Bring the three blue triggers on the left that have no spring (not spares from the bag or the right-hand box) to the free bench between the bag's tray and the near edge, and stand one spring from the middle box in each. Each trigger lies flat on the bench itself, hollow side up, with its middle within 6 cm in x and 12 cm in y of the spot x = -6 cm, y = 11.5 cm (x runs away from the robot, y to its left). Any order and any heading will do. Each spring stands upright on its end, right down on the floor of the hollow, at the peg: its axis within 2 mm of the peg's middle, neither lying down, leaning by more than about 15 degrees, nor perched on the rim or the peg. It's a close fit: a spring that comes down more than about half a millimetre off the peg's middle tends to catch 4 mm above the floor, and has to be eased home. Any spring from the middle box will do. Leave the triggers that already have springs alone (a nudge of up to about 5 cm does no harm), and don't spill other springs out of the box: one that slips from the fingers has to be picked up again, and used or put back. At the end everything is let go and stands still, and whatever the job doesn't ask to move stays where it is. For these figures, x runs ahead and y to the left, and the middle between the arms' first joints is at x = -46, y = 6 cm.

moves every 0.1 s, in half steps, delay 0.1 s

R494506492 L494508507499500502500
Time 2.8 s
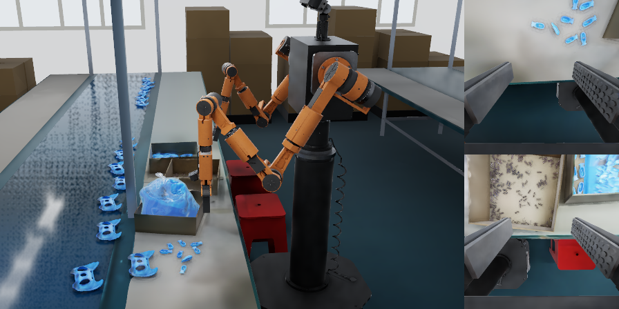C519 R477674796475597495492503600073e536656823 L477667600499600501494499600073e528641599

R485512487501504498500 L482518520501500504500
R475526472502506494500 L469536535500500508500
R466536457502508492500 L458550546499498512500
R460546445503510490500 L448564558499498516500
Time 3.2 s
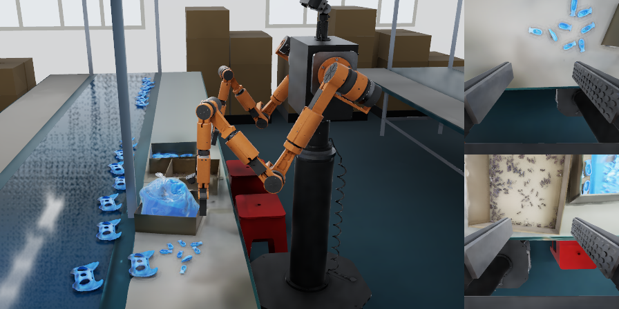C519 R474679791478598496493502600073e535656819 L472672604495600500492500600073e531643601

R453552437503510490500 L442572565499498518500
R456546442503510490500 L448568560498498514500
R462542450501508490500 L454558553499498512500
R472528467501506496500 L468538539499500510500
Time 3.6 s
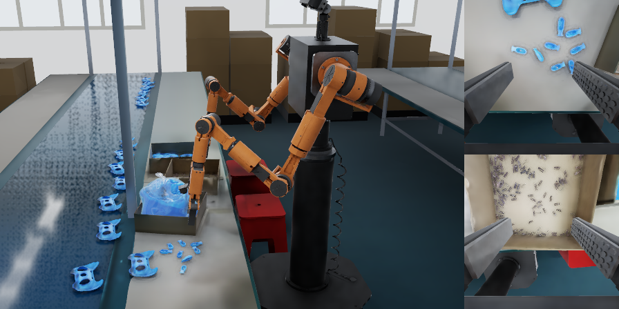C519 R466690778487599499500501600073e530656808 L461686615484599498489501599073e536649607

R481514478501504498500 L478522527500502506500
R488506490 L487510517
R492500500 L495502509
R495498503 L496498505
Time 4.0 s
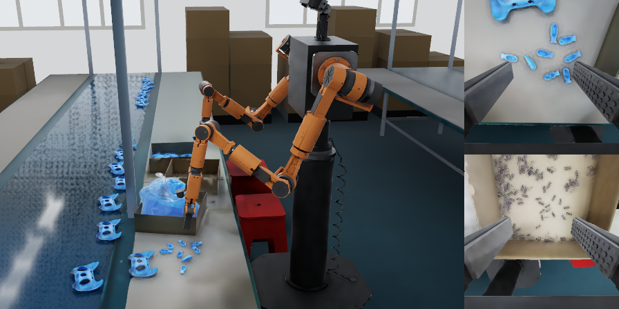C519 R463693774489599500501500600073e527655804 L458691619481598497488501599073e538650609

R495498503 L496498505
R495498503 L496498507
R496498501 L496498507
L499500504
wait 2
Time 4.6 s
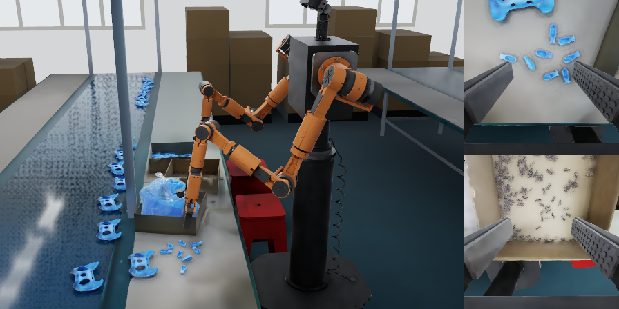C519 R463693774488599500502500600073e527655804 L457691619480598497489500599073e538650609

hold
R499502504501490498460 L495504505499512498460
R497502510501480498460 L491510510498522493460
R495504519504458495460 L481522515498544487468
R494506527504440493468 L471530523495566480487
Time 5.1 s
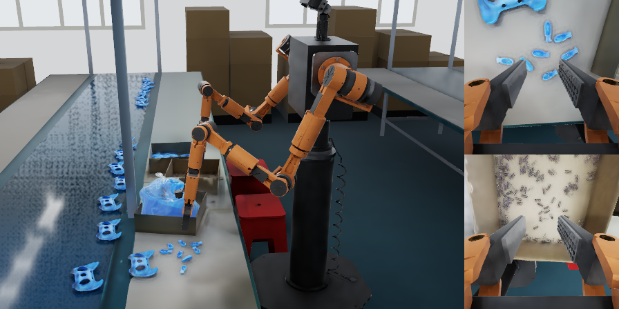C519 R462693776490599499489500599033e526654807 L456694622484599499504501600035e535648608

R490506535503428490486 L463538527493582479500
R488510542505418489500 L456540531495594482500
R487508544504416493500 L456544531495592488500
R488508542504414495500 L458546532497588495500
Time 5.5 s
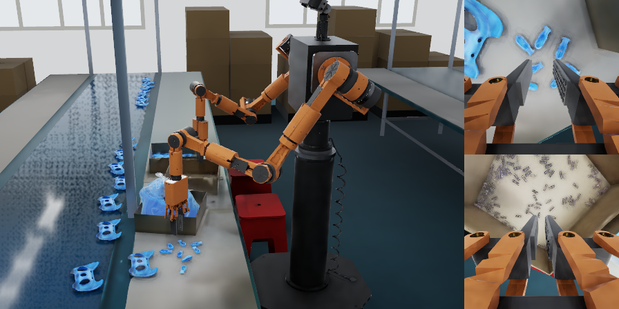C519 R460695783498600499435499576009e520649818 L448703628499600500565500576028e521636604

R488508542503414497500 L466544524499566498500
R488508542502414499500 L476540518500546500500
R489518538502424501500 L487528511500526500500
R490528535500432500500 L495520505500508500500
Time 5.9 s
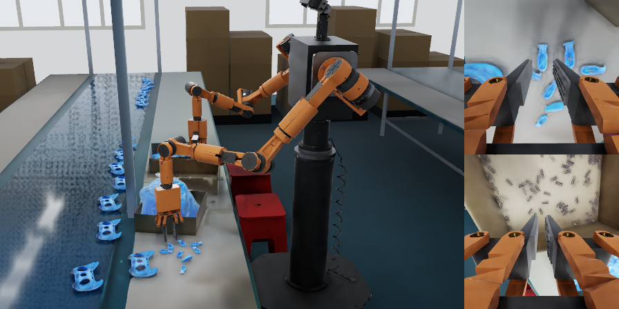C519 R458697792500600500402500518009e517644830 L442712632501600499592499538028e514628606

R495550526500452500500 L498510501
R497566518500470500500
R495564509500484500500
R501562502
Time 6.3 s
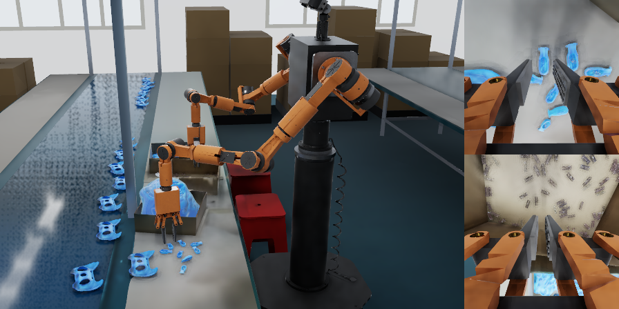C519 R455708796499600500401499485009e520643836 L442714632501600499593500536028e514628607

R501542502
R501520498
R501508498
hold
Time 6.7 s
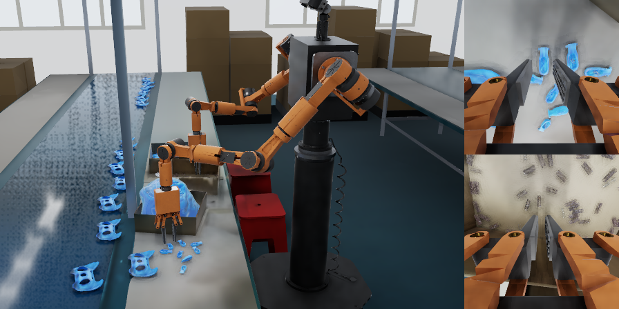C519 R457716797500600500401500484009e522645835 L441714632501600499593500536028e514628607

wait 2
R500502500
R500504500
R502504501
R502504501
R500504500
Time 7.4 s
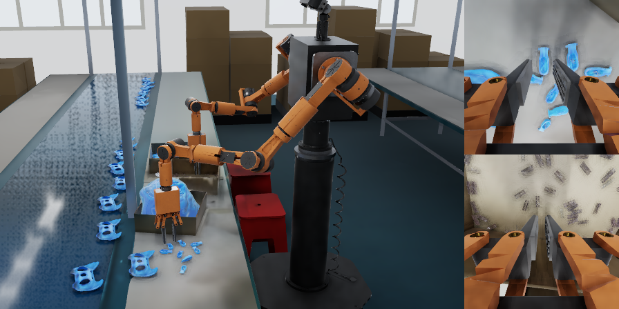C519 R456716797500600500401500484009e522645835 L441714632501600499593500536028e514628607

R500504500
R502506501
R502504501
R500504500
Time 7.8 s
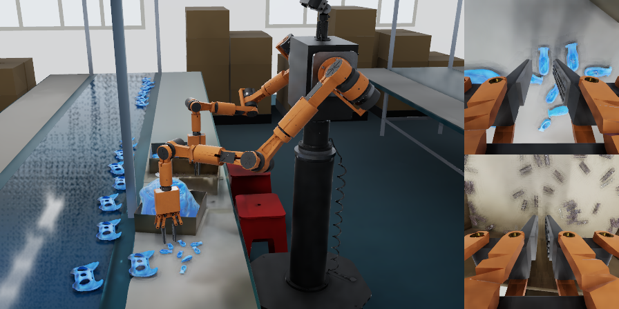C519 R456717797499600500401499484009e522645835 L441714632501600499593500536028e514628607

R500506500
R500506500
hold
R500504500
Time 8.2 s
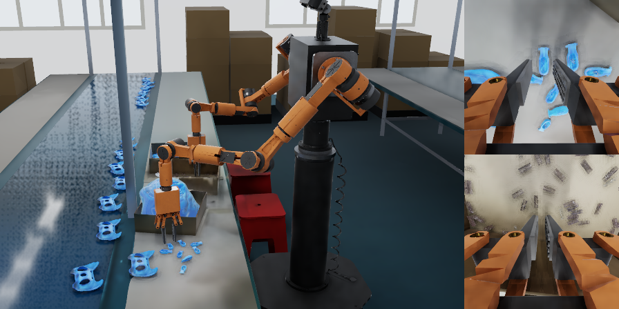C519 R456718797499600500401499484009e522645835 L441714632501600499593500536028e514628607

R502506501
R502506501
hold
R500504500
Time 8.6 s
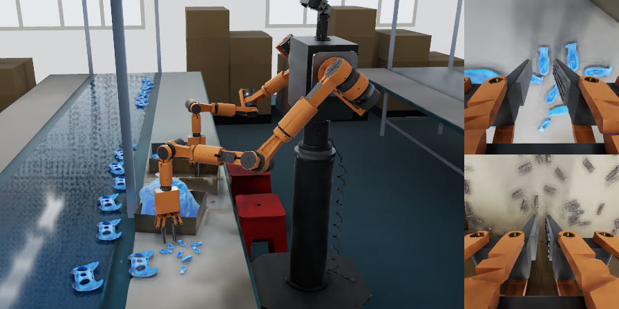C519 R456719797499600500401499484009e523645835 L441714632501600499593500536028e514628607

R500504500
R500504500
R500504500
R500504500
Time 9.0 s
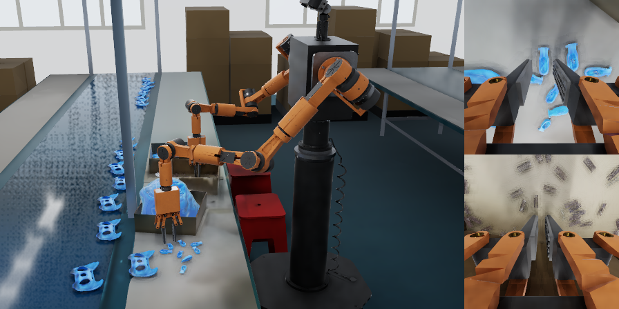C519 R456719797499600500401499484009e523646835 L441714632501600499593500536028e514628607

R500506500
R500500500
R500500500
R500500500
R502498501
R502498501
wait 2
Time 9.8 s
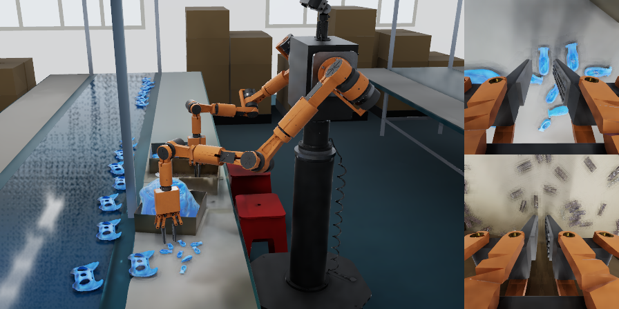C519 R456720797499600500401499484009e523646835 L441714632501600499593500536028e514628607

hold
R504498501 L502504501
R506498500 L504510499
R510500494 L504516499
R513500489 L504522499
R510500486 L502520501
R504500485 L502518501
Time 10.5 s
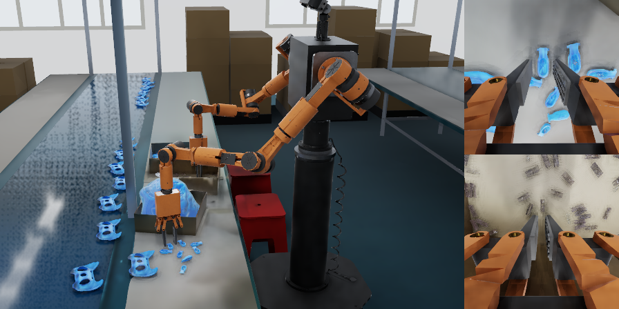C519 R458720796499600500401499484009e524646835 L442717632500600500593500536028e514628607

R501500490 L500512500
R501500496 L500508500
R501502498
hold
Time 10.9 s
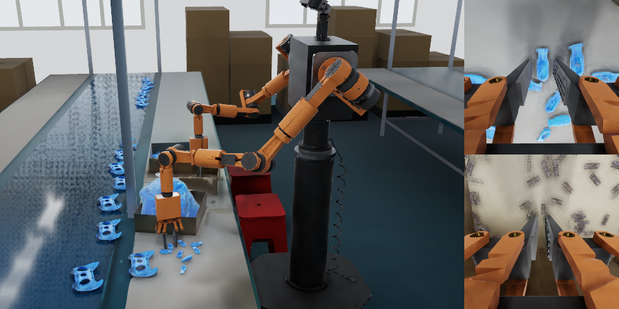C519 R459719794500600500401500484009e524647834 L442719632501600500593500536028e514629608

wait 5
R500498500
R501498498
R501500496
R501500496
R501500496
R501500496
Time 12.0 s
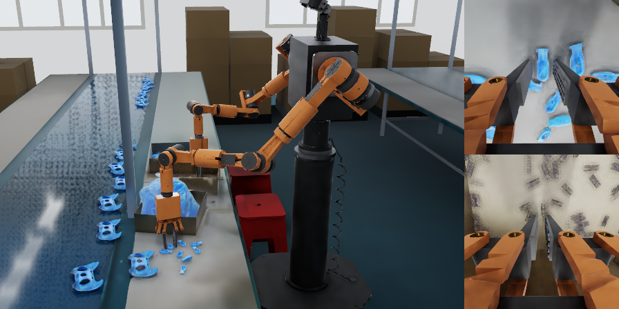C519 R459720793500600500401500484009e524647834 L442720633501600500593500536028e514629608

hold
hold
R501502498
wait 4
R500498500
hold
R501500498
R499498496
R499498496
R501498496
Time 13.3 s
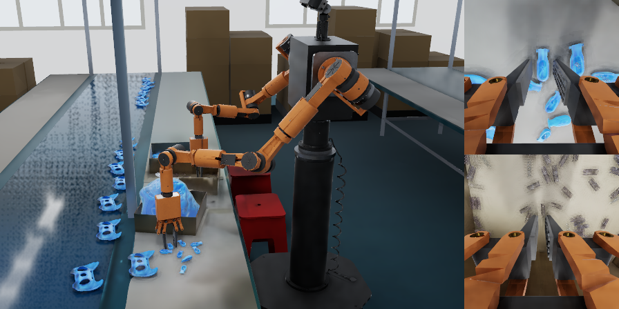C519 R459720792500600500401500484009e524647833 L442720633500600500593500536028e514629608

R501500498
hold
hold
R500500500
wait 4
R500502500500500500491 L500500500500500500472
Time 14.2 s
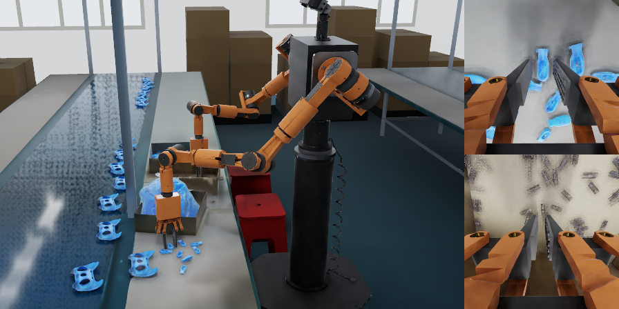C519 R459720792499600500401499484009e524647833 L442720633500600500593500536028e514629608

R500502500500500500491 L500500500500500500472
L500500500500500500485
L500500500500500500486
L500500500500500500486
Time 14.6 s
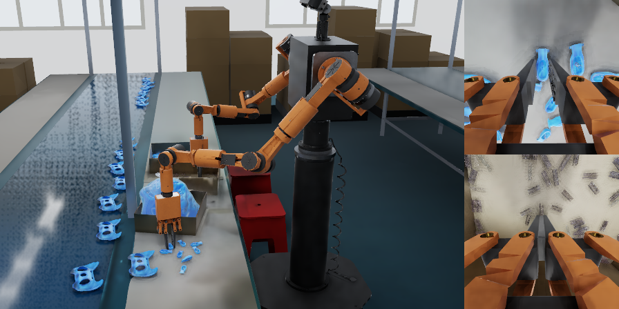C519 R459720791500600500401500484000e524647833 L442720633500600500593500536015e514629608

L500500500500500500486
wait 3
R500498500500500500514
R500496500500500500510
R501498498500500500509
R502500494
R502500494
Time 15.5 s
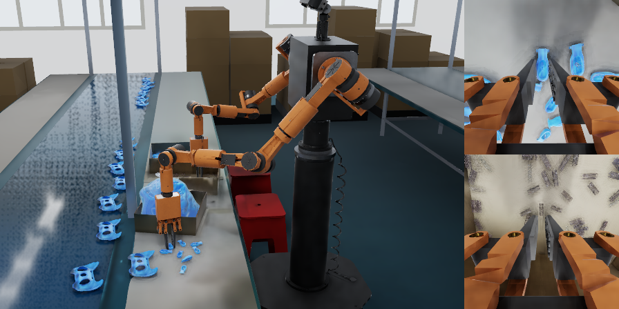C519 R459720791499600500401499484009e524647833 L442720633500600500593500536015e514629608

R502498494
R499498496
R499500498
R501502498
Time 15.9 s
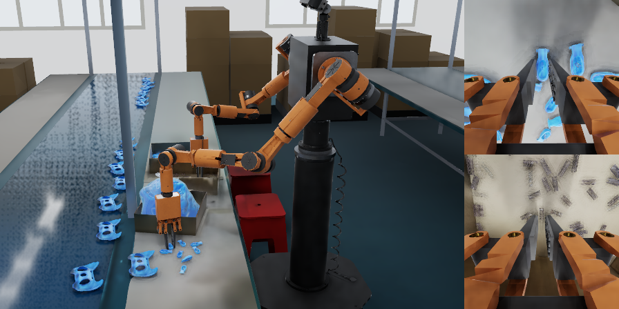C519 R459719790500600500401499484009e524647832 L442720633500600500593500536015e514629608

hold
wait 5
R500502500500500500490
R500502500500500500490
hold
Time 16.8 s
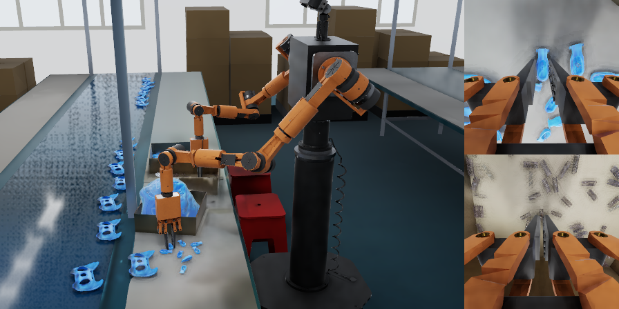C519 R459720790500600500401500483003e523647832 L442720633500600500593500536015e514629608

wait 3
R500488500 L500490500
R500478500 L500478500
R500454500 L515468500500494500490
R499434502 L529460502500486500490
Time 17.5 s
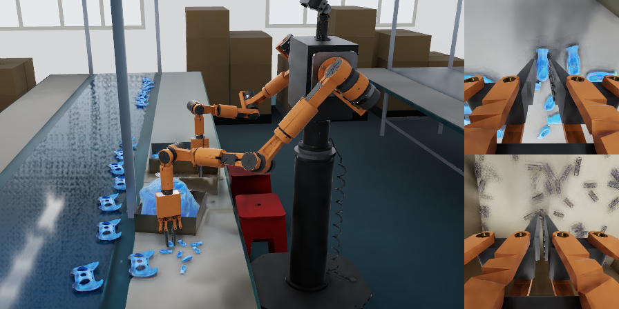C519 R461717790500600500401500483003e523647832 L442716634500600500593500537015e515630607

R501422490496500499498 L558466500500470500490
R504418478492500500498 L583472501500456500490
R508430450482502499498 L610488502500446500490
R514444427472502496498 L625498500500438500490
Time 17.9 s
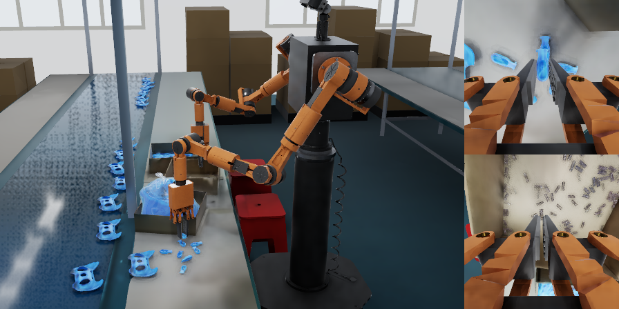C519 R461701786501600495401500484003e519645832 L456709634500600500579500561015e526640604

R520458400462500493498 L621504514501440498490
R525468382456502494498 L609504527501442498490
R527474377454502493498 L582506556501448498490
R529480377454502493498 L558508581500456500490
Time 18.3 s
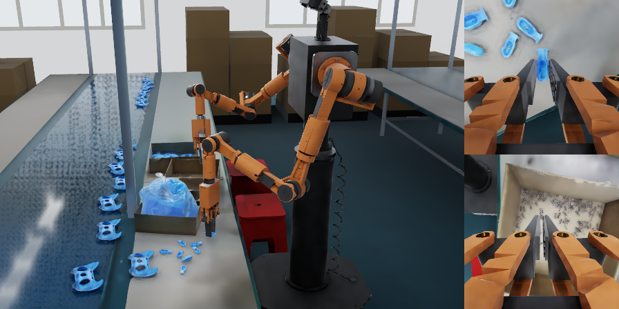C519 R465691764504594466401499485003e521647826 L480709637501600499542501591015e544654609

R529488377454502493498 L534506605502462501490
R529494377454502493498 L522506621502464501490
R530500373454502493498 L518506628500466500490e497492576
R530504373454502493498 L516506627500468500490e488484563
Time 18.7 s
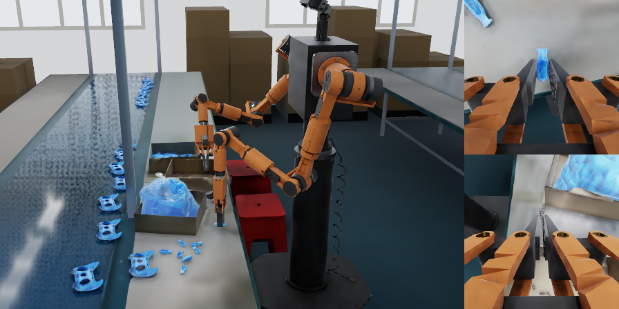C519 R471688737507576436401499487003e530654817 L488711661500600499512500599015e550657628

R527504389458502494498 L512514612500472500490
R525506403464502494498 L509522600500476500490
R517502432474502495498 L506526574500484500490e487488523
R511500460484502498498 L505530547500492500490e479492494
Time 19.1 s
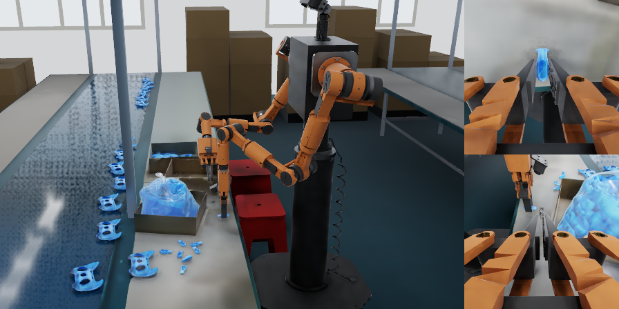C519 R476689714509554417401499488003e540660807 L490714684501600499491501600015e550654641

R505502483494500498498 L500526521
R501502496 L498518508
L499510502e484498477
L500504500e477496471
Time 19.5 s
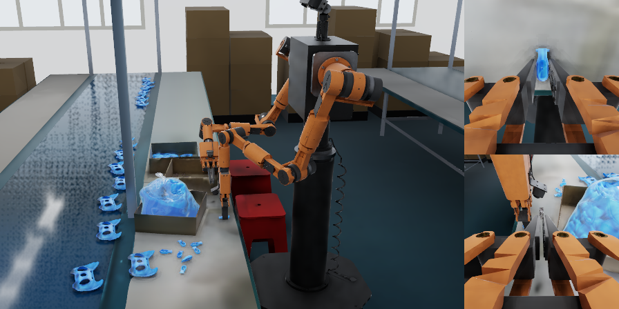C519 R478690711510550414401500489003e542661804 L490719689501600499489501599015e547653641

hold
hold
hold
hold
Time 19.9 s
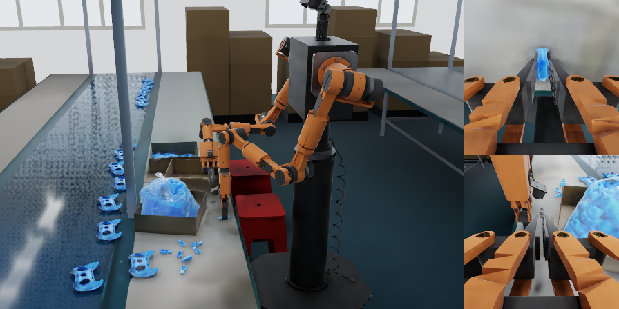C519 R478690711510550414401500489003e542661804 L490720688500600499489501599015e545653638

L500500500502500501514
L500500500500500500508
L500488500500500500506
L499476502e483494487
L496456505506500500500e476492481
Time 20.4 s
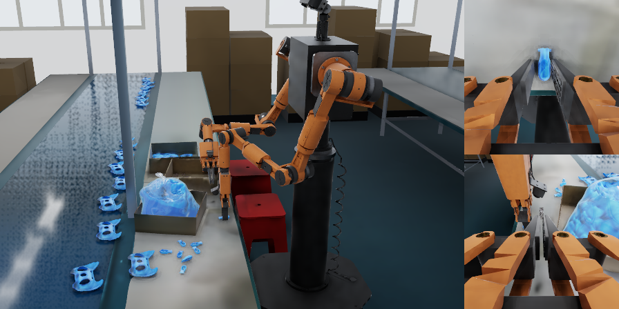C519 R478690711510550414401500489003e542661804 L490718688500600500489500599023e544653637

L491436510512500501500
L481416517526500503500
L474402526536500504500
L468398532543500504500e475490457
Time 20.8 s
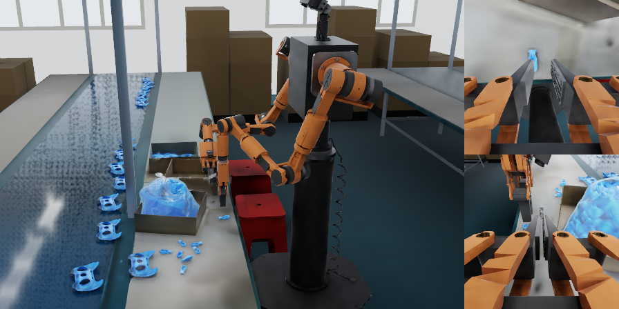C519 R478690711510550414401500489003e542661804 L487703692499599514489486598023e541651633

L462392537546500505500e471490450
L467418534538500505500
L475444537530500504500
L482478532518500503500e489496474
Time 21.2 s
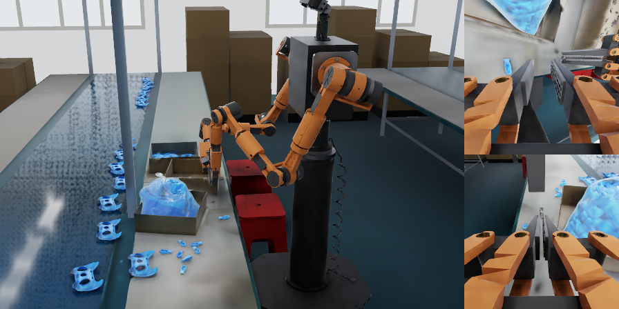C519 R478690711510550414401500489003e542661804 L480683699495590543490457590023e537650626

L490504526508500500500e486494469
L495510517
L499508512
L500504506e494498486
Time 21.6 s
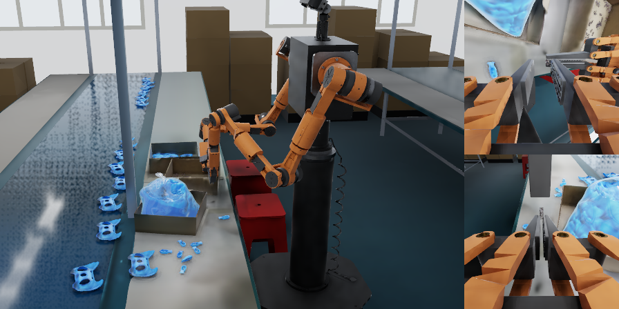C519 R478690711510550414401500489003e542661804 L478683704495587549490451587023e535649623

Le495498482
hold
hold
hold
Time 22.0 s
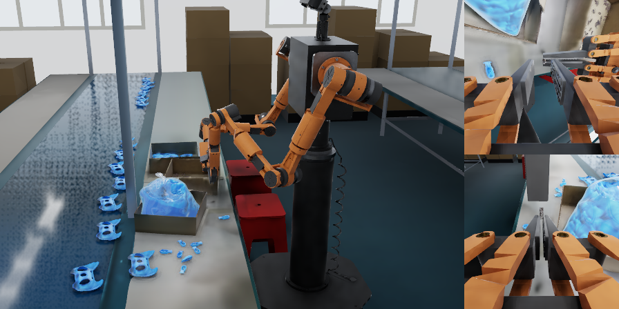C519 R478690711510550414401500489003e542661804 L479683706495587549490451586023e534648622

L499504502
L499506504
L498508506
L498512508e490494478
L500510506e487492471
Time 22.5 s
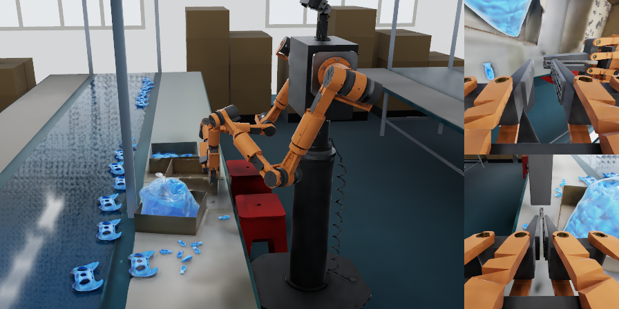C519 R478690711510550414401500489003e542661804 L478685707495587549490451586023e534648622

L499508504
L498504501
hold
hold
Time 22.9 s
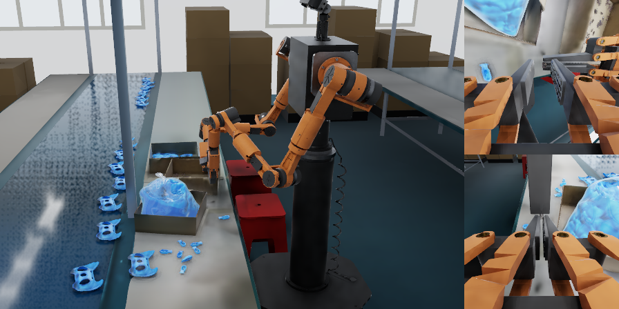C519 R478690711510550414401500489003e542661804 L478686707495587549490451586023e533648620

hold
L500500500502500501478
L500500500502500501478
L502500501500500500490
hold
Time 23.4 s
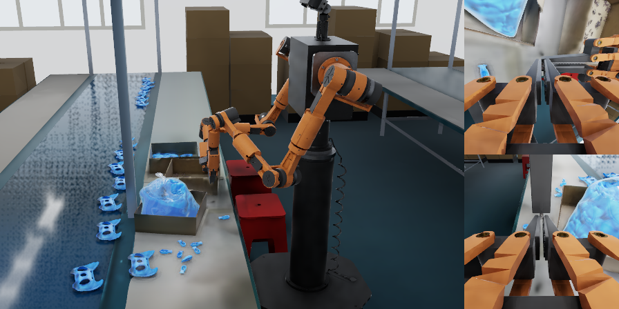C519 R478690710510550414401500489003e542661804 L478686708495587550490450586003e533648619

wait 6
R500498500500500500514
R500498500500500500508
R497496510500502500505
R496492520502504501500 Le491494487
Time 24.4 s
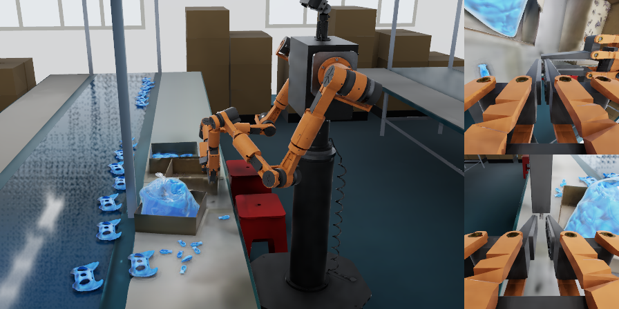C519 R478690711510550414401500489011e543661805 L478686708495587550490450586003e533648619

R490492543511520497500 Le489492487
R484494564519534493500 L499500498
R477502589530552490500 L508514488490500499498
R470504606539570486500 L517526478480500498498
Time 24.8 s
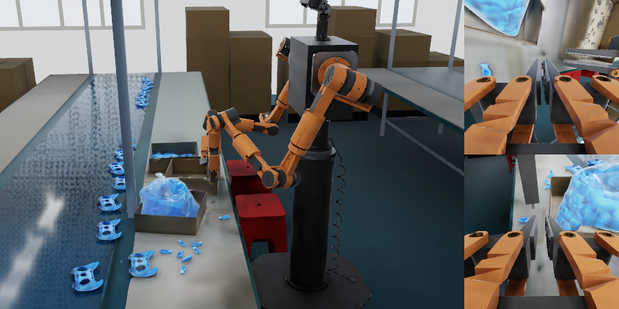C519 R474687721495559420401505509010e547662809 L478687707495588548490452587003e532647618

R469508616544576483500 L528546460466500496498
R469510618547578482500 L538560446454500495498
R469514618541578474500 L539568443452500495498
R467516617534580468500 L537574442455500496498e513506543
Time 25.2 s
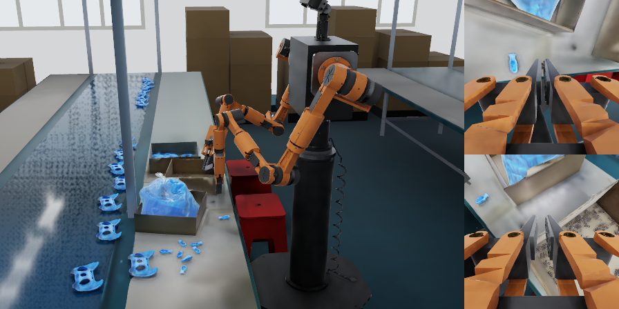C519 R468691747469584456425507566010e551663811 L485698697498598522489478597003e530646622

R470520614526580460500 L527570456468502497498e527518537
R468522614519580455500 L518564472480500498498
R471532602516574459500 L507548483490498499498
R474540590513566462500 L502536492
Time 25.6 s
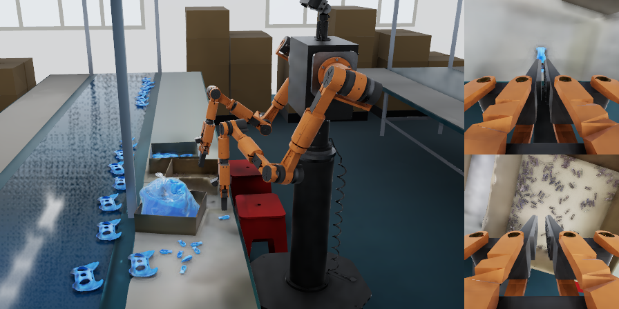C519 R461696772481598491480506598010e536659803 L490711689501600500489500599003e534648629

R481560567508548471500 L499522496e523514513
R485572544505532481500 L499512498e524514517
R493570523503516490500 L501506502
R498564506
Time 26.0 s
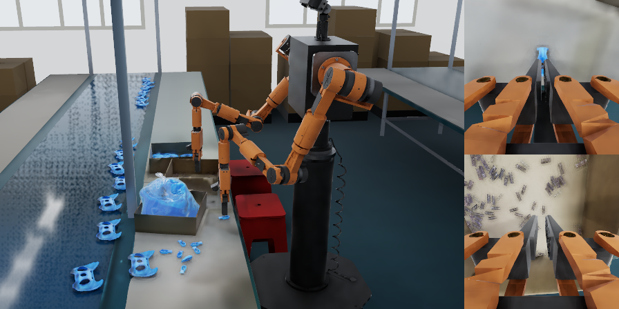C519 R458710785500600500514500599010e528655801 L490715689501600500489500599003e537650631

R502544501
R502522501
R500508500 Le507504504
Le509504507
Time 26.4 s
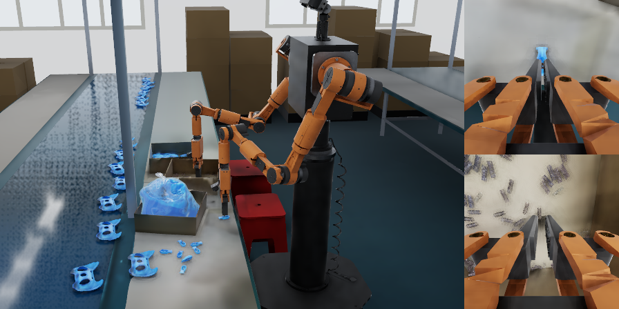C519 R458718786501600500515500599010e530656801 L490715689500600500489500599003e537650631

hold
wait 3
R501500498 L501500498
R501504496 L502502499
R501506496 L502504501
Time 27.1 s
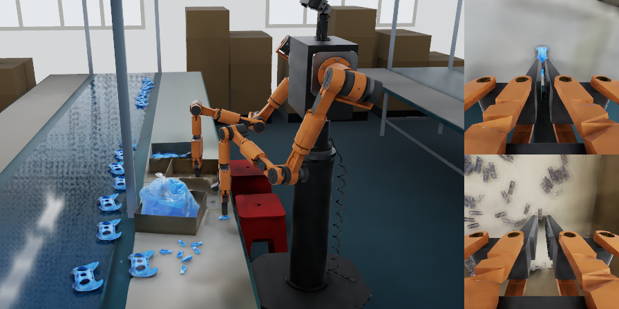C519 R458718786500600500515500599010e530656801 L490715689500600500488500599003e538650632

R501506496 L502504501
R501504496 L502504499
R501504498
L500504500e509504507
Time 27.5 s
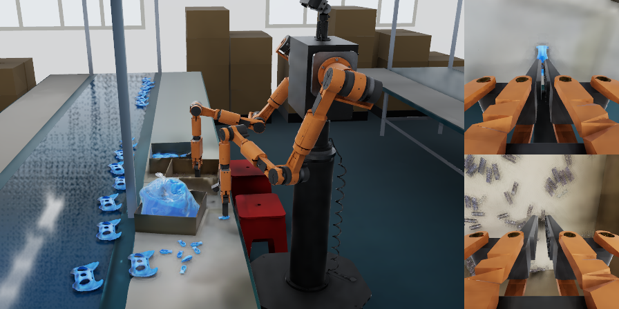C519 R457719785500600500515500599010e530656800 L491716689501600500488500599003e539651632

R500502500 Le509504507
R500504500
L500502500
R500502500 L500504500
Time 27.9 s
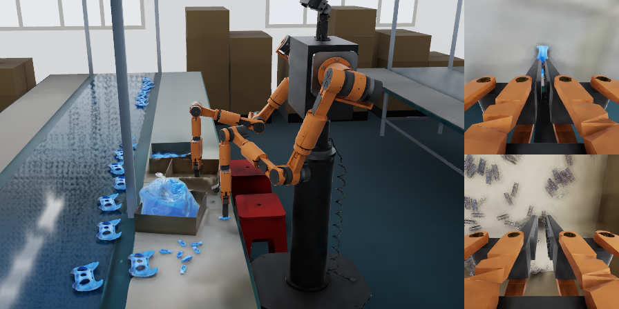C519 R457719785500600500515500599010e530656800 L491717688501600499488501599003e540651632

hold
R500502500
R500504500
hold
R498502499
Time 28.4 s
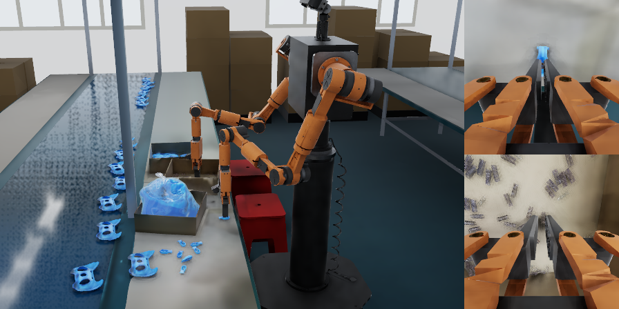C519 R457719785500600500515500599010e530656800 L491717688501600499488501599003e540651632

hold
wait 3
L501500496
L502500492
L500500492
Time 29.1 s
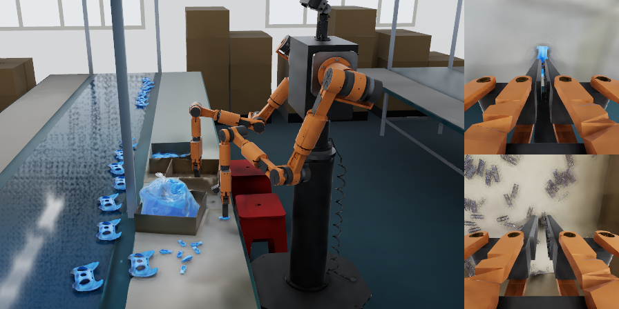C519 R457720785500600500515500599010e530656800 L491717688500600499488501599003e540651632

L500500492
L501500496
hold
hold
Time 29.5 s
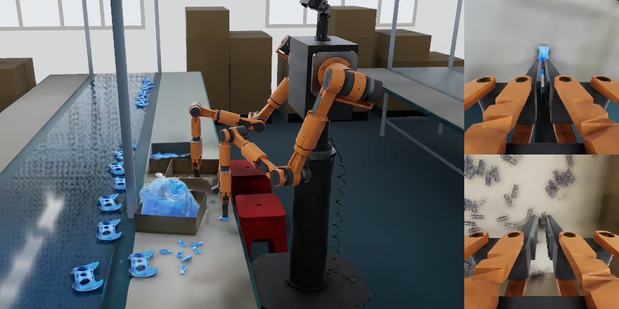C519 R457720785500600500515500599010e530656800 L491717687500600500488500599003e540651631

hold
R502500501 L500498500500500500528
R501496502 L500498500500500500528
R503496503 L500490500500500500522
R505498504 L501478498500502500505
R506500502 L498468485500512500500
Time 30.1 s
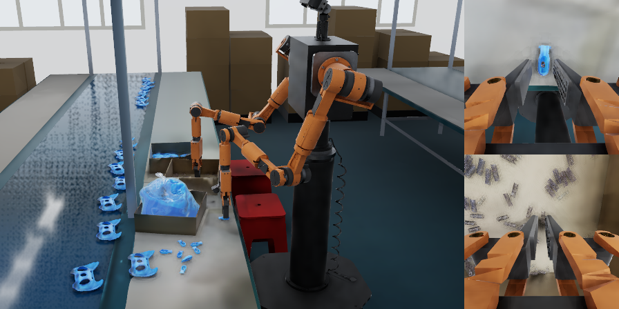C519 R457720785500600500515500599010e530656800 L491716687500600499489501599029e540651630

R506500500 L496464470500522500500
R506500500 L490470439500544500500
L487478413500564500500
R500502500 L486486390500578500500e492496402
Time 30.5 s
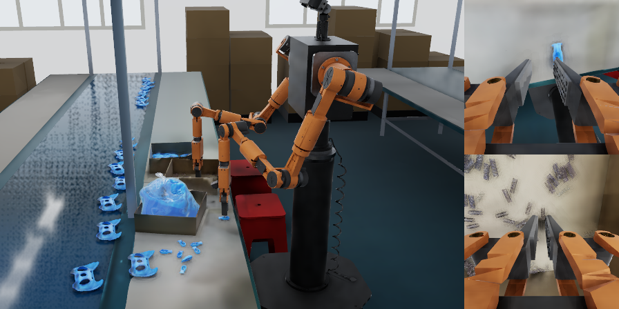C519 R458720785500600500515500599010e531656801 L490709678501600500516500599029e537650621

R500504500 L483492377499588502500e500494392
L484496375499586502500
L482498372498588499500
L470496385498590499500e494464398
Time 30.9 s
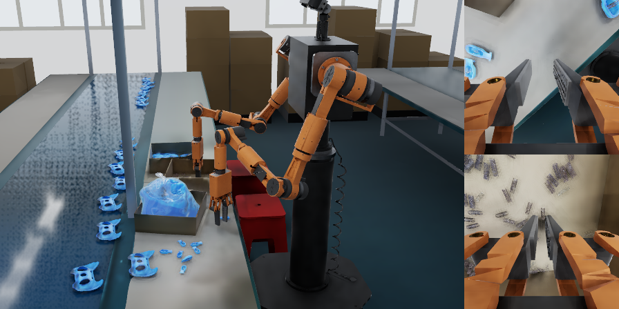C519 R458720785500600500515500599010e531657801 L487708652501600500575500566029e534646597

L461498397500590500500e498466420
L443500430500592500500
L427502448499592502500
L410500466499594502500e454454500
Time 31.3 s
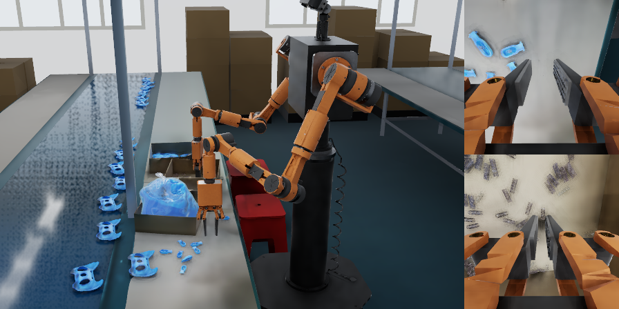C519 R458720785500600500515500599010e531657801 L477707633500600500600500497029e530636581

L404502479500596500500e451464528
L402502487500596500500
L401502484500596500500
L405504483502590501500e451460548
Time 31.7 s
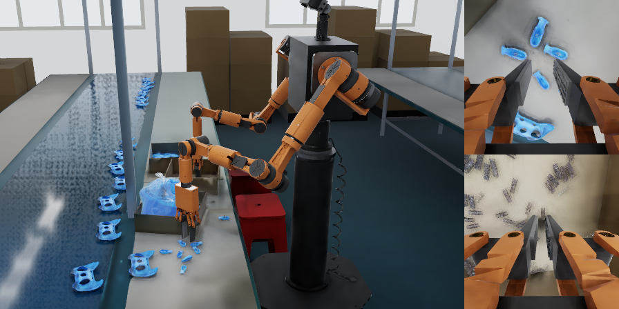C519 R458720785500600500515500599010e531657801 L456709627501600499569499427029e519626584

L409506484502584501500e458468561
L433514493500564500500
L451516498499546502500
L471514500500524500500
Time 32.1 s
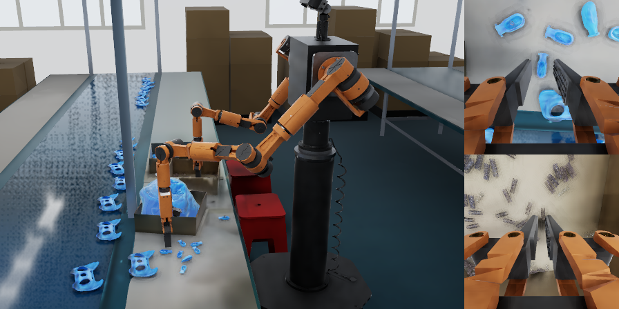C519 R458720785500600500515500599010e531657801 L440712624501600499517499401029e510618594

L489512501500506500500e499506525
L497506503e505514512
hold
hold
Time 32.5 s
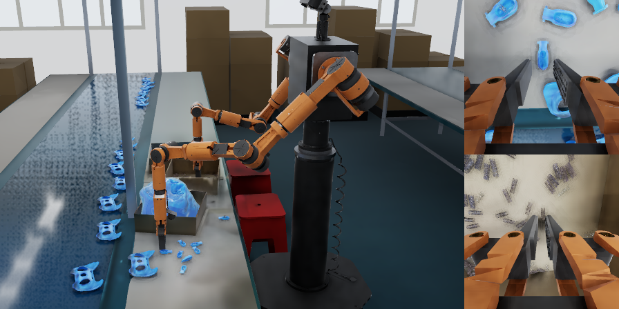C519 R458720785500600500515500599010e531657801 L437714624500600499510499400029e508617598

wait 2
L502506499
L507510498
L509518498
L507522498
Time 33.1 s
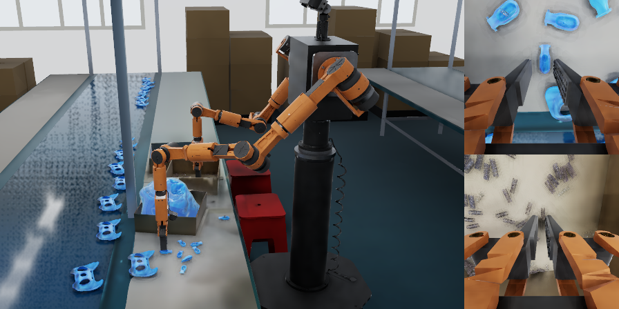C519 R458720785500600500515500599010e531657801 L438715625500600500509500400029e509618599

L504522499
L500520500
L500512500
L499506502
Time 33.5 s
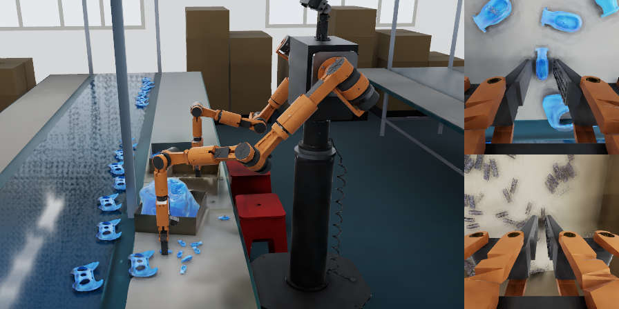C519 R458720785500600500515500599010e531657801 L439719624500600499510499400029e509620599

hold
hold
hold
hold
R502500501500500500491 L500500500500500500471
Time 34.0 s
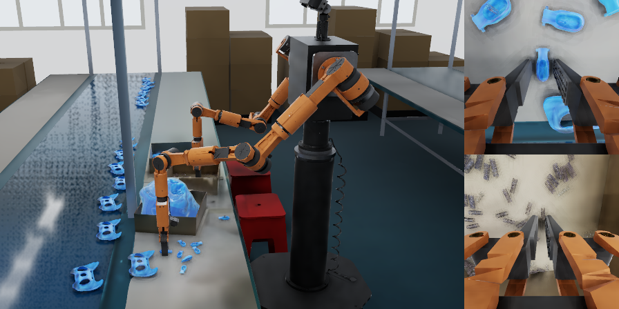C519 R458720785500600500515500599010e531657801 L439720624500600499510499400029e509620600

R502500501500500500491 L500500500500500500471
L500500500500500500483
L500500500500500500486
L500500500500500500486
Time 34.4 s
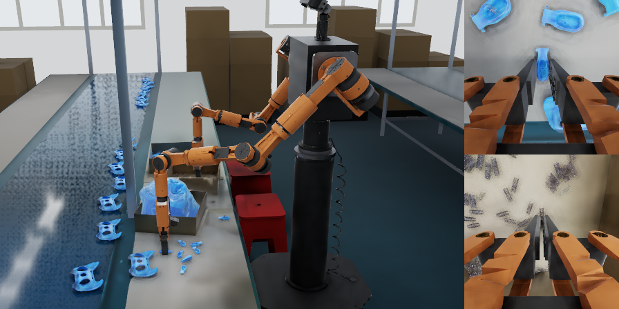C519 R458720785499600499515501599003e531657801 L438720624500600499510499400015e509620599

L500500500500500500486
R500488500 L500490500
R500478500 L500478500
R498452499 L510466501500488500490
R498430499 L520458502500476500490
R499422487498492506497 L540466505500454500490
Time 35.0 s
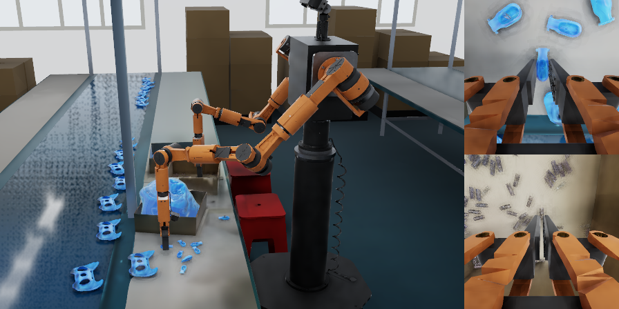C519 R460713785501600500514500599003e530656801 L440714625500600500516500401015e511621597

R505420476497484510498 L557472512500432500490
R512432449495466519498 L577488514500418500490e559570482
R515446425491450531498 L587498514500404500490e572582496
R523462405487436538498 L591504516501402498490
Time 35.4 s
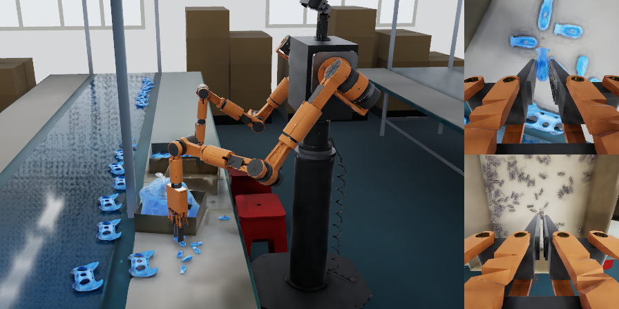C519 R460696777488599495495504600003e531656801 L453709628500600500568500427015e520631591

R527472391486424542497 L593502518501402498490
R530480386482424541497 L593502518500400500490
R530482386479426538498 L590502521500402500490
R530488386470426533498 L579504535501402498490
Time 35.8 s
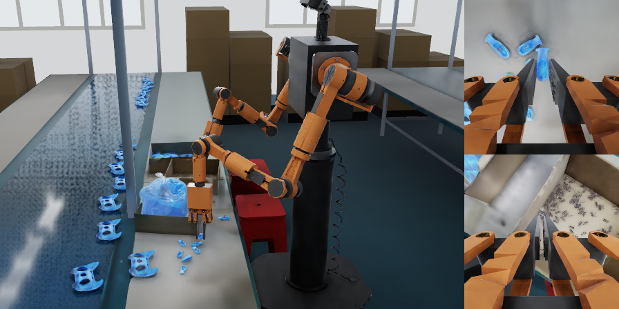C519 R465690753467590470440505580003e545662806 L472709631500600499600500497015e536647596

R532496386463426527498 L569506551500402500490
R532502388459426520498 L553506577500400500490
R532504386454424514498 L541508597502400501490
R526502401459434511498 L531508611502402501490
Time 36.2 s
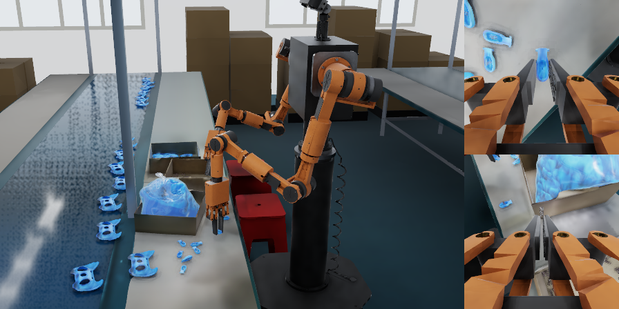C519 R473690727482569430405505529003e552663813 L485710644500600499572501570015e550657616

R523500413466444509498 L527508618501402498490e527498610
R515500440477462506498 L521516608502414499490e517492578
R509496461485478502498 L517522594500428500490
R505498481491488502498 L512528568500452500490
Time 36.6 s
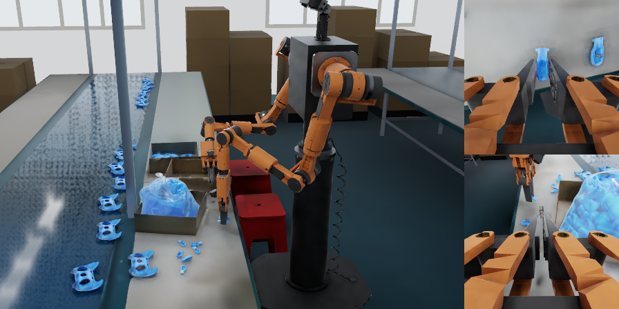C519 R477690711508551414400500491003e543661808 L491714669501600499501501600015e556657639

R499498496 L507530548500474500490e504500507
L504526524500486500490e489504474
L502522507
L498510499
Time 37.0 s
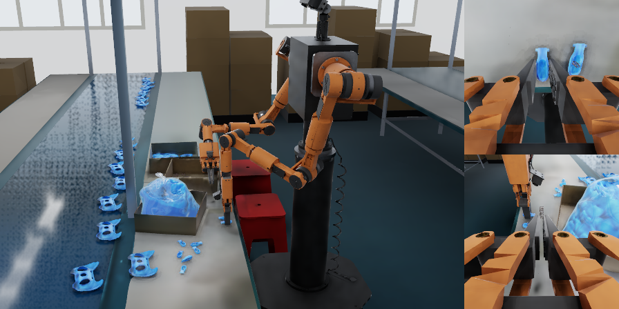C519 R477690711509550414401500489003e541661807 L492719676501600500489500599015e557657642

L500504500e482502468
Le482502468
hold
hold
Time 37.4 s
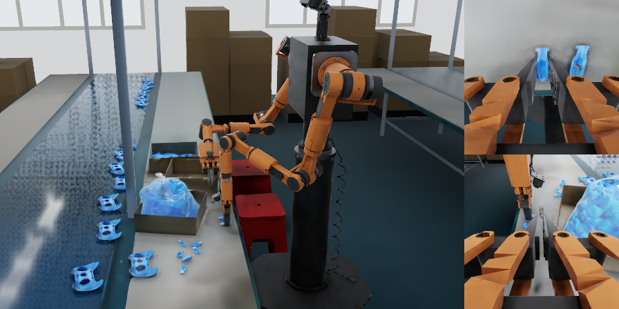C519 R477690711509550414401500489003e541661807 L492720676501600500489500599015e555657638

hold
hold
hold
L500500500500500500514
L500500500500500500508
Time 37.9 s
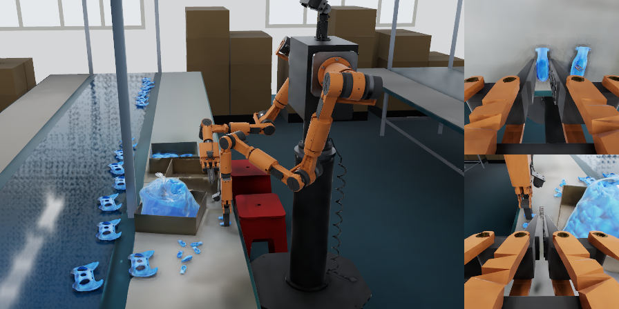C519 R477690711510550414401500489003e541661807 L492720676501600500489500599016e555657637

L500490500500500500506e478498469
L500480500e469496462
L495462505504502501500
L492446512508500502500
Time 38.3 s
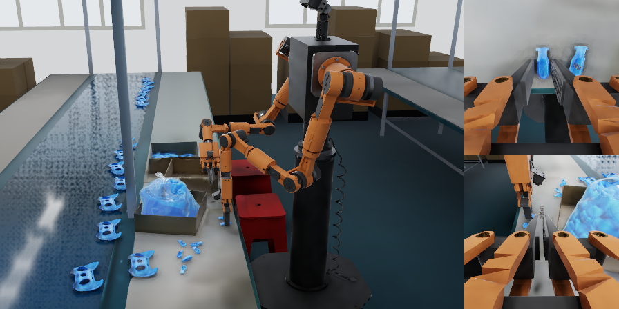C519 R477690711510550414401500489003e541661807 L492717676501600500488500599023e551657633

L485430529518500501500e468488482
L478420542527500501500e460484474
L469412551534502505500
L465408563540500505500
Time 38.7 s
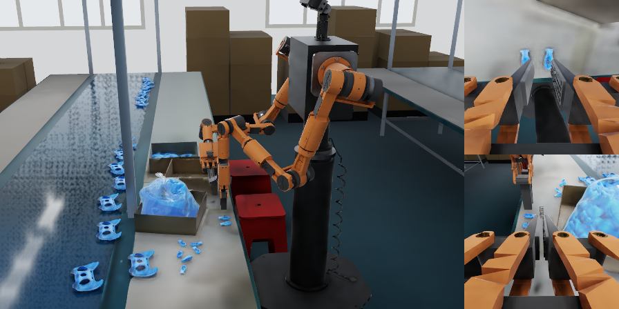C519 R477690711510550414401500489003e541661807 L488702683499599516489484598023e545654631

L467414565538500505500e469484485
L469420564536500504500e465484471
L474446555528502504500
L480472548520500504500
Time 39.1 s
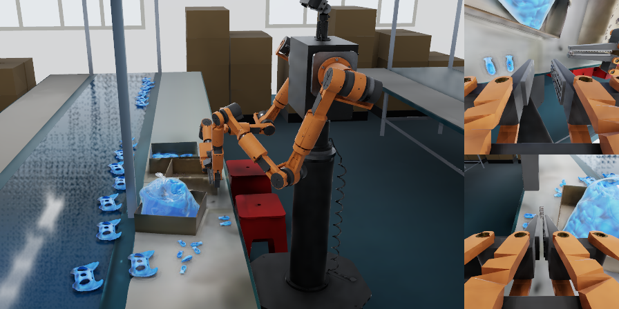C519 R477690711510550414401500489003e541661807 L481684697496591542490457590023e540651629

L489496538510500501500e487494480
L496516530e482494468
L496516515
L497510510
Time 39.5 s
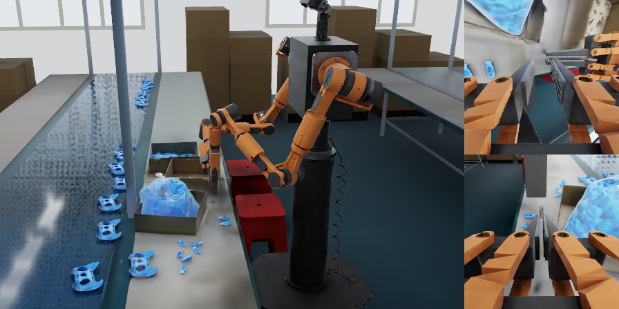C519 R477690711510550414401500489003e541661807 L479684705495587549490451587023e537650626

L499504504e493498481
Le493498479
hold
hold
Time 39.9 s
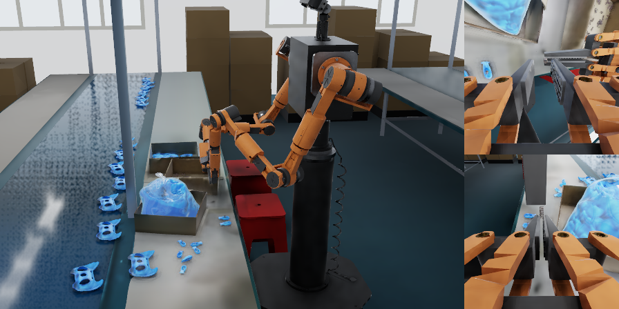C519 R477690711510550414401500489003e541661807 L479685706495587549490451587023e536650624

hold
L499504504
L496506507
L495506509e487492480
L496504507e483490472
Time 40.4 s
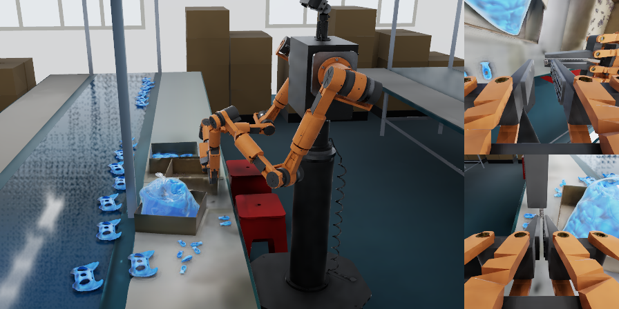C519 R477690711510550414401500489003e541661807 L478685707495587549490451586023e536649624

L496502501
hold
hold
hold
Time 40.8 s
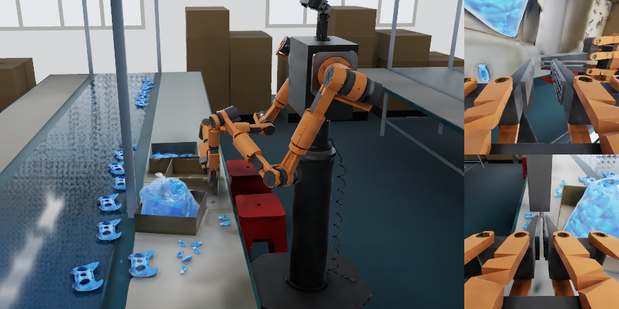C519 R477690711510550414401500489003e541661807 L478686708495587549490451587023e534648622

L500500500502500501478
L500500500502500501478
L500502500500500500490
hold
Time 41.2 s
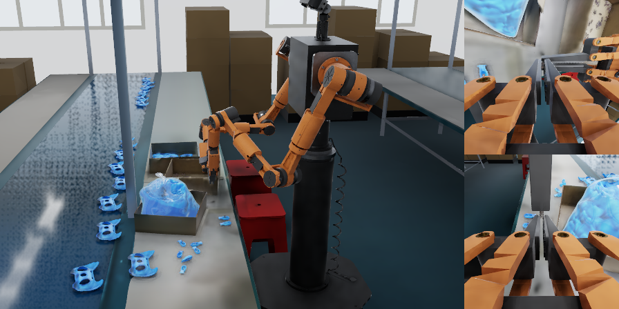C519 R477690711510550414401500489003e541661807 L477686708495587549490451586003e534648622

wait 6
R500500500500500500514
R500500500500500500507
R499496510502500501505
R497492518 Le487492480
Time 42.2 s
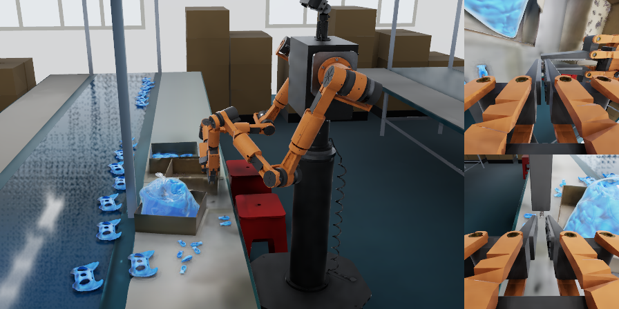C519 R478690711510550414401500489010e540660808 L477686708495587549490450586003e534648621

R489492540510490503500 L503502497e484490475
R482494563519482505500 L503504490496500499498
R467496586530474511500 L512516474486500498498
R458502603539464515500 L521528456478500498498
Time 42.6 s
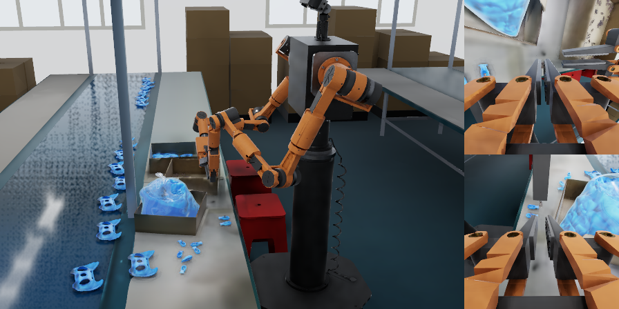C519 R475689721517559421402498478010e532656812 L478687706495588547490452587003e532647619

R451502613545458519500 L534544433466500496498
R450504617546458519500 L542558412457500496498
R450512617545458523500 L541564408457500496498
R450516617542458529500 L540568410458500494498e523518513
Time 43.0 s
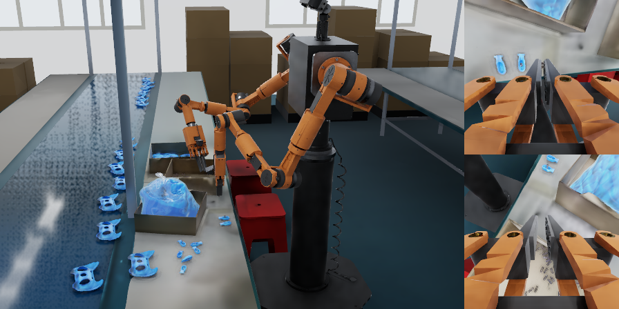C519 R465691745526584452415497448010e511643817 L486697691498597522489478597003e532647618

R451522615539460532500 L532566430468500497498e534526520
R451526615536460535500 L526564453478498498498
R456536604531464532500 L513552475488500499498
R459546594527466529500 L503540490e527516508
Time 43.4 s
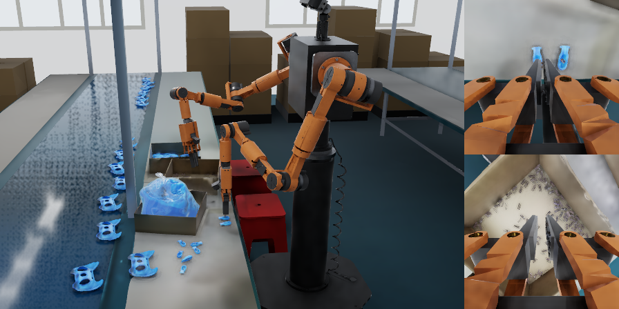C519 R454696770513598485437497423010e505636824 L492710677500600501489499599003e537651620

R473562567521476521500 L501526496e529516515
R484576543513486514500e531526509 L502514499
R492574521507494506500e528528496 L502506501
R500566506
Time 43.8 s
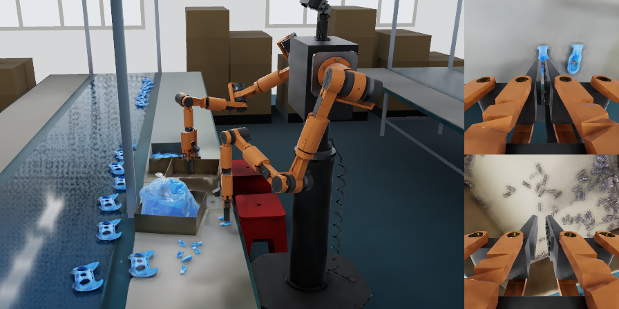C519 R449710783500600500450500413010e509638829 L492715675500600499489501599003e541653621

R502542499 Le509506511
R502522501 Le513506514
R500508500
hold
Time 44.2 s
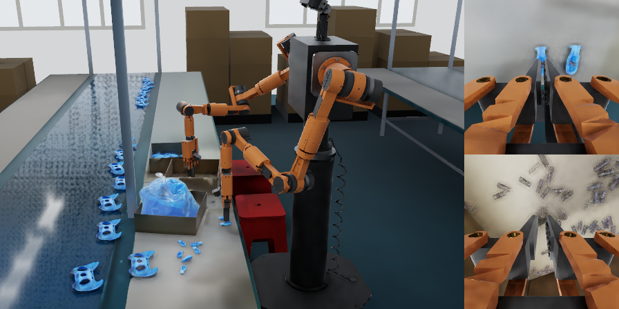C519 R450718784501600500450500413010e512641828 L492715676500600499489501599003e542654622

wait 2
R502502501
R502504499 L502500501
R502506499 L502504499
R502506499 L502506499
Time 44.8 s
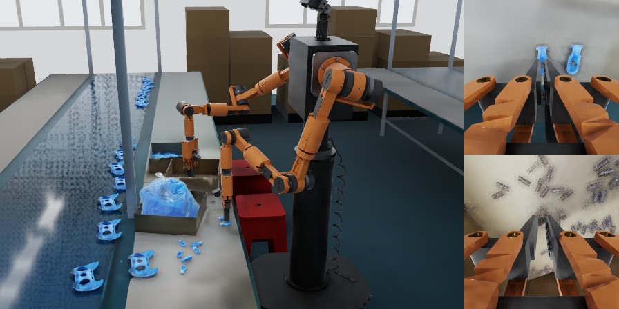C519 R449718783500600500450500413010e512641828 L492716676500600499489501599003e543654622

R502504499 L502504499
R501504498
R500504500 Le506504508
R500504500 Le506502508
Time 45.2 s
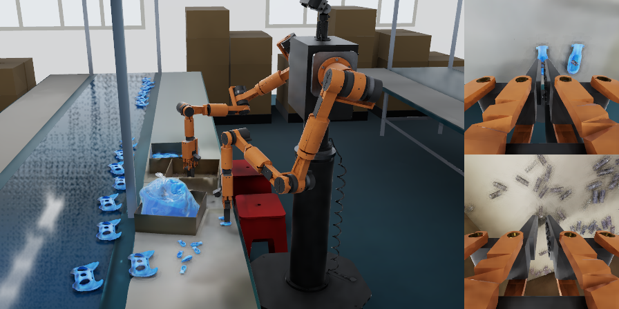C519 R449719783500600500450500413010e512641828 L492716676500600499489501599003e543654622

hold
R500504500
hold
L499500502
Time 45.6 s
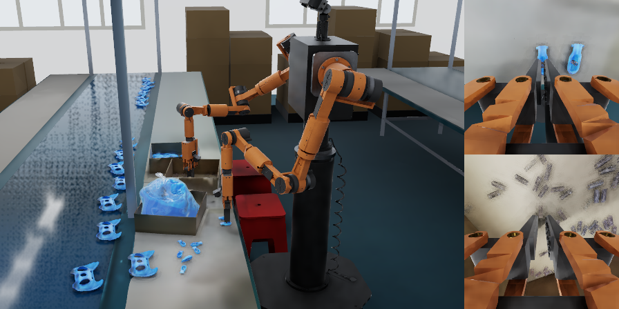C519 R449720783500600500450500413010e512641828 L492716676500600499489501599003e544655623

R501502498
R501504498
hold
hold
R500500500
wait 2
L501500502
hold
L503500503
L503500505
L501500504
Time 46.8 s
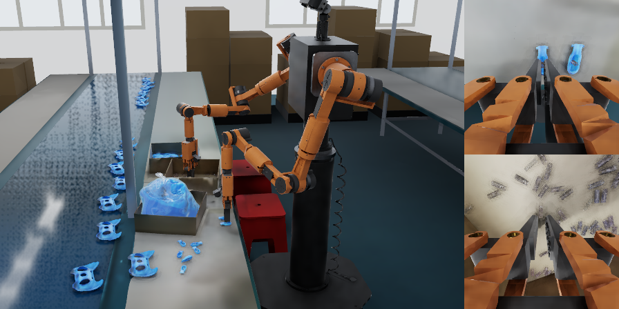C519 R449720783500600500450500413010e512641827 L492716676500600499489501599003e544655623

R500500500 L503500503
L503500503
hold
Le506502510
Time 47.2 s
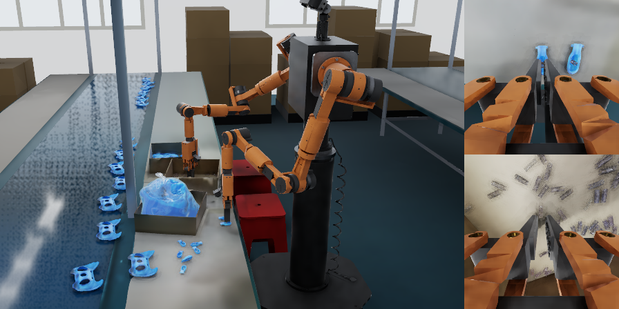C519 R449720783500600500450500413010e512641828 L493716676500600499489501599003e544655624

Le506502508
R500500500
L500502500
L500504500
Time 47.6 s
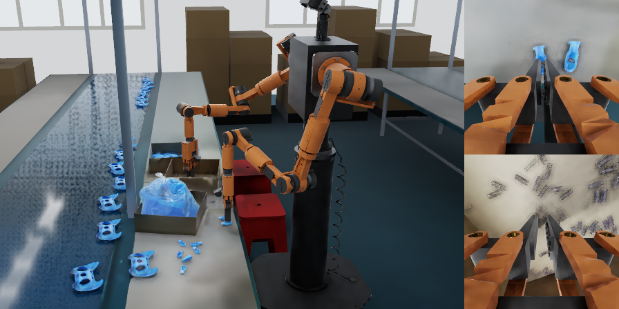C519 R449720783500600500450500413010e512641828 L493716677500600499489500599003e545655625

hold
hold
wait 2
R502498501 L500500500500500500527
R502496501 L500500500500500500527
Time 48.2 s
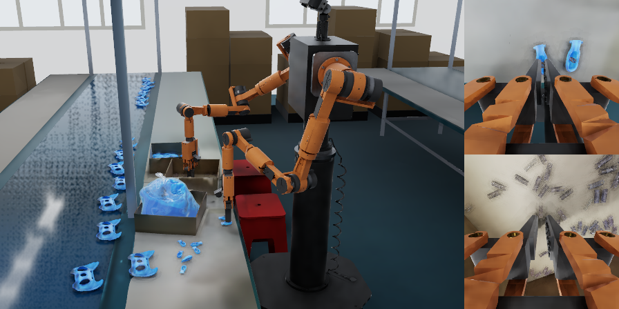C519 R449720783500600500450500413010e512641828 L494716677500600499489501599005e545655625

R504496501 L499490502500500500522
R506498502 L500480500500500500505
R506500502 L497470489500506500500
R504500499 L494464477500512500500
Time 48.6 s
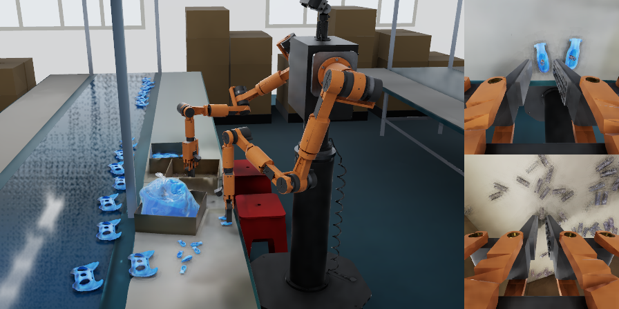C519 R450720783500600500451500413010e512641828 L494713677500600500491501600029e544655623

L487468451500526500500
L484476425500538500500
L478488402500548500500
R502502501 L473496388500556500500e491486402
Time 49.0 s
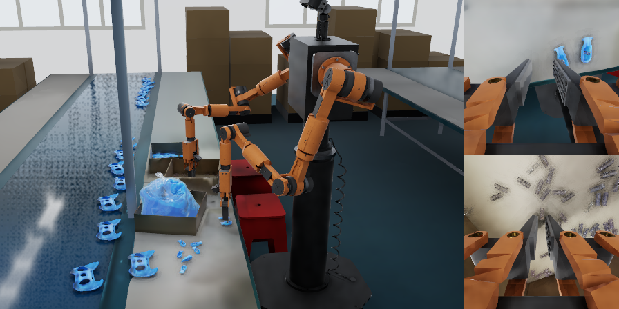C519 R450720783500600500451500413010e513641828 L491708665501600500515500599029e541653613

L469496383500558500500e495480401
L470498385500560500500
L452500397498564501500
L438502410498570499500
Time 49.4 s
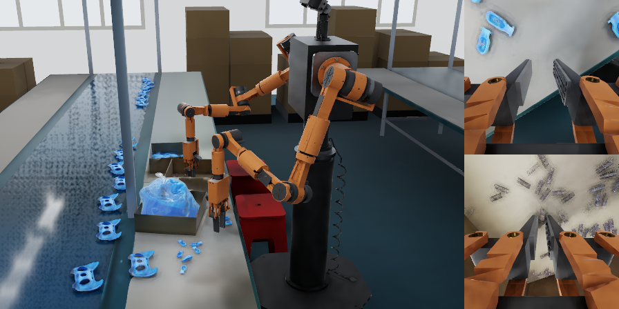C519 R450720783500600500451500413010e513641828 L484708640501600499559500580029e537647592

L419504427500578500500
L402506443500584500500e447440475
L396508450499580502500e447446497
L401510459501576502500
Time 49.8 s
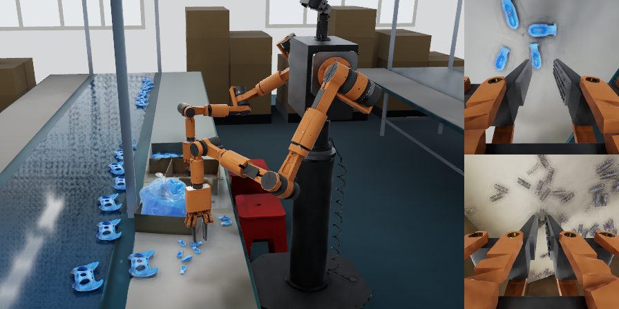C519 R450720783500600500451500413010e513641828 L466709625501600499596499529029e527634581

L424514468500556500500
L446518478500538500500
L469516491502522501500e490498520
L488514497e501512517
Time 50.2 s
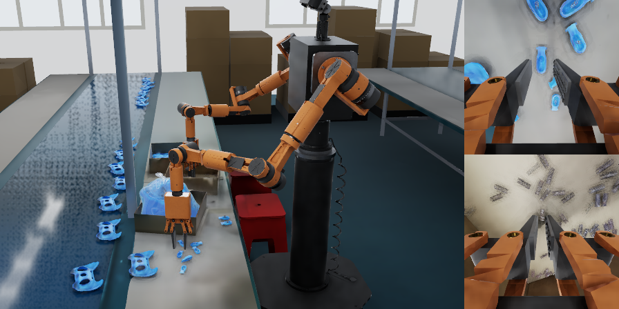C519 R450720783500600500451500413010e513641828 L452713619500600500599499489029e519626583

L496506501
hold
hold
hold
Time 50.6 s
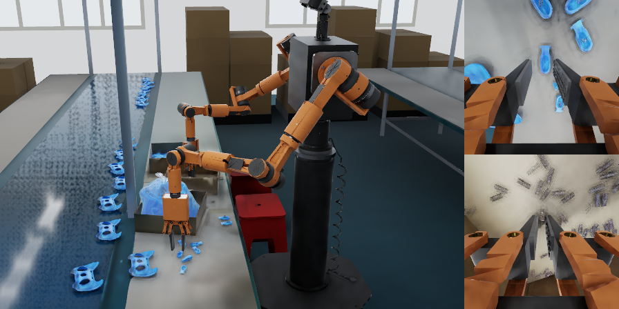C519 R450720783500600500451500413010e513641828 L451714619501600500599499488029e519627585

L502506501
L506510500
L506516500
L504522499
L502520499
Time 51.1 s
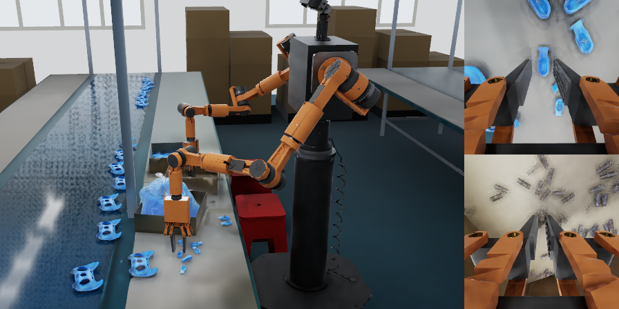C519 R450720783500600500451500413010e513641828 L451716619501600500599499488029e520628585

L502518501
L500512500e506512510
L500508500e506512510
L501504502
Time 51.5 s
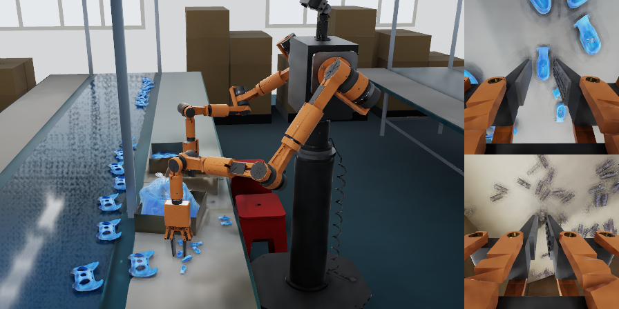C519 R450720783500600500451500413010e513641828 L452720619500600500599500488029e521630586

hold
hold
hold
R500500500500500500490 L500500500500502500472
R500500500500500500490 L500500500500502500472
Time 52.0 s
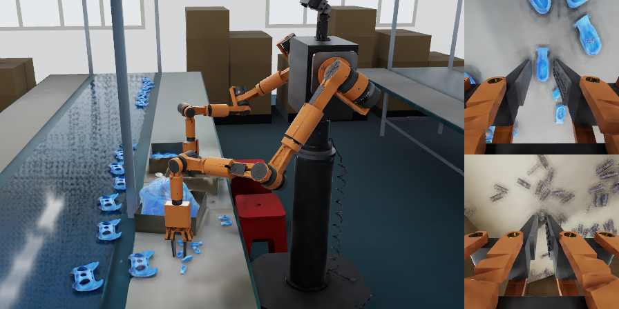C519 R450720783500600500451500413007e513641828 L452720619500600500599500488023e521630586

R500500500 L498500499500500500484
L500500500500500500486
L500500500500500500486
L498500499499500502486
hold
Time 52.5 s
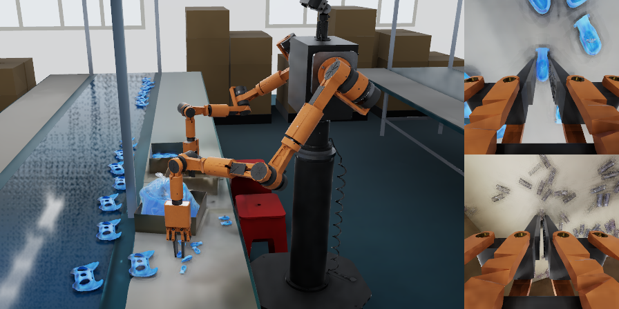C519 R450720784500600500451500413003e513641828 L452720619500600500599500488015e521630587

hold
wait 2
R500488500 L500488500
R500478500 L500478500
R498456499 L511468505500490500490
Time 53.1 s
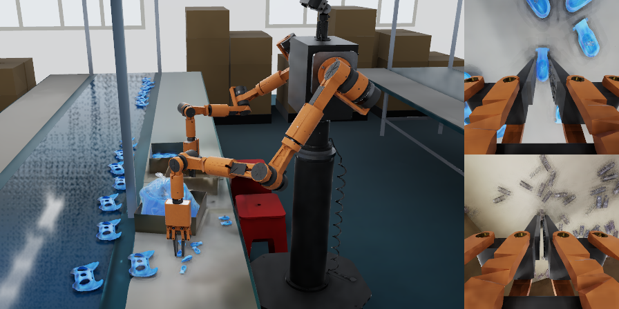C519 R451719783501600500451501413003e512641828 L452719620500600500599500487015e522631586

R498436499 L524460511500478500490
R500424492496502499497 L548464522500454500490
R507418483495506496497 L572470531500434500490
R516430459487516486497 L593486539501418498490
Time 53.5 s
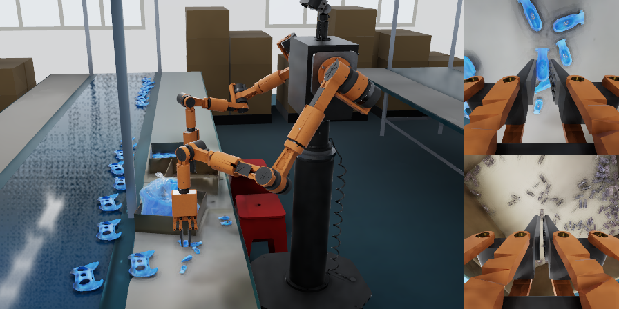C519 R452705782502600499449500414003e510638829 L459711623500600500599500516015e526634585

R521444433481522480497 L605498548501406498490
R531456407474530474498 L600506559499404498490
R541468391469538468497 L587506573500408500490
R542474383465538469498e513526441 L572508591502410501490
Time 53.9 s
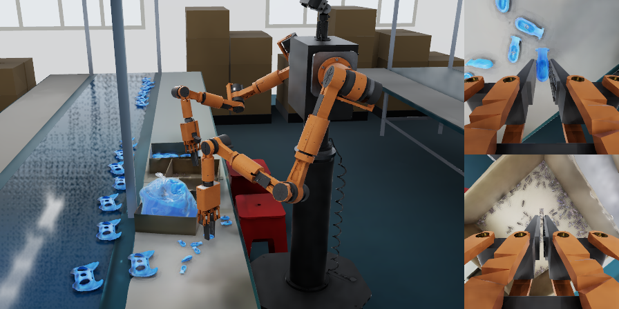C519 R457693766516597481432497427003e506637822 L480710634500600499562501578015e540649595

R541478385465538469497e526534445 L558512604500414500490e558548631
R544486383462538473498 L543520604500426500490e549532622
R544492383458538478497 L531526596502438501490
R543500385455540481497 L518530569502460501490
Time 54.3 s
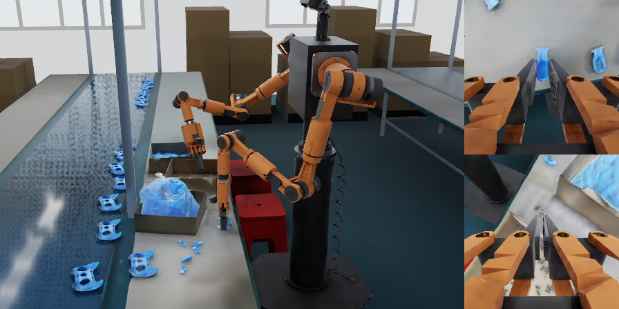C519 R466689741525582449413497452003e513645811 L491713655500600499504501600015e551658617

R544506383455540483497 L512534545501480498490
R539508399461536485497 L506528523500490500490e497500495
R536506410465532486497 L502520509e490498476
R524504438476522491497 L500512500
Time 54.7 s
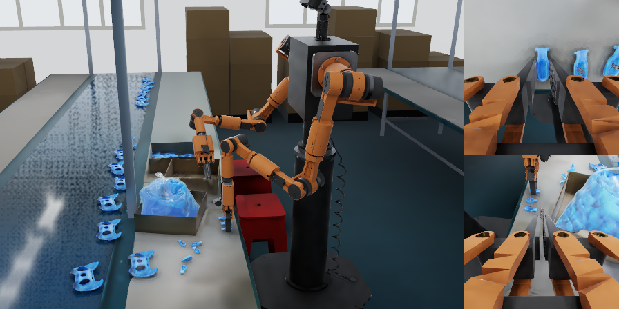C519 R474689718515559420402497480003e532657805 L494720663501600500489500599015e555659624

R517504461485512494497
R507502483492506498497
Le493498490
Le493498490
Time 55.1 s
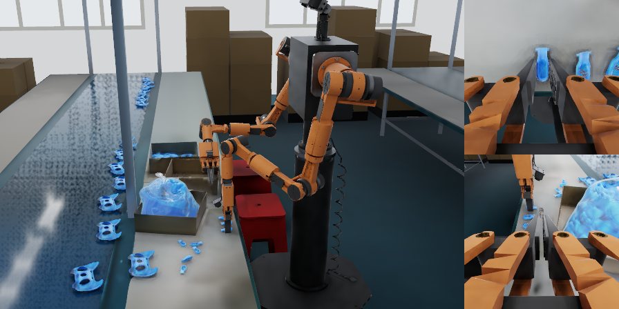C519 R477690710510550414401500489003e542661801 L493720663501600500488500599015e554659623

hold
hold
hold
L499500502500500500514
L500500500500500500508
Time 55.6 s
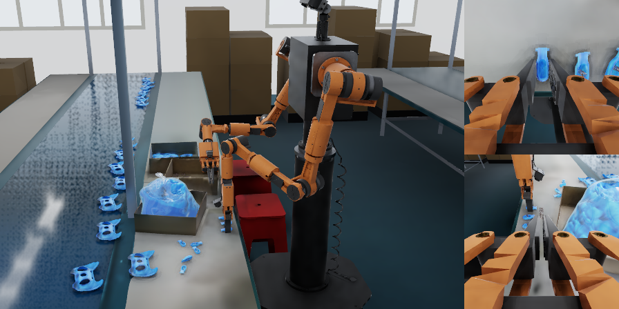C519 R477690710510550414401500489003e542661801 L493720663500600500489500599016e553659622

L500488500500500500506
L499476502e483494487
L494458515506500500500e474490488
L489440524510500501500
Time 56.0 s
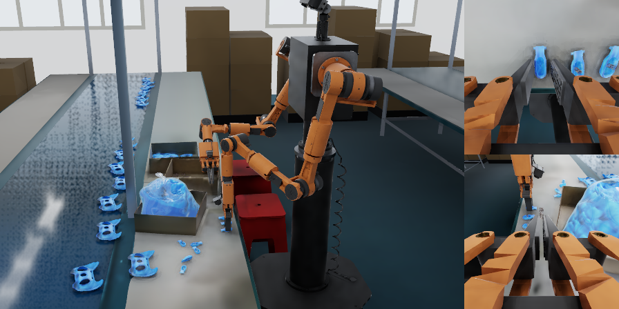C519 R477690710510550414401500489003e542661801 L493717664501600500489500599022e551658621

L481428546518500503500
L474420570528500504500
L468416582534500504500e466480509
L466416590536500504500e462478504
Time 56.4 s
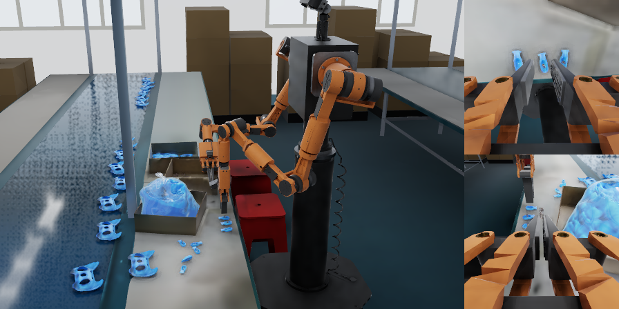C519 R477690710510550414401500489003e542661801 L489701676499599517489483598022e546656624

L464418590536500506500
L467422588534500504500
L473446580529500502500e474484503
L478470569522500502500e477486487
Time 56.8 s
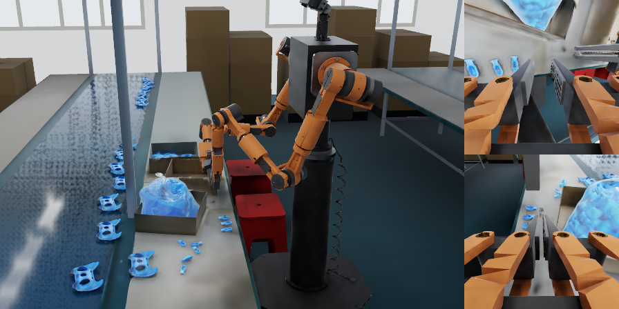C519 R477690710510550414401500489003e542661801 L481684696496590542489457590022e540652627

L486496548512502503500
L494514536
L496516522e486494484
L498510514e480490469
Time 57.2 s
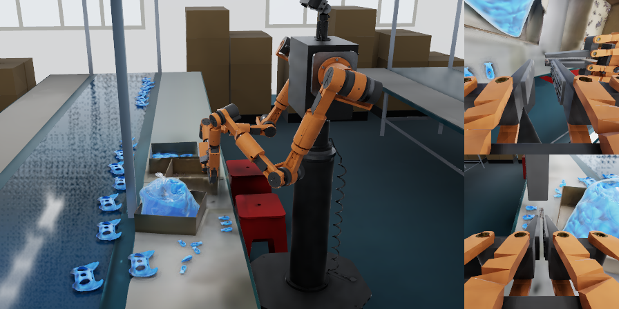C519 R477690710510550414401500489003e542661801 L479684706495587549491450586022e538650627

L498506501
hold
hold
hold
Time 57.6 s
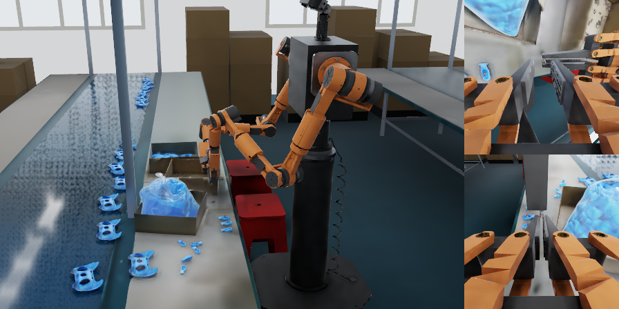C519 R477690710510550414401500489003e542661801 L478685707495587549491450586022e535649623

L499502502
L499506504
L496506505
L496506505e482490474
Le482490474
hold
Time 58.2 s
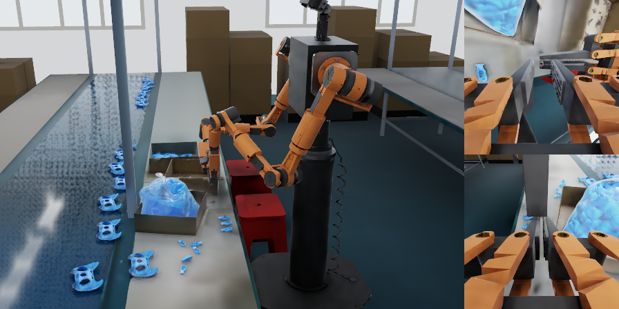C519 R477690710510550414401500489003e542661801 L478686708495587549490450586022e534648622

hold
hold
L500500500501500498478
L500500500501500498478
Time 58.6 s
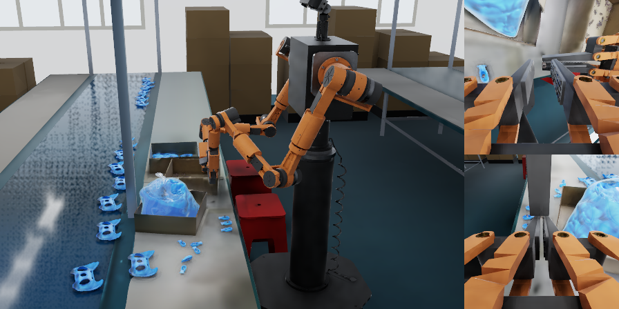C519 R477690710510550414401500489003e542661801 L478687708495587549490451586016e533648620

L500500500500500500490
hold
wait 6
L500500500500500500514
L500500500500500500508
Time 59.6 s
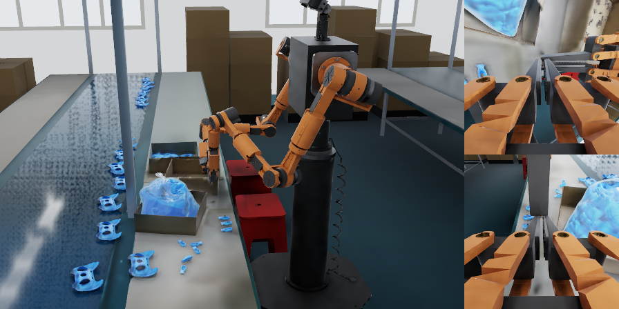C519 R477690710510550414401500489003e542661801 L478686708495587550490450586004e533648621

L500500500500500500506
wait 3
L501498498
hold
L501496498
L501494498e489494480
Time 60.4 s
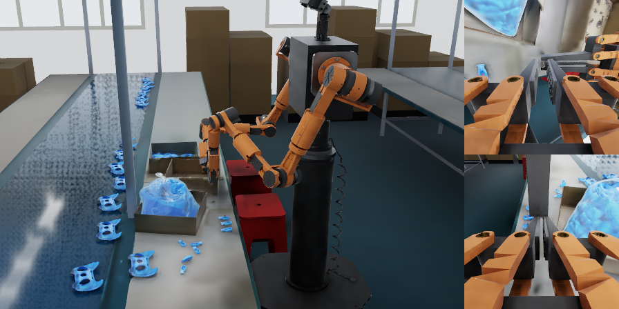C519 R477690710510550414401500489003e542661801 L478686708495587549490450586011e533648620

Le491494481
hold
hold
hold
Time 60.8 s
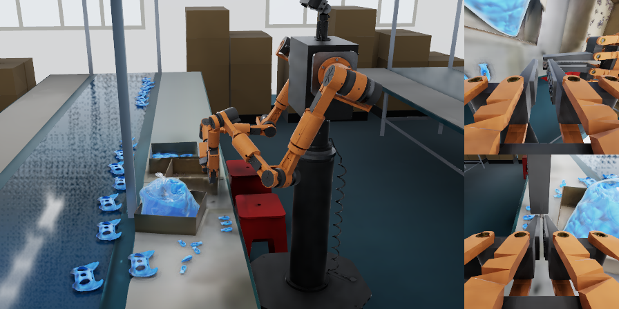C519 R477690710510550414401500489003e542661801 L478686707496587549490451586011e532647618

L500500500500500500489
L499498502500500500489
hold
hold
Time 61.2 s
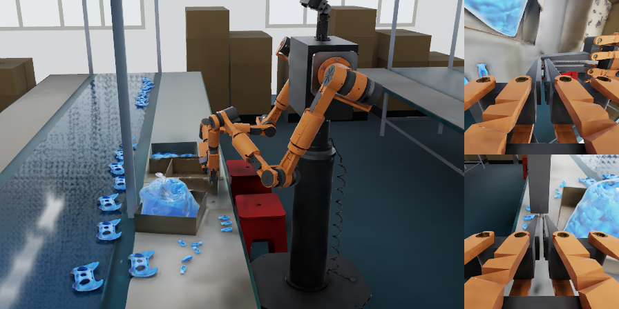C519 R477690710510549414401500489003e542661801 L478686708496587550490450586003e532647618

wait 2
R500500500500500500514
R500500500500500500507
R500496508502500501505
R498492516
R495486538514500502500 L501502498
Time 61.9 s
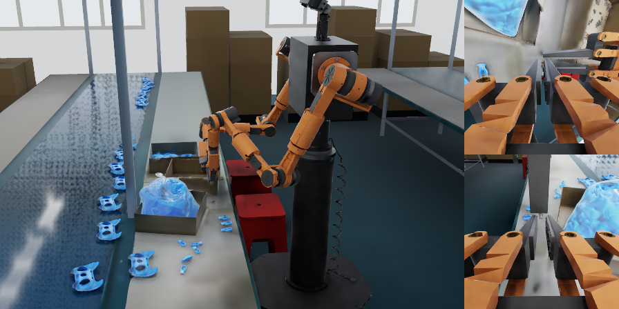C519 R477689711509550414401499489011e542661802 L478686708496587550490450586003e532647618

R494480559524500503500 L501504496e494496486
R489476582540500505500 L509512476492500500498e495496482
R488476601557500506500 L515520454484500499498
R487476598556498508500 L526532430476500497498
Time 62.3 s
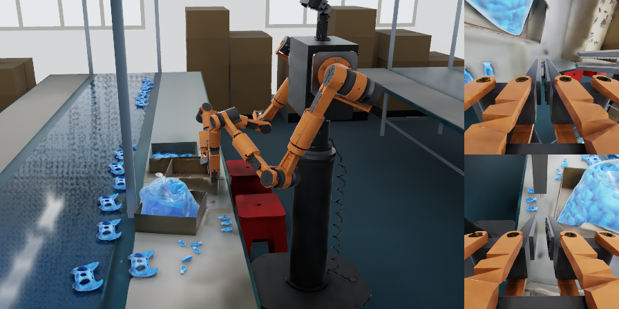C519 R476685726509570429401501489010e536658808 L479687704496589546490454588003e531646616

R487476590552498508500 L534542410468500497498
R488484563536500506500 L538548396464500496498
R493490538522500502500 L539550393464500496498e526520495
R497496518510500501500 L537552400466500496498e538528505
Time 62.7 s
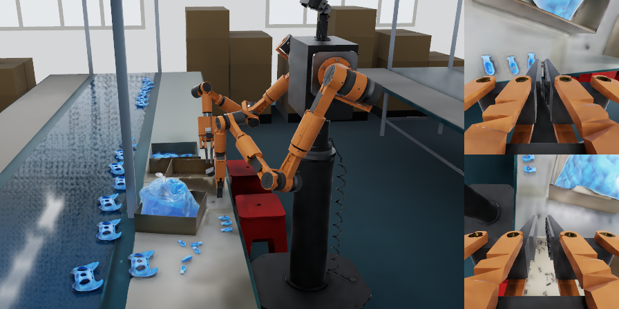C519 R474681742505589455401499489010e523652812 L486696684498597522489477597003e532647611

R499498504 L539558407468498495498
L526558430478500498498
L517556449484500499498e537524500
L510546474492500500498e539526517
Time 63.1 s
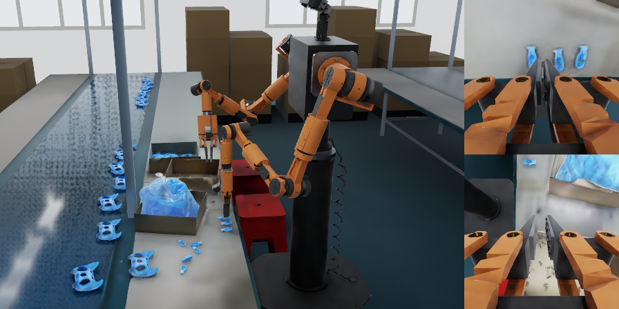C519 R473681744505590458401500489010e521651813 L492708666500600502489498599003e538651609

L509540492
L502522499
L501510498
L500504500e513508518
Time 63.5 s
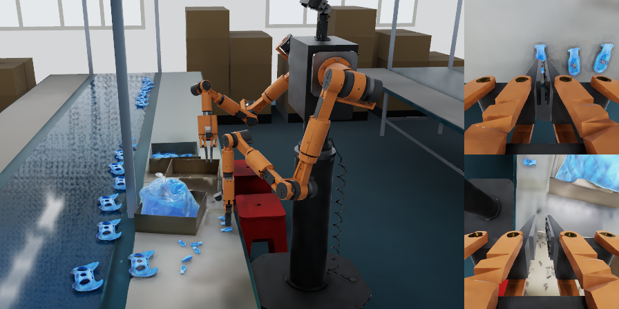C519 R473681744505590458401500489010e521651813 L494714664500600500489500599003e544655611

Le513508520
hold
hold
hold
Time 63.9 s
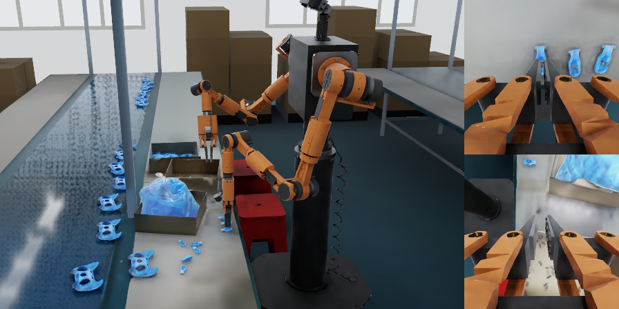C519 R473681744505590458401500489010e521651813 L493715664500600500489500599003e546656612

hold
L502502499
L502504499
L502504501
L502506499e515508515
L502506499e515508515
hold
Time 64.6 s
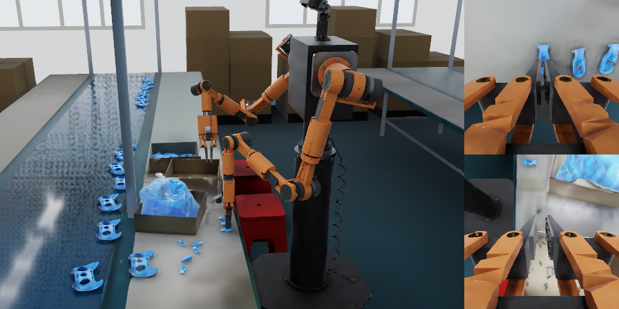C519 R473681744505590458401500489010e521651813 L494716663500600500489500599003e547656613

hold
L500502500
hold
L500502500
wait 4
L501500502
L501500504
L501500504
L501500504
L500500506
L498500506e505502518
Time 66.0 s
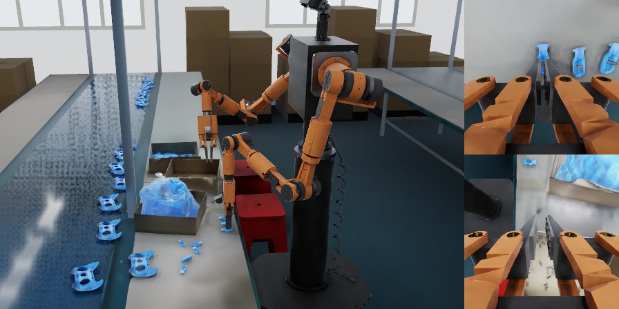C519 R473681744505590458401500489010e521651813 L494716663500600499489501599003e548657614

L499500504e508504517
L503500505
L501500504
hold
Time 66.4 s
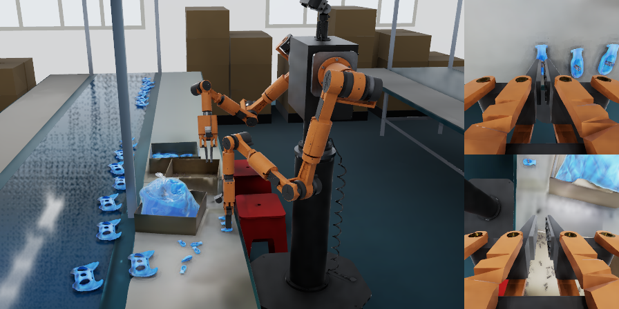C519 R473681744505590458401500489010e521651813 L494716664500600499488501599003e549657616

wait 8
L502500501
L504500499
L504500499
L504500499
L503500497
L503502497
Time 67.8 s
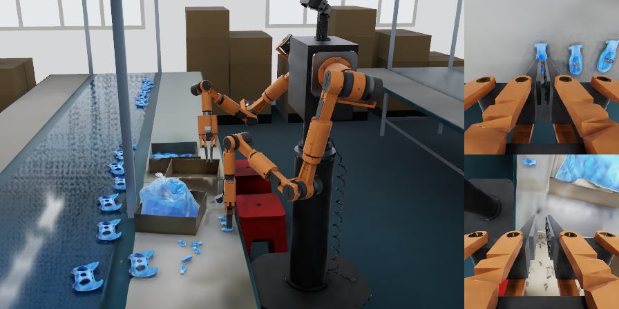C519 R473681744505590458401500489010e521651813 L495717665500600500489500599003e550658616

L502502499
L502504499
hold
hold
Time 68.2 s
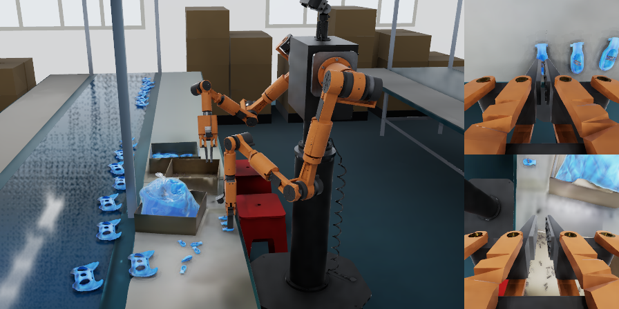C519 R473681744505590458401500489010e521651813 L496717665500600500489500599003e550658616

hold
L501502498
hold
hold
L500502500
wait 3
L500500500500500500539
L500500500500500500539
L500492500500500500530
L500482500500500500511
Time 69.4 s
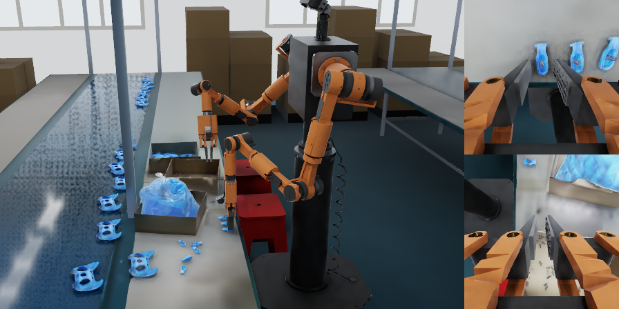C519 R473681744505590458401500489010e521651813 L496717665500600500489500599035e550658616

L501468496
L502456492
L509444484
L513438477
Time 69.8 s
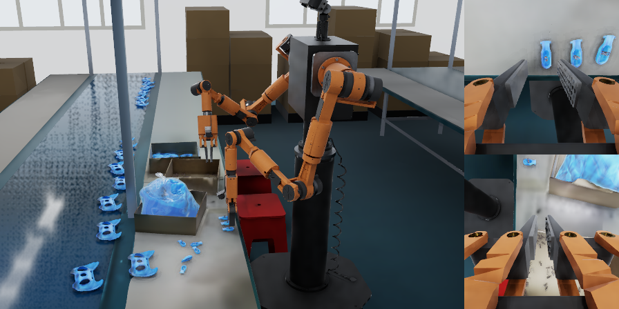C519 R473681744505590458401500489010e521651813 L497710663500600500489500599040e549658616

L515446471
L515452469e502500501
L513466477e503500505
L508480486
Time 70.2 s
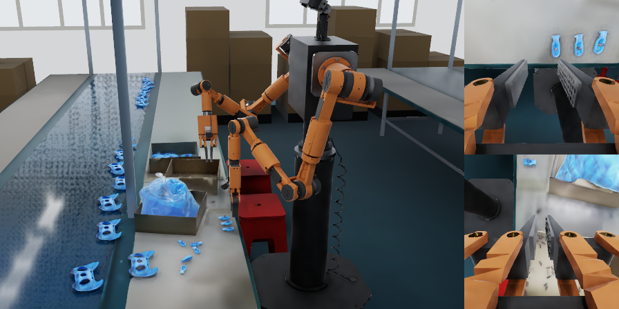C519 R473681744505590458401500489010e521651813 L500699657500600500489500599040e548657615

L504492493
hold
hold
hold
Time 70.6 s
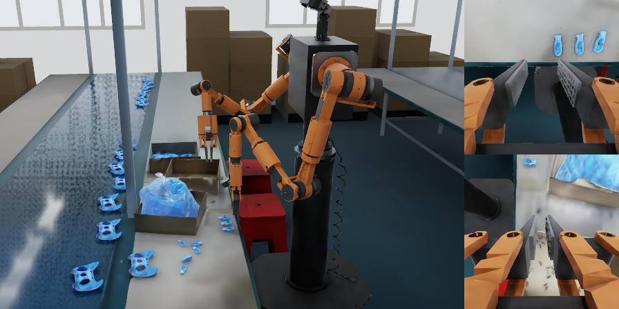C519 R473681744505590458401500489010e521651813 L500697656500600500489500599040e548657615

hold
hold
hold
hold
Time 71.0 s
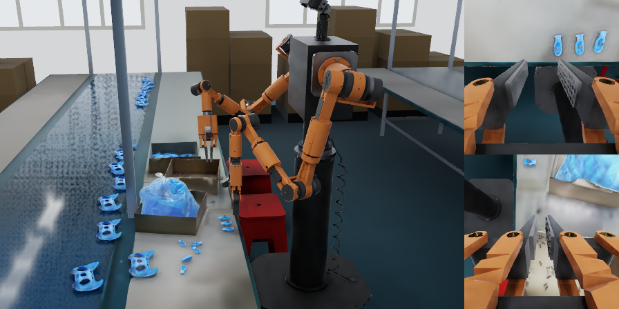C519 R473681744505590458401500489010e521651813 L500697656500600500489500599040e548657615

hold
hold
hold
hold
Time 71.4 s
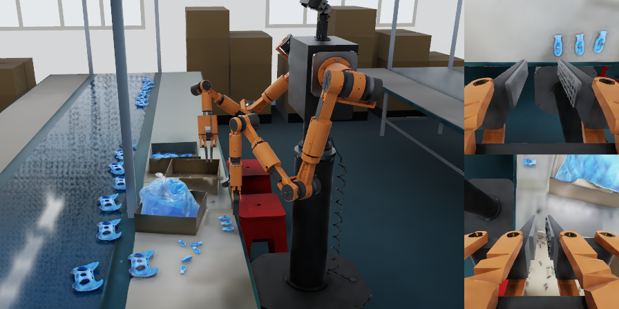C519 R473681744505590458401500489010e521651813 L500697656500600500489500599040e548657615

hold
hold
hold
hold
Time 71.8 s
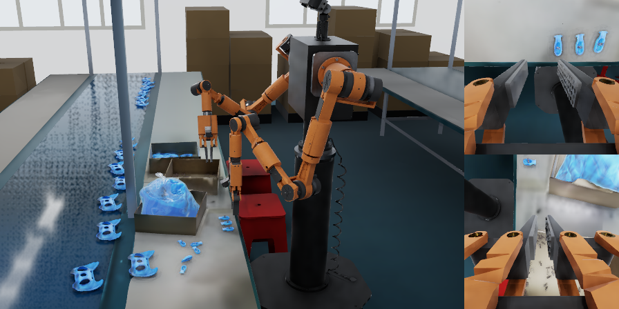C519 R473681744505590458401500489010e521651813 L500697656500600500489500599040e548657615

done
